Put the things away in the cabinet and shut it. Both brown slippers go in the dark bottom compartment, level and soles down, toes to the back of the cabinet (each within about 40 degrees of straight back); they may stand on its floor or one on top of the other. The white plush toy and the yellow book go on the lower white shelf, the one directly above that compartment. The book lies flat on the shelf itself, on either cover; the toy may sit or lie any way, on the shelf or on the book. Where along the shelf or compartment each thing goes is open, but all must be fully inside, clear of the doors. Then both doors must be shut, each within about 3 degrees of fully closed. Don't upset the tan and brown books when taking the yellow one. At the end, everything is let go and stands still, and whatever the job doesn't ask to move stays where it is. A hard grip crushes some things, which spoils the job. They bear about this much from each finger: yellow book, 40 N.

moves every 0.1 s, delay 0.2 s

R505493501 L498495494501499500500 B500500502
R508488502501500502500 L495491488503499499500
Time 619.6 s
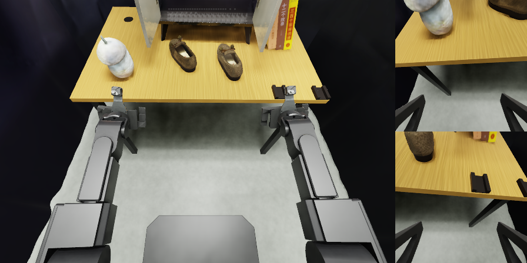C560 R576630352511555583599484498099e582605235 L438630350490555583599512503099e434605233

R520471506505500502494 L490482475506498499491
R529458508506501502494 L484478464507496498491
R538445511508501503491 L480469454509496498485
R539437513509500504494 L476461451511495499491
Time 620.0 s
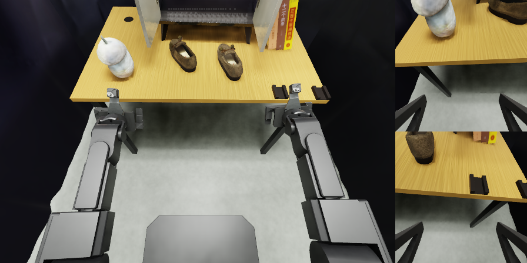C560 R582624352509554583599486498093e586603235 L436625343489551586599510506090e433605224

R543435512509501503491 L473455448512495500485
R543435512509501503494 L475455448512495499491
R541437511508500504490 L476455448512496499485
R541437511508500504493 L476456448512496499491
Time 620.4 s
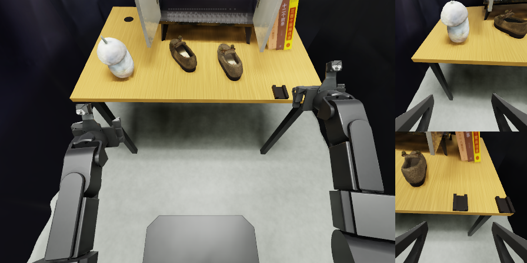C560 R595605356506548588600492498084e594599237 L429613327486540590599506513073e432603206

R538443510508501503492 L478461454511496501488
R532450508507500503500 L482466460509497501494
R521467505504500503500 L488475472506499500493
R519477504503501501500 L491481478504499501500
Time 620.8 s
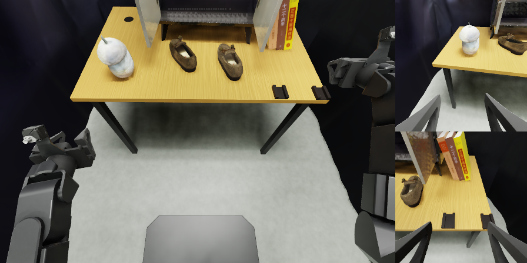C560 R610582360502539592600498499071e604593243 L420598307481525595598500520053e432596186

R509490503 L495489489
R505498502 L498494495
R503502501 L499497498
R502502501 L499497499
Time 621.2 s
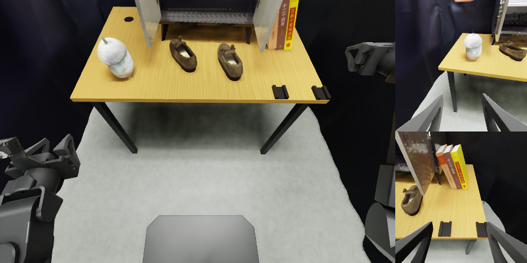C560 R614575360503536593600498498071e607591245 L417594302479522595598500521050e432592179

R502502501 L499497499
R502501501 L499498499
L499499498
hold
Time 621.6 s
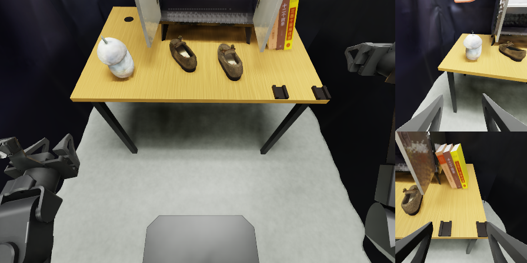C560 R614576361502537593600498498071e607591245 L417593302479521596598500521050e432592179

hold
hold
hold
B505501499
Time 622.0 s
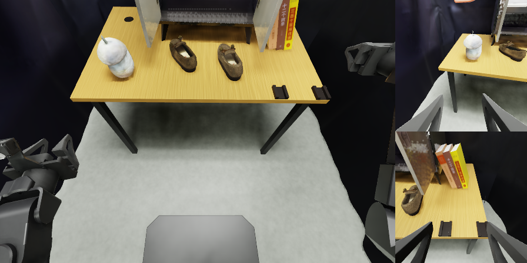C560 R614576361502537593600499498071e607591245 L417593301479521595598500521050e431591179

B510502499
B515502499
B518503499
B520503499
B520503499
B520503499
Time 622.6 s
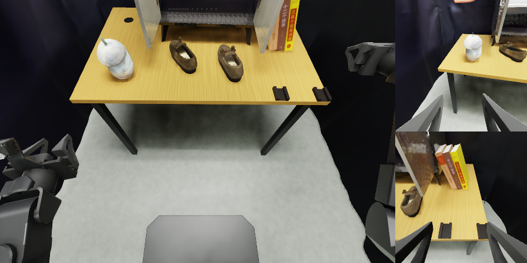C560 R613576359502536593600499498071e606591243 L416594300479521596598500521050e430592177

B520503498
B520503498
B520504498
B520504498
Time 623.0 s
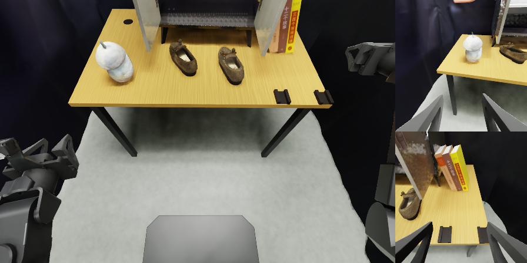C560 R612577357502536593600499499071e606592241 L416595297479521595598500521050e430593174

B521504499
B521504499
B521503498
B520503498
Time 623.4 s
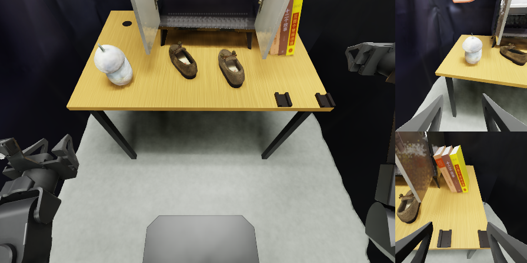C560 R608574364501536593600499500071e604589249 L412591302478521595597500523050e429590179

B520503498
B520503498
B520503499
B520504499
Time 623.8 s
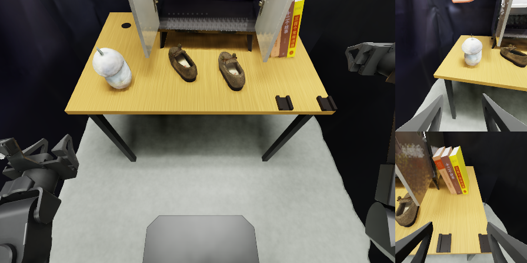C560 R615577361502536593600499499071e609591245 L418594300479521595598500521050e433592177

B520504499
B520504498
B520503498
B520503498
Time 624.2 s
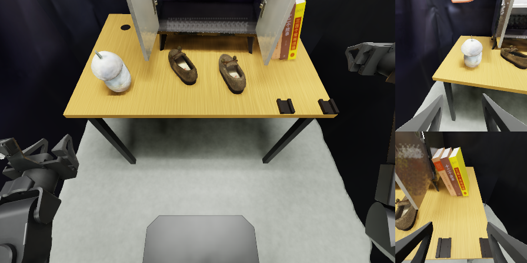C560 R611578361501536593600499499071e605592245 L414595299479521595598500522050e430593177

B520503498
B520503498
B520504499
B521504499
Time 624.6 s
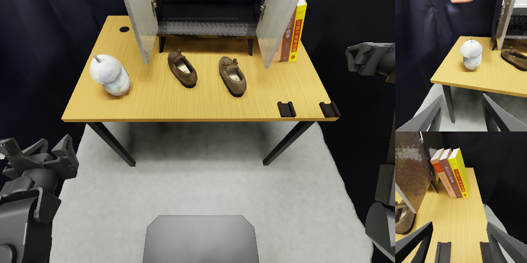C561 R615576359502536593600499499071e609590243 L418593299479521595598500521050e433591176

B521504499
B521503498
B520503498
B520503498
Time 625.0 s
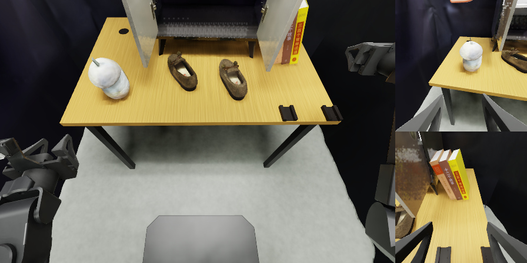C560 R613576361502536593600499499071e607591245 L416593300479521595598500522050e431591177

B520503498
B520503499
B520504499
B520504498
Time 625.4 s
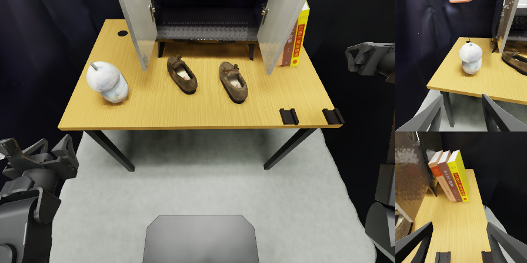C559 R613576362501536593600499500071e608591246 L417594300478521595597500522050e433592177

B520504498
B520503498
B520503499
B520503499
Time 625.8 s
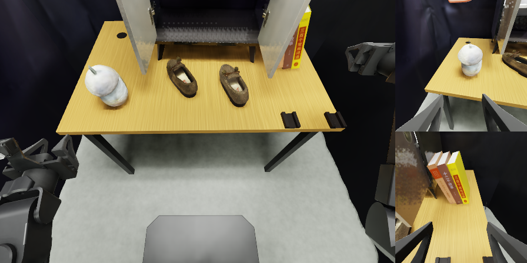C560 R617573360502536593600499498071e611588244 L420591300479521595598500521050e435589177

B520503499
B520504498
B521504498
B521504498
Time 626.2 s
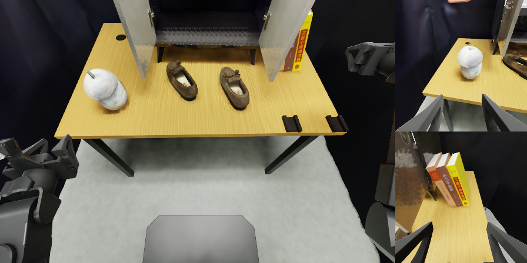C560 R615573360502536593600499498071e608588244 L418591300479521595598500521050e432589177

B521503498
B520503498
B520503499
B520503499
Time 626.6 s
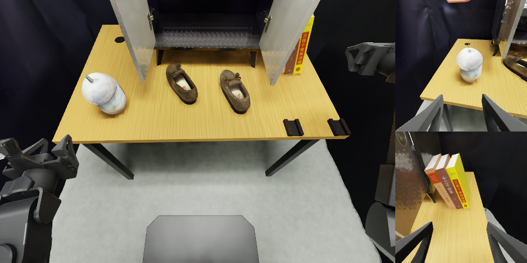C560 R614577360502536593600499498071e608592244 L417595300479521595598500521050e432593177

B520504498
B520504498
B520504498
B520503499
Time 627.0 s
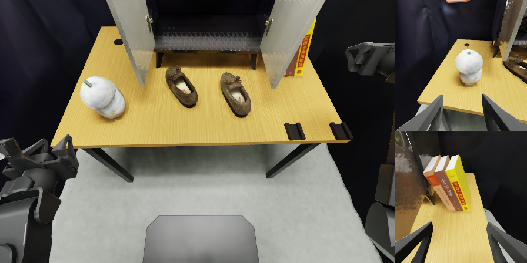C561 R614576360502536593600499498071e607591244 L417594300479521595598500521050e431592177

B520503499
B520503498
B520503498
B520504498
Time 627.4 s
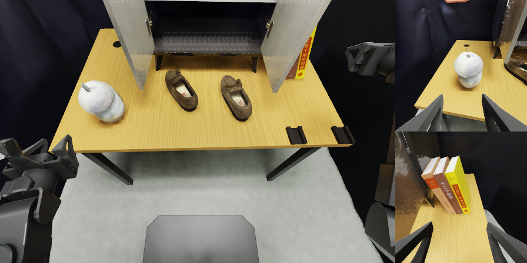C560 R614576362501536593600499499071e608591246 L417594301479521595598500522050e433592178

B520504499
B520504499
B521503498
B521503498
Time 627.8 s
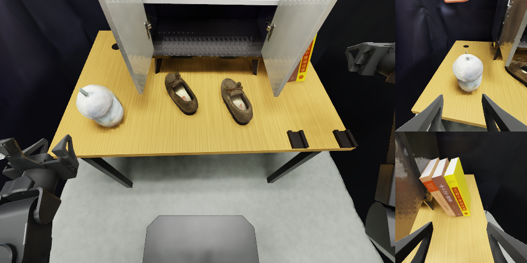C560 R614577360502536593600499499071e608592244 L418595299479521595598500522050e433593176

B521503498
B520503498
B520504499
B520504499
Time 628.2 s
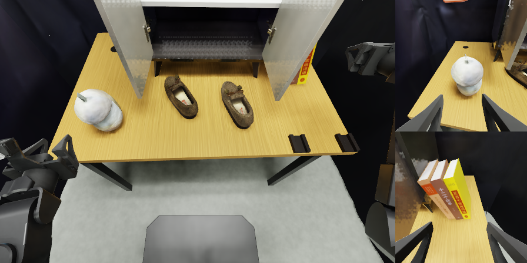C561 R614577361503536593600499498071e607592245 L417595303480521596598500521050e431593180

B520504499
B520503498
B520503498
B520503498
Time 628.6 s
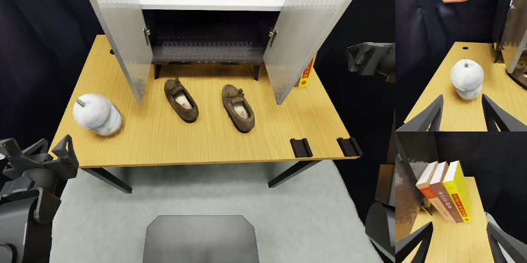C560 R613577362502536593600499499071e607592246 L416594302479521595598500522050e431593179

B520503498
B520504499
B520504499
B520504499
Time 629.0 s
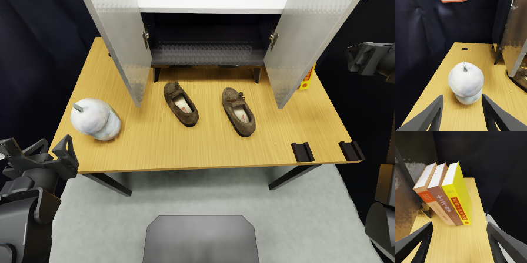C560 R613575359502536593600499498071e606590244 L416593300479521595598500521050e430591177

B520504498
B520503498
B521503498
B521503498
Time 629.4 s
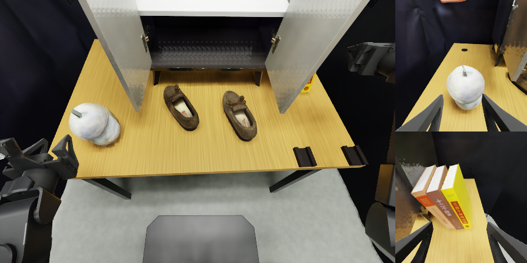C560 R613577360502536593600499498071e607592244 L416594300479521595598500521050e431593178

B521503498
B520504499
B520504499
B520504499
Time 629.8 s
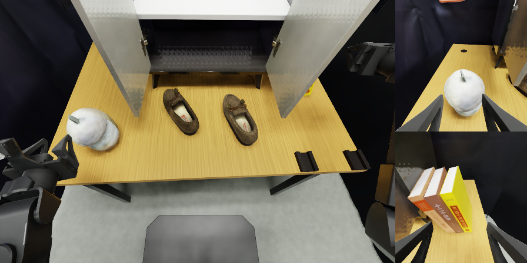C560 R613576360502536593600499498071e606591244 L416593300479521595598500521050e430592177

B515503499
B510502499
B506501500
hold
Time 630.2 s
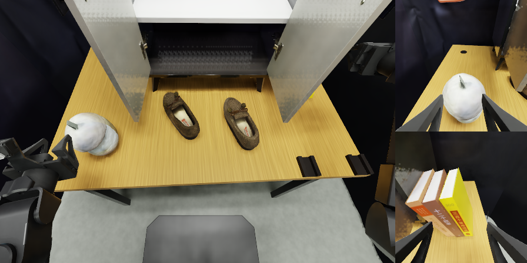C560 R612580359503536593600499498071e605595242 L414598300480521596598500521050e428596176

hold
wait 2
R501501508
R501502516500501500500
R502506535499503501500
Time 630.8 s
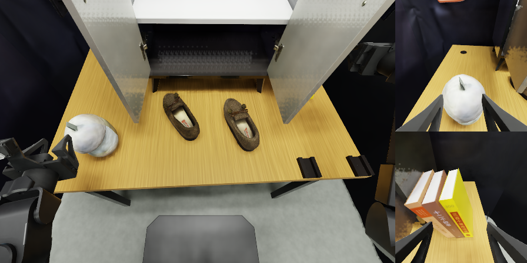C561 R615576359503536593600499497071e606591245 L417594302481521596598500520050e429592179

R500510548498503500500
R498515557498502501500
R499518556497503501500
R499526542496503501500
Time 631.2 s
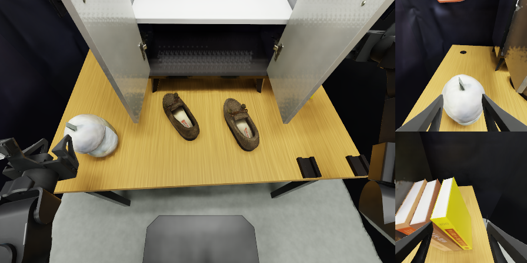C561 R617575376507534594600500493071e605587257 L417594302481521596598500520050e429592179

R497531530497501501500
R497533513496500500500
R497530504496500500500
R496514501
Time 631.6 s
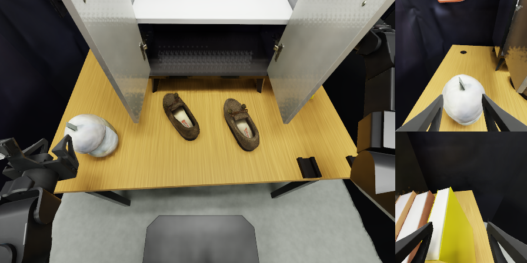C561 R618584389510536593599501489071e603582268 L416594302481521596598500520050e429592179

R495509500
R501506499
R507504498
R517502497
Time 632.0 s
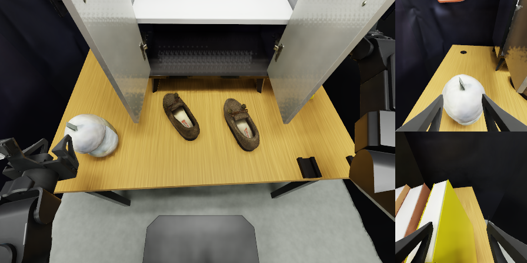C561 R618586389509536593599502490071e603582269 L417594302481521596598500520050e429592179

R527500496
R532501496
R532503496
R530505496
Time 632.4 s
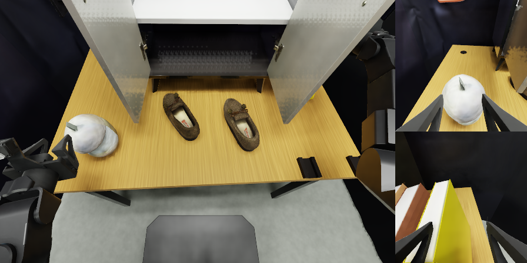C561 R624584389509536593600499491071e606579269 L417594302481521596598500520050e429592179

R530506495
R526507495
R522507496
R513507497
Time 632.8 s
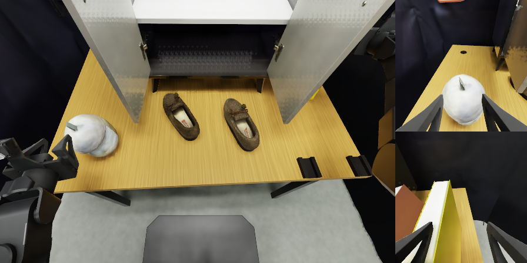C561 R632584388509535593600499491071e610576268 L417594302481521596598500520050e429592179

R507507497
R502500498
R502493498
R501481498
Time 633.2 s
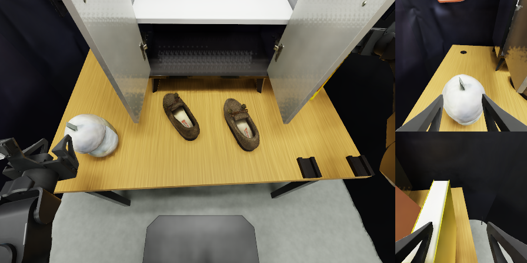C561 R636584388509536593600500490071e612574268 L417594302481521596598500520050e429592179

R499471499
R488470502
R478474503504500499500
R473485503503499499500
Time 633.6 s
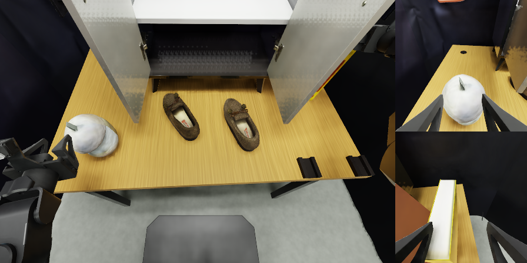C561 R636580387510540591599500489071e611574269 L417594302481521596598500520050e429592179

R471494503
R484501499
R493502498
R497501498
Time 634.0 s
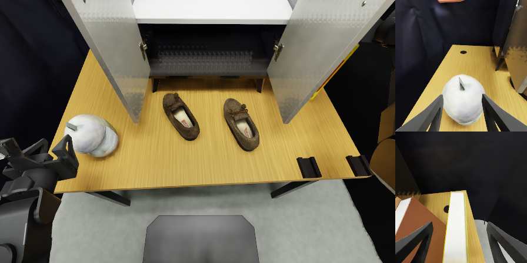C561 R629575389509537593599502489071e609576270 L417594302481521596598500520050e429592179

R497501498
R497501498
R497501498
R497501499
R498501499
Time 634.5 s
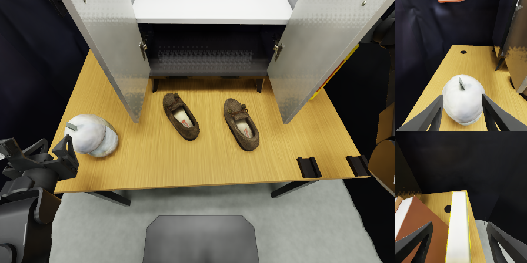C561 R628575388509537593599501490071e608576270 L417594302481521596598500520050e429592179

hold
hold
hold
hold
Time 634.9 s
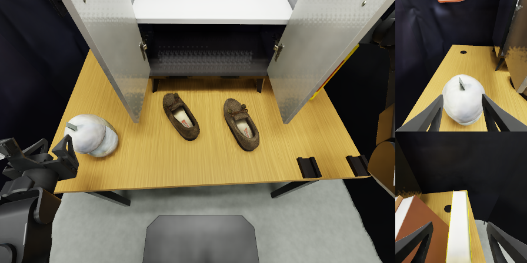C561 R628576388509537593599500490071e608577269 L417594302481521596598500520050e429592179

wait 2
R500507500502500500500 L499503504
R501514499505500500500 L498506508
R501533498507500500500 L497514517
R502547497507500500500 L495521526
R504561497504501501500 L495524529
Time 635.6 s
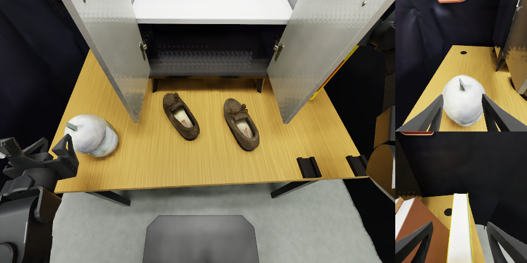C561 R627577389509526596600499491071e608579268 L416595304480520596598500520050e429594182

R504563497503501501500 L494522528
R503560498503501501500 L495517524
R501560498502500501500 L496514523
R500552498500500502500 L498510519
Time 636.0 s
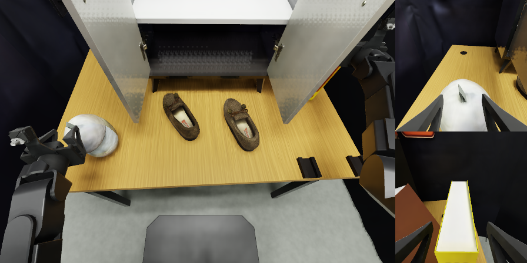C561 R628592388510514598599499490071e606582265 L414601314480520596598499520050e428597190

R502540499499501502500 L498508516
R502515502500500501492 L499505509500500500492
R501504504499500500492 L500503504500500500492
R501500503499500500485 L502503501499500500485
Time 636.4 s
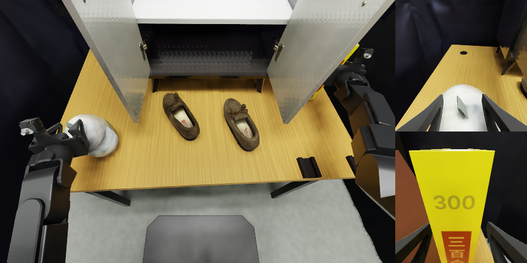C561 R628609387510511599599501490068e605582267 L413603320480520596598499520047e426599196

R501500503499500500485 L502503501499500500485
R502499502500501500485 L502502502499501500485
R502499502500501500485 L502502502499501500485
R501500502500500501485 L501502501500500500486
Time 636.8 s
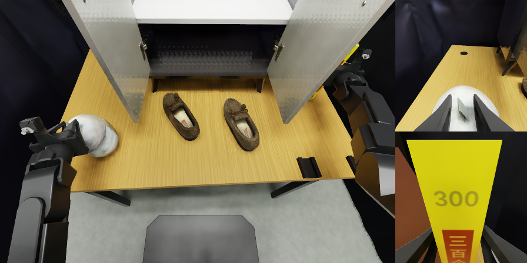C561 R628609387510511599599500490048e605581268 L413603320480520596598499520026e426600197

R500500501500500501485 L501501501500500500489
R501501500500500500485 L501501501500500500492
R501501499500500500492 L500501501500500500493
R501501499500500500492 L499502499499500500494
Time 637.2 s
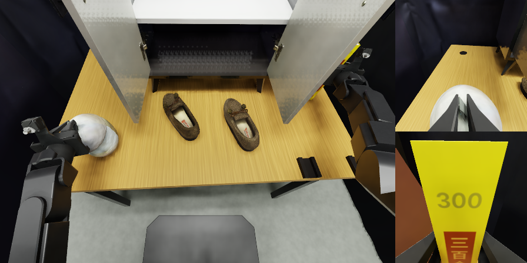C561 R628608388510511599599500490037e605581268 L413604321481520596598499520008e426600197

R501500499500500500492 L499502499499500500495
L499502499
L499502499
R500496498 L499496497500499500514
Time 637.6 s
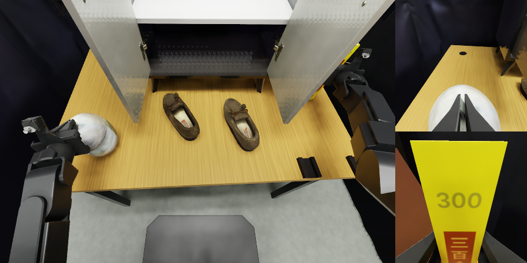C561 R628609388510511599599500490037e605581268 L413604321481520596598499520005e426600197

R500492496 L499490496500499500496
R500481492 L502475493500500500494
R500472489 L503463490501500500493
R502469490503500499490 L500462489503500501495
R504467495505501499490 L502465493505501501500
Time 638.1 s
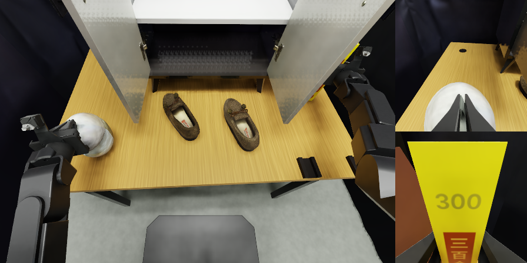C561 R626607386509516598600500491037e605583266 L413601319480525595598500521004e426600197

R506473498505501500490 L501477496504501501500
R505481499504500500490 L501485498503500500500
R506489498 L500490498
R506491498 L500489498
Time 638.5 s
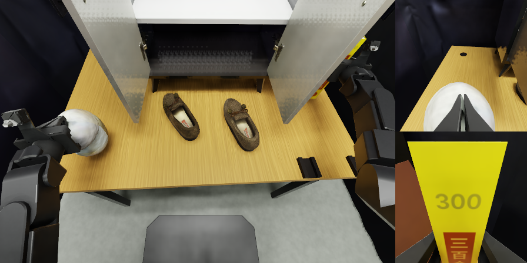C561 R626602385509514599600500491037e605585262 L414595317481523595598500520003e426599196

R505491498 L501489499503501500498
R505491498 L501489499503501500498
R504491499 L500492499
R502493500 L500496499
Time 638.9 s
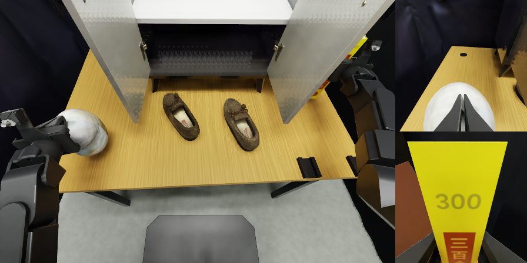C561 R626601384509514599600500491037e605584262 L414594317481523595598499520003e425599195

R500496500 L500498499
R500498500
hold
hold
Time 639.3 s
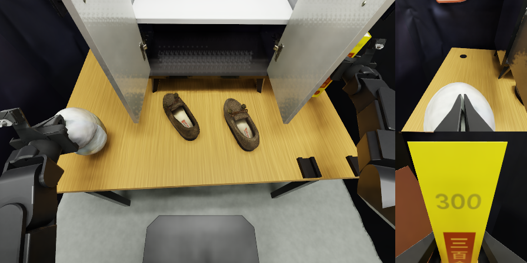C561 R627599384510513599600500490037e605585261 L414592317481521596598499520003e425598195

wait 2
R500499493 L506495498500503500498
R501496485500501500490 L511491496500506500498
R501490467500502499490 L525480492500514501498
R501483453501503499490 L536472488500521501498
R498475441502501498490 L545463486501525502498
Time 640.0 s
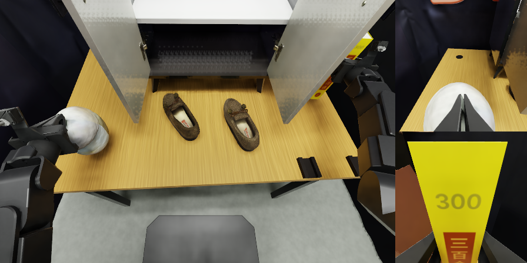C561 R627600380510514598599501489037e605587256 L417590316488522597599498513003e422597194

R496470436503500498490 L551460486501527502498
R492467434504497498490 L555458489502527502498
R489469434503494498490 L557459491502526502498
R484473435502490497490 L561460496502524501498
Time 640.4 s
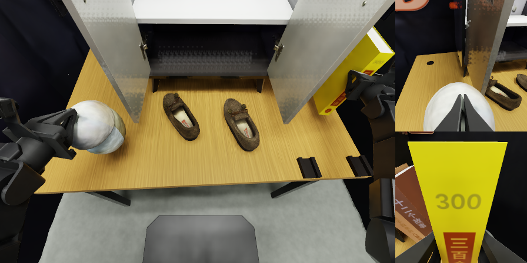C561 R627595356512515598599501487037e605593233 L435577310522522595597498478003e410590193

R481475435501487498490 L561456501503522500498
R476478436501483498490 L559454510504516499498
R472480437501480497490 L555454518504510500498
R468484440500476497490 L550453529505503499498e541529600
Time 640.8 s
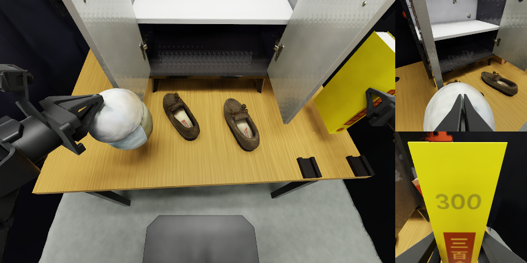C561 R620587330496514599600502504037e608590208 L457563309550524583586498449003e403590209

R466487441500473498490 L547452536505497497498e560525603
R464488445500473497490 L541455544503491495498
R462490447500474497490 L537458550503489497498
R451486459504479495490 L531464556501488497498
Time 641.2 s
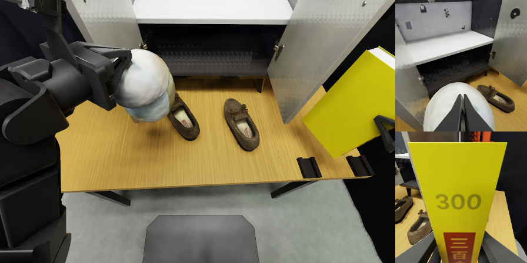C561 R603580302456514589590499544037e614576186 L475543322545520587589502454003e419597248

R444484471507484493490 L528469560500488498498
R433480489511491491490 L522472563499488499498
R430481502513498491490 L519475566497488499498
R424477511516501491490 L513478568497488500498
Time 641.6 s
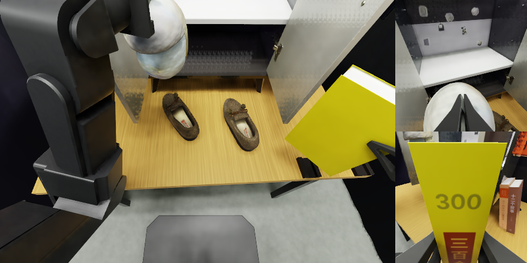C561 R586576291439514578578490562037e614572180 L482531341529516594596501470003e438593274

R422474516517502491490 L511480569497489500498e518460545
R424472519518503490490 L507484569496489501498e512458541
R426471522518504489490 L505484570496488503498
R431469530519505488490 L504487569496490501498
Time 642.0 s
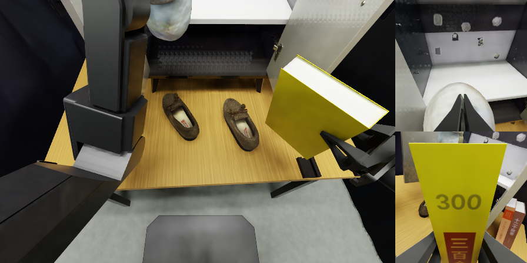C561 R558570298447511584575461553037e594591189 L484520369510517598599499490003e449578293

R435467535520505486490 L506490567496492500498
R443467543520505485490 L499496564496493500498e506458526
R448469546520506483490 L496500562496495501498e501458523
R454473550518506481490 L496504558497498502498
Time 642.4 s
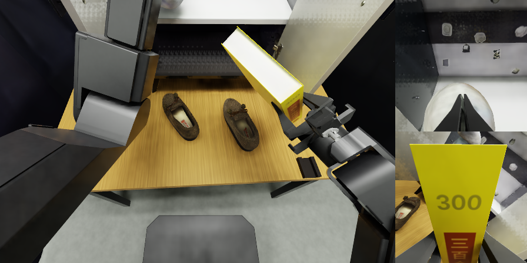C561 R537562313460503592566432531037e575605211 L483514393498518598600498503003e453563305

R455481553515506481490 L492509557497498502498
R462489559512510479490 L492516547496498501498
R463496561508511478490e498486574 L495520538495499501498
R472506563503514478490e497482570 L501519522497500501498e499485505
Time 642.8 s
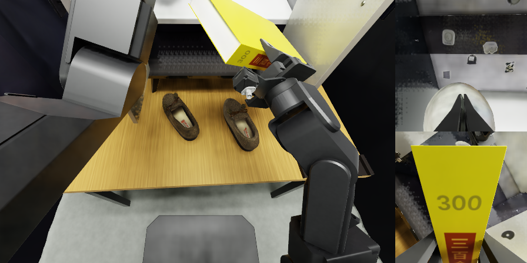C561 R525551333475489596543410501037e567607237 L480515414495518598600500505003e454552310

R481512565500517476490 L504516512e499491503
R494523566494520479490 L506507504
R497528566491520482490 L501502502
R495524564492515487490e488475548
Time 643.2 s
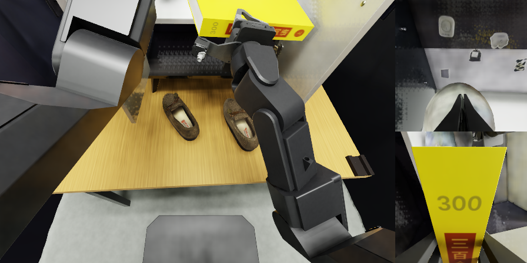C561 R523553357499492600514401492037e565601261 L481521420496520598600499504003e454548312

R494522563493509491490e494472547
R494518556496504494490 L502500501
R496520550497502496490 L501499501e495493502
R495523532497500497490 Le494492502
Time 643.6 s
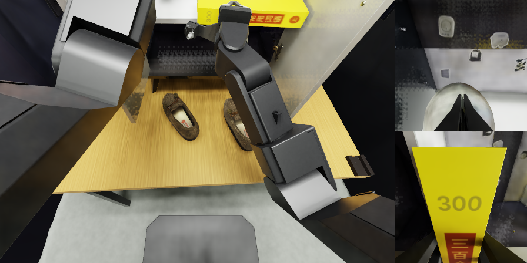C561 R524559379515497599502400497037e562593276 L481521420496520598600500504003e453548312

R494521518497500498490e502490512
R494512507e503494507
R494503504
R497500503500500498533 L501499500500500499540
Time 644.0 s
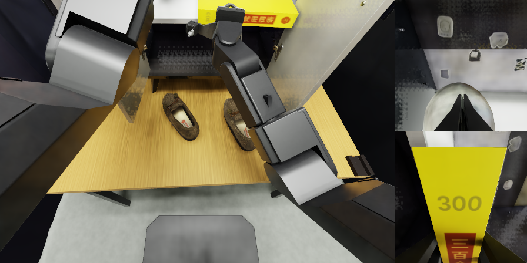C561 R524566387515500599502400500037e562589281 L481521420496520598600500504003e452546312

R496499503500500498533 L501499500500500499540
R496499503500500498524 L501499500500500500540
R496499503500500498506 L501501500499500500540
R497501502 L501502500499500500540
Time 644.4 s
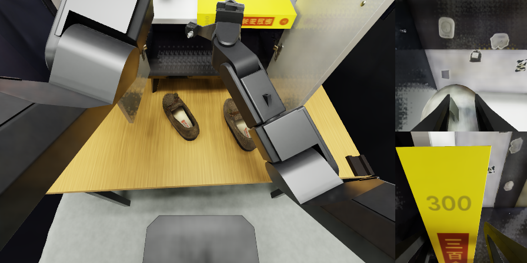C561 R524566387515500599501400500066e563589281 L481520420495520598600500505038e452546313

R498502501 L500501500500500500540
R498502500 L501500500500500500524
L500501500500500500510
hold
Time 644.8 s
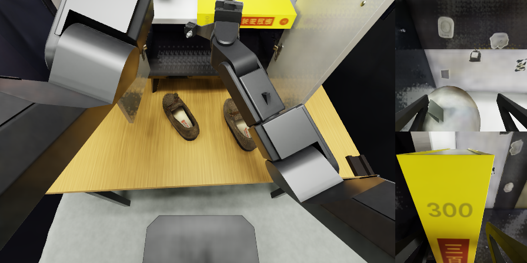C561 R523566388515500599500400500069e563588282 L481521420495520598600500505098e452546313

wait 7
R501499494 L500493498
R502499488 L501485496
R504498474 L501475485
R506499462 L502464474
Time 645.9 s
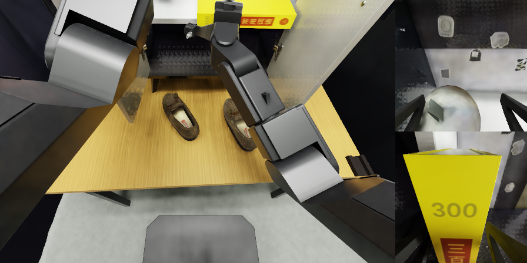C561 R523567387515501599500400501069e563589281 L481521420495522597600500505099e452546313

R511503463502498501500e523515475 L504469454505501500500
R514503470502497501500e526511478 L506484440504501500500
R523509484502496500500 L507506431504502500500e480543480
R528517492501495501500 L508512429505504500500e481543477
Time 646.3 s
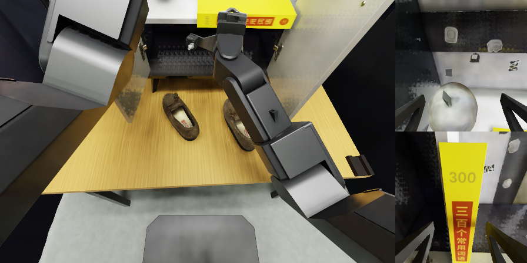C561 R526568376514500599499400501069e568593274 L481512405494523597600500506099e448551310

R530523501499496500500 L505511428506504501500
R531522507499497500500 L504512428506504499500
R521514520 L505516428506505499500
R515512530 L503518428506504500500
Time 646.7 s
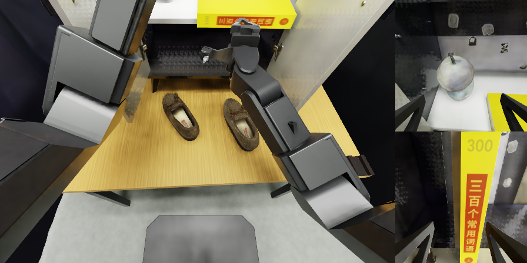C561 R533573375504498600500400498069e577593271 L481521379497520598600500503099e441567301

R509504537 L503517433505504500500
R506499539 L504514439504504499500e501536466
R504503537 L501508456504503499500e506528472
R505506537 L502506470502502497500
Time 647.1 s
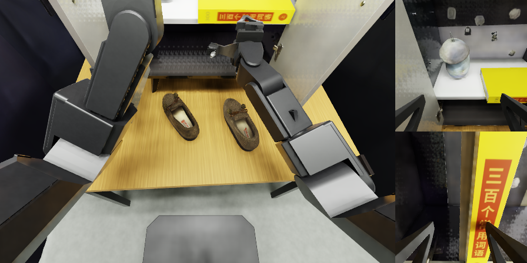C561 R536574387504498600499400498069e577589276 L481529355499515599600502500099e437580290

R506507529 L500499485501500497500
R506505522 L501495493
R505505511 L501496497
R504504505 L501496497e508504497
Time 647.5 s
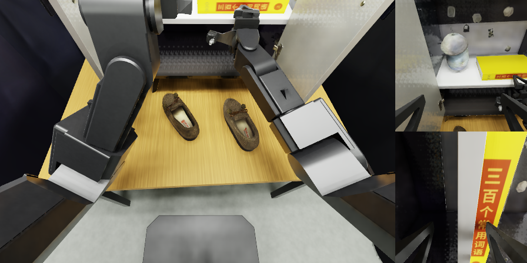C561 R536575399505499600498400499069e574584284 L481532348501515599600501499099e437586284

R503502501 L501496497e508504497
R503500500 L500497497
R503500500 L499499498
hold
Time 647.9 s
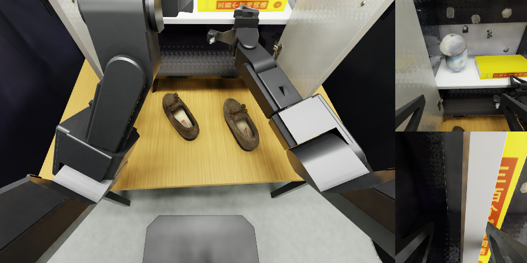C561 R537576400505500600498400500069e574583285 L482531347502515599600500498099e438587284

hold
hold
hold
hold
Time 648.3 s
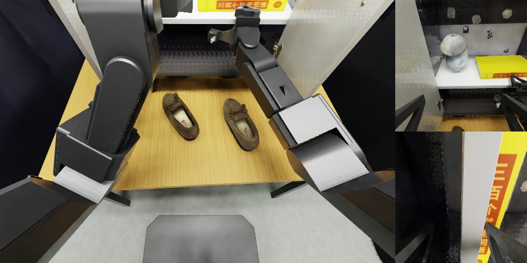C561 R537576400506500600499400500069e574584285 L481531347502514599600500498099e439587283

hold
R500500493 L499502499501499503500
R499499486 L499505498502497505500
R499496468501499500515 L498514495503492511500
R500492455502499500515 L498521492503489517500e505517479
R503490445503499501519 L501531492500488521500e508521473
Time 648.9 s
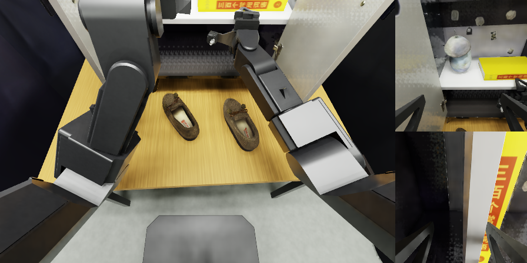C561 R536577395506502600500400502075e575587280 L478531346492508599600506507099e439589280

R501490443503498503512 L500536492499485521500
R500499442502497513512 L504540492497485522500
R503508443500496521507 L504543491496484522500e514521466
R508520450498497524500 L505556489493483520500e523525455
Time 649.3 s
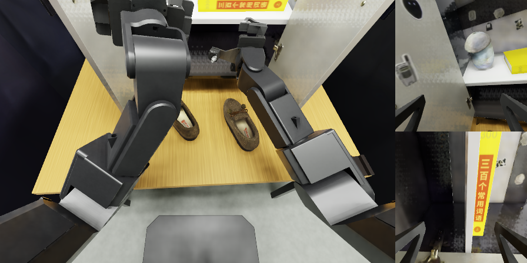C561 R536578375504502600508400502095e579596265 L475540341468498595589534531099e443597269

R509522458498497526500 L508569486490483516500
R510523463497498526500 L510575488489488508500
R507524463496498526500 L515575489490494501500e521514458
R507525460494498526500 L523575488492502492500e521511462
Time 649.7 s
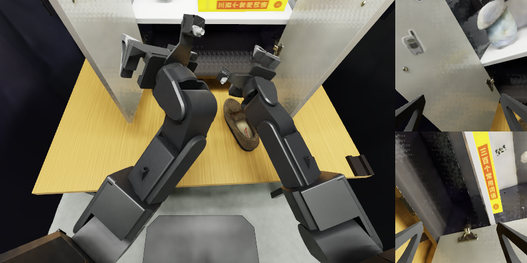C561 R539588359498507600540408507098e579603247 L475558335448494585571552547099e448604255

R510526460493498526500e501505450 L525577488493506483500
R512524459492499525500e504501450 L525572490494508480500
R514526458491500523500 L527569490494509479500
R517525456490500522500 L529567488494509479500
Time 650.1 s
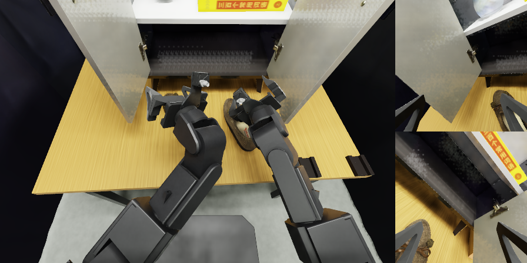C561 R540601344490515598572433517098e577606227 L482585330450510586581541542099e454608242

R517528455488501521500 L528568487493508479500e490498508
R519526454487501520500 L524561488493507482500e491498510
R520526453486501519500 L519552491495506487500
R522524456486502515500 L510532497497503491500
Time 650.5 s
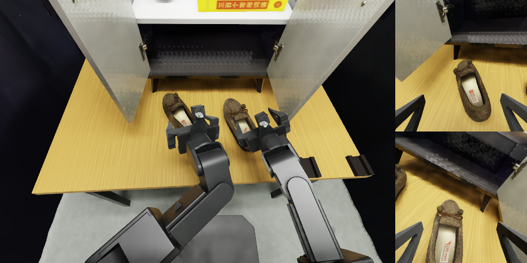C561 R545615325481528594592472527098e577604206 L495616323470536588595508529099e454608240

R520523460486502513500 L507520497498502496500
R514513472491502508500 L503511499
R511507482495501503500 L499507498
R504498493 L499505500
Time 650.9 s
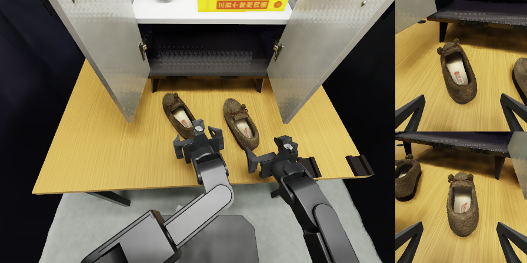C561 R551625310477540589596496527098e579600193 L498624323476541588596499527099e453608240

R503496498 L499504500
R502494500 L499504500
R501495500 L499504500
R502494500 L499503500
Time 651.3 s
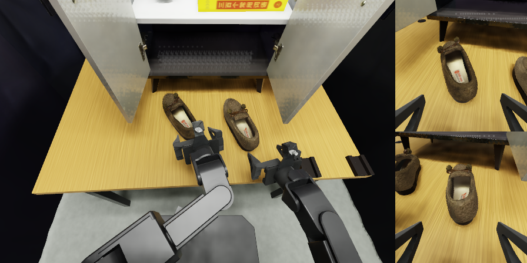C561 R552627307477543587597501526098e580599190 L498624322476541588596499527099e453608240

R502495500
R501496499
hold
hold
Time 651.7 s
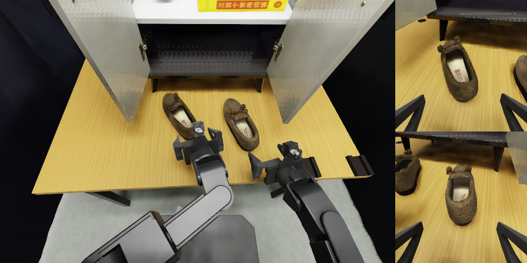C561 R553626307476542588597499526098e581599189 L498625322476541588596500527099e453608240

hold
hold
R499505505502500501500 L499506502501500500500
R498511509504500501500 L499512505503500501500
R496528517505499502500 L496525508505499503500
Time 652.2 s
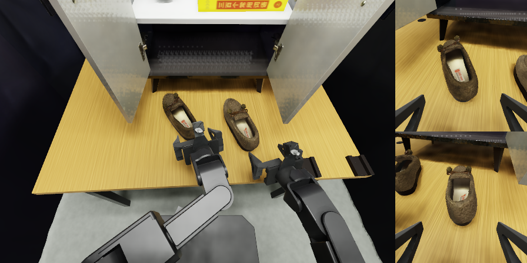C561 R553625307476540589596499526098e581599191 L498626323477541588597499526099e454608239

R493541526506499502500 L498536509507499503500
R491544530503499502500 L495537512504499503500
R487540528500499502500 L492535515501499502500
R484529526 L491521522
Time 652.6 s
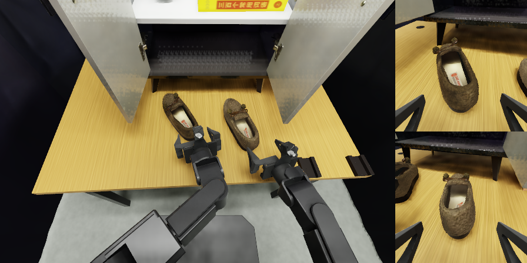C561 R553633316475529592596499527098e580601197 L497636328476531592597499526099e456608238

R484522526 L491512526
R485515523 L495502525e500495526
R487513520 L497501520e499495523
R490510511499499501491 L500498512502501502491
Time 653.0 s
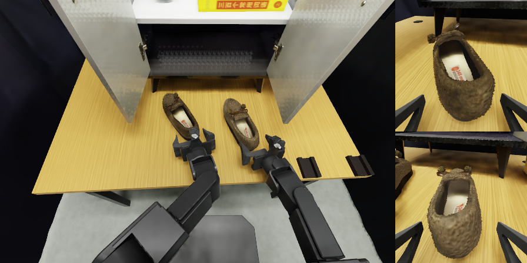C561 R550640325474528592596499527098e579605207 L494644335474531591596498528099e458608241

R490508504499499501491 L500500504501500502491
R492506501499499501482 L501500500500500501482
R492506501499499501482 L501499501500501501482
R492506501499500501482 L501497502501501501482
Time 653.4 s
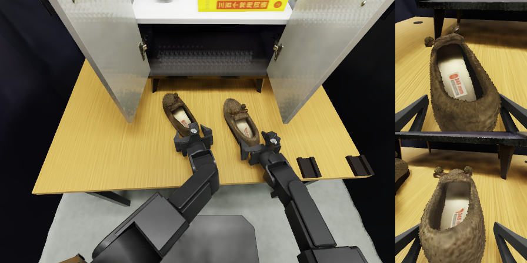C561 R550641328474528592596499527084e578606211 L493644338474530592596499528084e458607245

R493506501499500500482 L502496502501501500482
R493505501499499500482 L502497502501501500482
R495505500499499500482 L502496502501500500482
R497505499499499500491 L501497501501500500482
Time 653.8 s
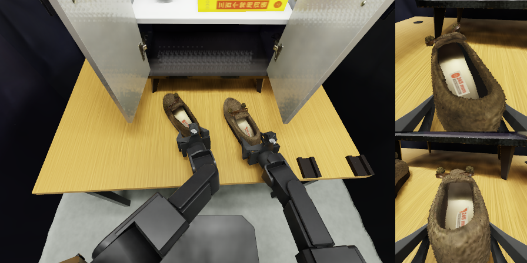C561 R549641329474527593596500527071e577606211 L494644338474530592596500527069e458607245

R498505498499500500491 L501497502501500500491
R497504498499500500491 L500498502500500500491
R498499497 L500493501500500500491
R498493498 L500488501
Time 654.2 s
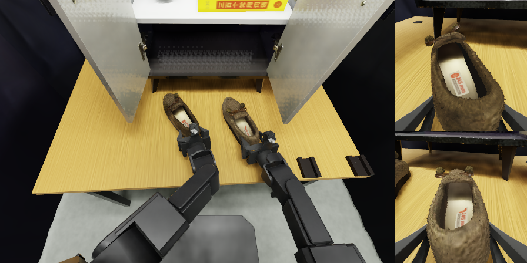C561 R549641329474527593596500527069e577606212 L494644338474530592596500527068e458607246

R499487498 L500484500
R499482498 L499482501
R500483498 L498486502
R501485499 L499491502e494499504
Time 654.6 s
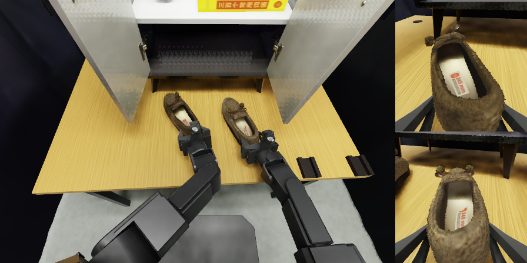C561 R548641329474531592596499528069e577606212 L494641337474532591596500527068e457607246

R501487501 L498494501e495499504
R501486501503500501490 L499495502
R502488502 L498494502
R503489504 L498495502
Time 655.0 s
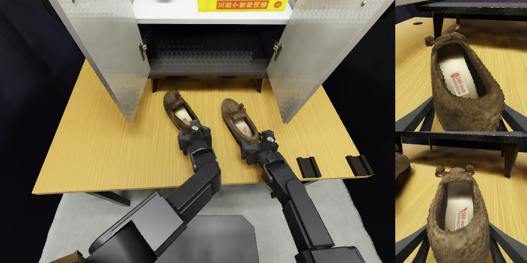C561 R547641327473531591596499528069e577606211 L494640337474532591596500527068e456607247

R504491504 L498495502
R502494503 L498497502
R502496502 L498498501
R502498501
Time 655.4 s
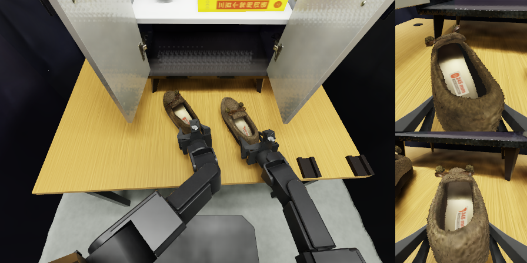C561 R547639328473530592596500528069e577606210 L494639338474531592596500527068e456607247

R502499501
R502499501
R502499501
R502499501
R502499501
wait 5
R499492502500502500490 L498495498500503500490
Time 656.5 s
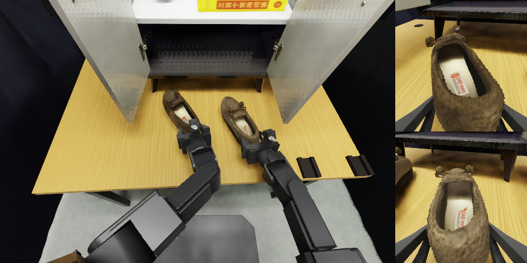C561 R547638328473529592596500528069e576606210 L494639338474530592596500527068e453607248

R497485504500505500490 L496488496500507500490
R491464505501508500490 L491472490501514500490
R482450503501510501490 L490460484501519500490
R476434500503510502490 L490445479503522499490
R476431497503509502490 L493440477502522498490
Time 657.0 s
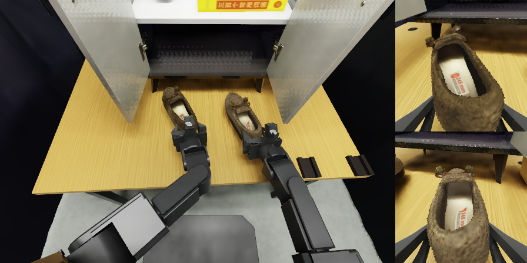C561 R547628330484532593598499517068e571607210 L490630336489531594599502512068e440604248

R479442510504506501490 L499443485502518497490
R480456523503504501490e488505532 L501450495502515497490
R486478548e501504557 L503463521502510498490
R487489564 L502475537501506498490
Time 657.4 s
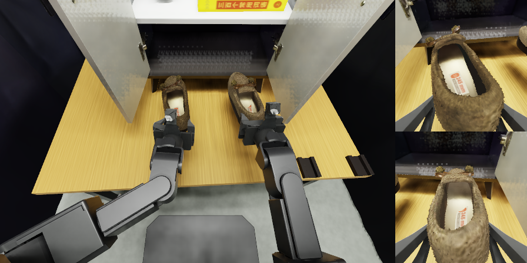C561 R543609332495530595600500506068e561608212 L486614330510531594599502489068e419598250

R493510571 L499492556e508493529
R495522569495500499490 L494503567e516495530
R497525568495500500490e506486566 L494512571499496500490
R498522568496500500490e507481566 L498511569
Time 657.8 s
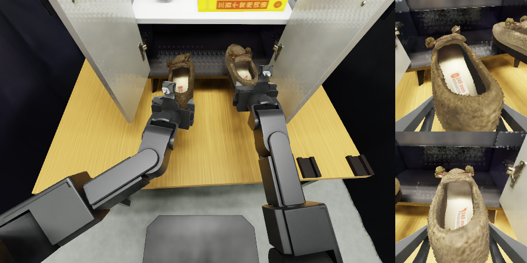C561 R541601356495525597600499505068e561608237 L488604345521528594598500478068e416593260

R497522566496499497490 L497511568
R495523564496499498490 L496511568498498500490
R494525556495499499490 L496513566498498500490
R493525548494499500490 L495514564498497500490
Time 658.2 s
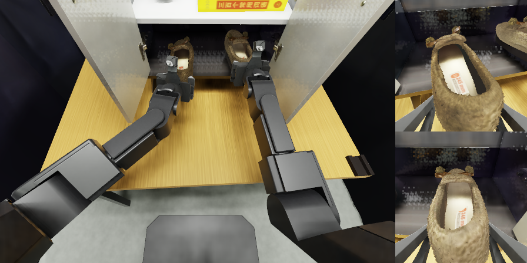C561 R543603383496524597600500504068e563601262 L489606371521527594598501478068e424589274

R493525537495499500490 L495515555497497500490
R493522531495499500490e497471537 L496515547497497500490
R493522522495500500490 L496515537497497500490e528485523
R493518517496499498490 L497513531496497500490e527485521
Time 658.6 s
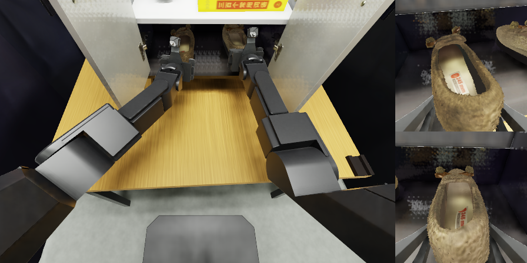C561 R543606402496525597600500504068e563590280 L489608394521527594598501478068e434581288

R492516507496499498490 L498511523497498499490
R491512501496498499490 L499509519
R488510497497498500490 L498507511498498499490
R489508498 L501505504498498499490
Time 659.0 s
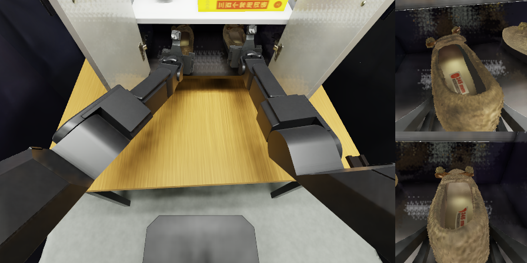C561 R544609408497527596600500503068e563583288 L488611406520528594598502479068e442575296

R490508498498498499532 L503504499498499498533
R490508498498498499532 L505503499499500498533
R492506498499499499523 L506503499499500498524
R496508497498500499505 L505504499498500498505
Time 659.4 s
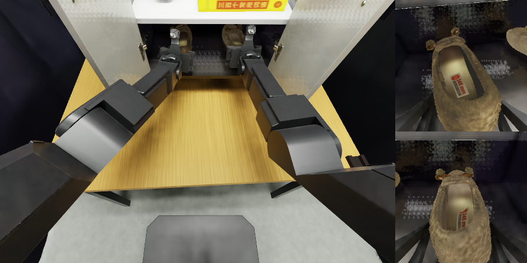C561 R543609409496527596600500505094e563583288 L487612407518529594598503480095e444573298

R498508497 L505503499
R500506498 L501503499
R500505498 L498503499
R500504498 L498503499
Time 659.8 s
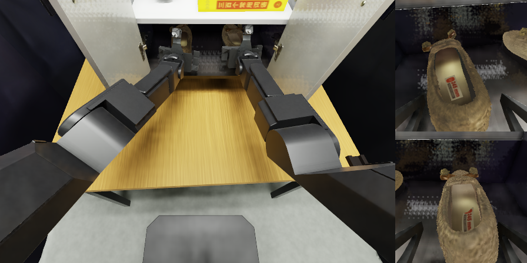C561 R541610408495528596600500505098e562582289 L489611407519528594598501480099e445573298

L498503499
L498503499
L499502499
hold
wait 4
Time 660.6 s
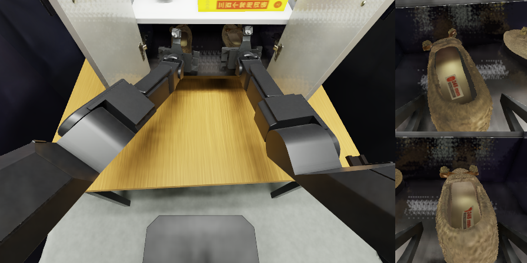C561 R541610408496529596600500505098e562582288 L489612407519529594598500480099e445573298

hold
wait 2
R500498494 L500499493
R500498487 L499499486
R501495470 L499498468
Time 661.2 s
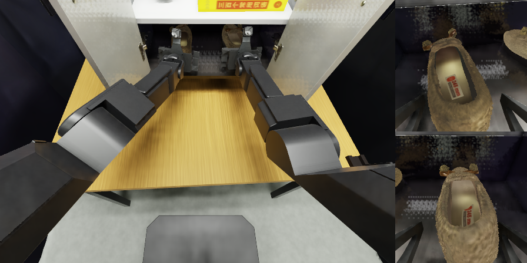C561 R541611408496529595600500505098e562584287 L489612407519529594598500480099e444574297

R503490458 L495498455
R506483451505500500500 L496495445
R509479450506500500500 L501490442503502500500
R511474447506500499491e520524448 L504485439504503499491
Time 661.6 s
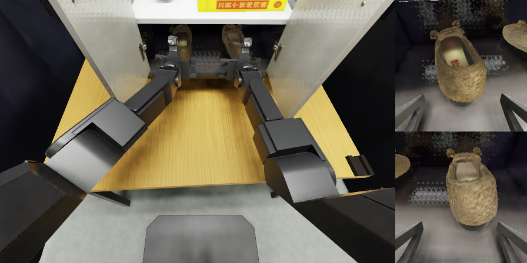C561 R539615391494533594600502505098e563595271 L484613392516532593599500483099e434583286

R510474443506499499491e522520446 L503485436504503499491
R509475438507497499482 L497486432504502500482e473520447
R509477435506498500486 L494487429504502499486e474518444
R509476434506498500482 L493487428503501497482
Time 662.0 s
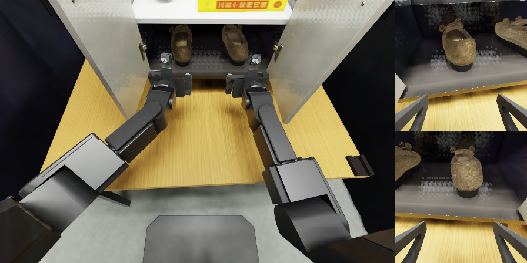C561 R542611371494531595600500506086e568604252 L482610372516529594599501483087e424591271

R509475435506498500486 L489484430503501499485
R513476435506497500482 L486481433504502499482
R515477435506496500483 L484482433504503499483
R529476441506494500482 L471484439504505500482e459483443
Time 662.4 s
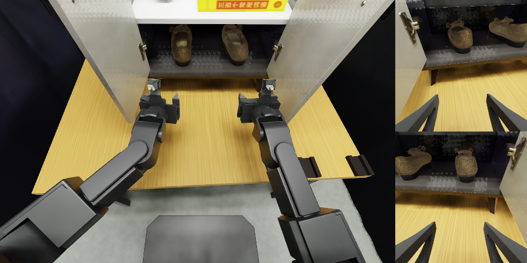C561 R544607345491527596600500509060e574607227 L477607346515526595599500484059e413595250

R540474447506492500482 L461482446504507500482e449469445
R562472465506492498482 L443480464503508499482
R569473477505490498482 L438478477504511501483
R572474493506490496482 L433477492505511503484
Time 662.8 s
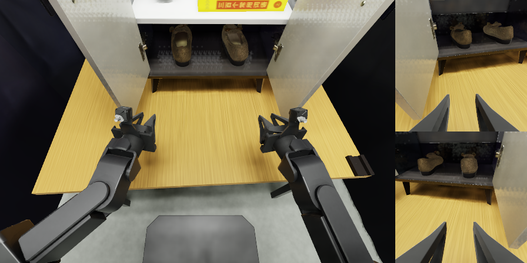C561 R555602319477522595597504523027e593597204 L462602321526522594596496474026e393583229

R571477500505490496487 L437481499503512502489
R557485516502490497492 L452486515502513504490
R548491529500490496500 L462493529500513505494
R527487544502490498496 L480491543502512502500e498494524
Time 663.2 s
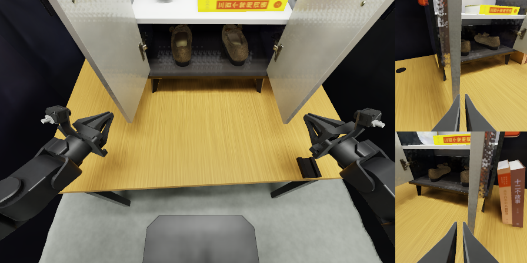C561 R576593317459517590591501541003e616581202 L441593320545518587589498455000e374559226

R516485551502492498500 L489489550503510503500e505509529
R505491540500494499500 L492493542502505502500
R505496528500496499500 L498497529501503500500
R506499514 L501507509498503500500
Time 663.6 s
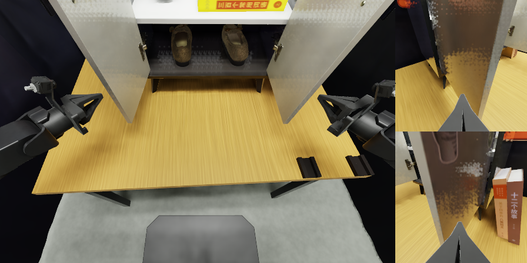C561 R581588332448516584585499553000e626575215 L437587337558515580581502441000e372554233

R507498509 L500508503
R505496504 L501504501
R505495503 L501503501
R504495503 L502503500
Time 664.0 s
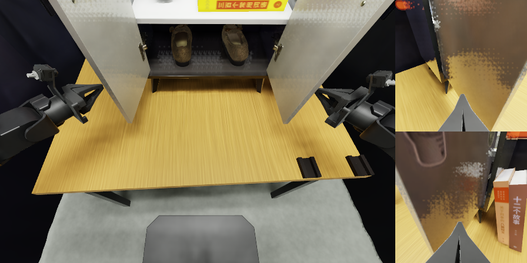C561 R581589334446517582584500555000e626575221 L437588339560517578579501439000e373555237

R505495504 L502503500
R504496503 L501502500
R503497503
R501499501
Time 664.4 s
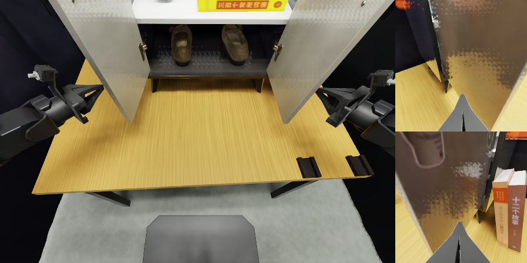C561 R582588335446517583584499555000e627575221 L437589339560517578579500439000e373555237

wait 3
R493499501 L508499499
R486498501 L516499499
R470498502500502500500 L533498499501498500500
R454496502501502501500 L546495498501496500500
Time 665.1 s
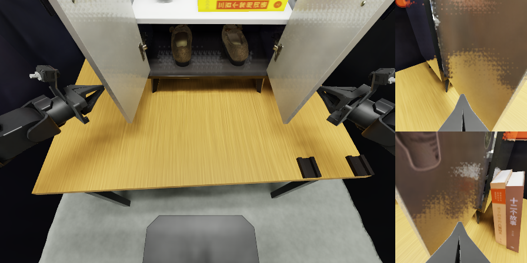C561 R583588336448518583585499553000e625577222 L438590339559518579580500440000e375558238

R439492504503501502500 L559492499501496497500
R440490509503503501500 L562491502502495497500
R438489515503504502500 L565490509503496496500
R435488518503503503500 L566489514502496496500
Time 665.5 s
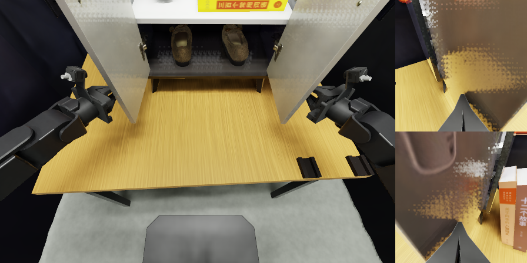C561 R570590341457520588590499544000e616586226 L452592342547521586587502452000e383570242

R439489525503504503500 L559489525502495497500e552542533
R445489531503505502500 L553489531503495497500e554535535
R454491538502505503500 L543492539502493497500
R462494542501506502500 L535494544502492499500
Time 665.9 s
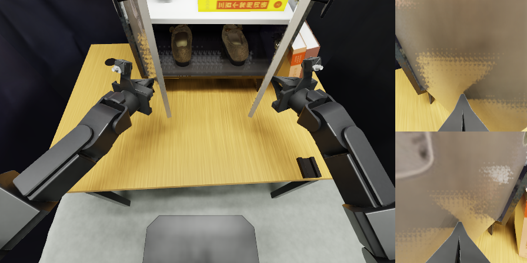C561 R550589351465519592593499536000e600596238 L475590350540519590591500459000e401585253

R474497545501508501500 L525495548501491500500
R478501544500508501500 L518499548500491500500
R486503540499507500500 L508500545500491501500
R491503536499506500500 L502502541500492501500
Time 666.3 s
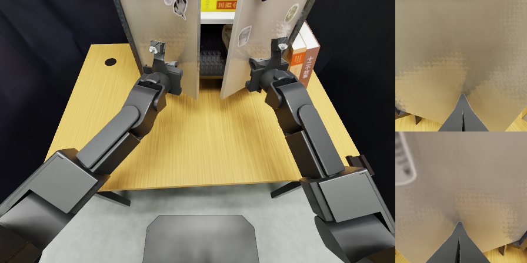C561 R539587367474516595596500527000e585599253 L488588366532517593595499468000e419591267

R496504527499505499500 L497502531500493501500
R497504520499504500500 L494503524500494501500
R497504510 L495503512500497501500
R496503503 L495502505
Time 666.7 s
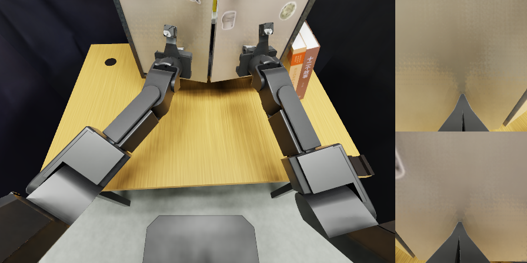C561 R538587378480516597598500521000e579597263 L491588378525517595597499475000e428589275

R497501500 L495500501
R497500500 L495499501
R496500500 L495499501
R496500499 L495499501
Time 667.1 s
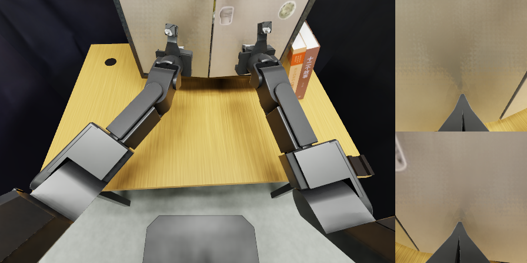C561 R538587380481517597598501519000e578597264 L491589380524517596597500476000e429589277

R497500499 L495499501
L496500501
L497500500
hold
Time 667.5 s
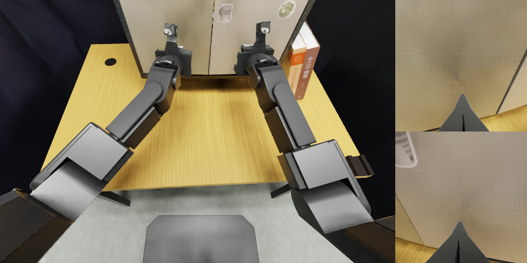C561 R537587380481517597598500519000e577597264 L490589380523517596597500476000e429589277

hold
hold
hold
R502500493500500500514 L498500493500499500514
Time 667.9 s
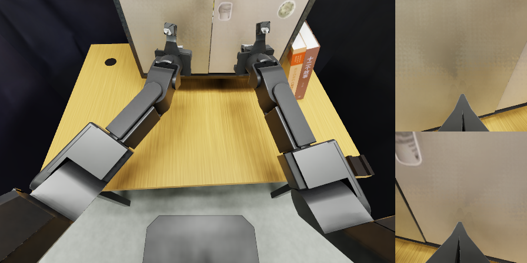C561 R537587380481517597598500519000e577597264 L490589380523517596597500477000e429589277

R504500487500501500514 L496500487500499500514
R508502476500501500536 L494503476499500500537
R510500470501501500526 L491504470499500500526
R514498468502501499539 L490503467500500500539
R516496469502501499527 L492501467501500500526
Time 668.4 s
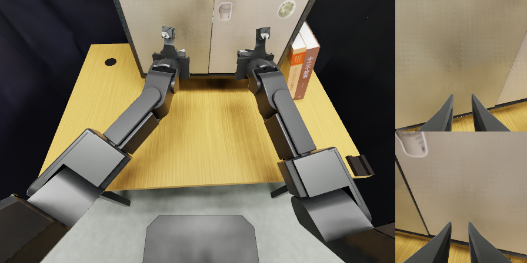C561 R537590373481518597598501519034e578600258 L487590374521518596598500479036e427591272

R516495470501502500539 L493500467501500499538
R516495469501502500527 L493501467500500499526
R513495474502502500529 L494501472500500500529
R513495478502502499516 L495500477500500500516
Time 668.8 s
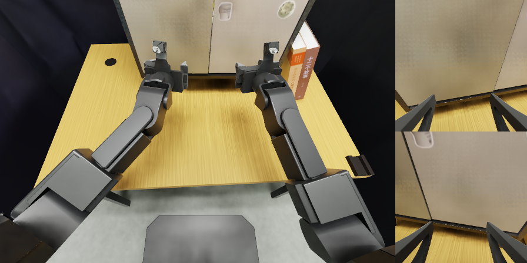C561 R541591361483518597598501517083e581602248 L483591362519517597598500481084e422594263

R509494488502501499509 L498499487500500500509
R507494495 L501499493
R507495499 L501500497
R507496499 L501500497
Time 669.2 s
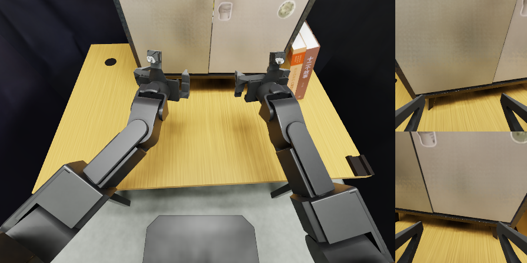C561 R542591356484518597599501516098e582603242 L481591358518517597598500482099e419595259

R507496499 L501500497
R507496499 L501500497
R505496499 L500501498
R502498499 L500502498
L501502499
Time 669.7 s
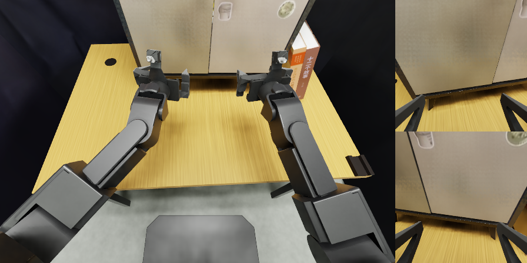C561 R544590356485517597599500516098e583603242 L481590357518517597598500481099e419595259

hold
hold
hold
hold
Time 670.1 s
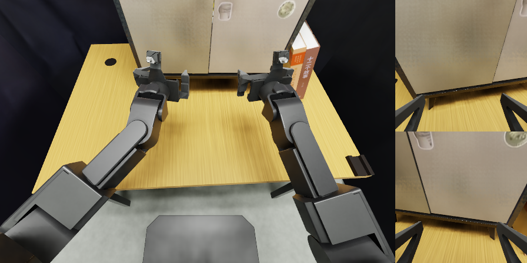C561 R544590356485517597599500516098e583603242 L481591357518517597598500481099e419595258

hold
hold
hold
hold
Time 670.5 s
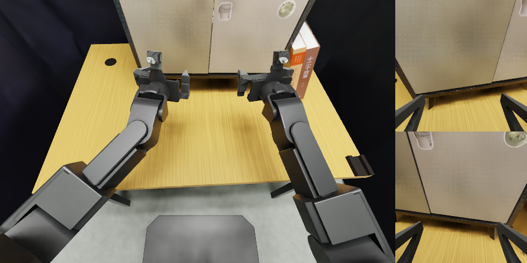C561 R544590356485517597599500516098e583603242 L481591357518517597598500481099e419595258

hold
hold
hold
hold
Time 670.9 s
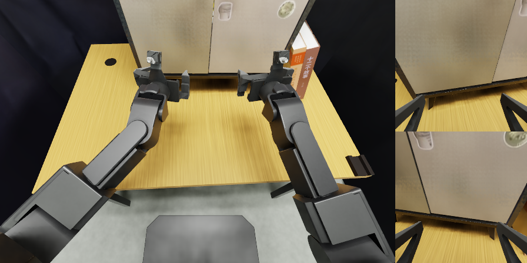C561 R544590356485517597599500516098e583603242 L481591357518517597598500481099e419595258

hold
hold
hold
hold
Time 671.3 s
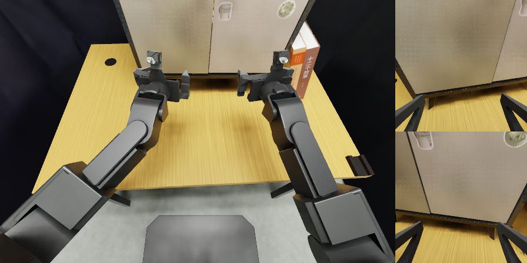C561 R544590356485517597599500516098e583603242 L481591357518517597598500481099e419595258

done
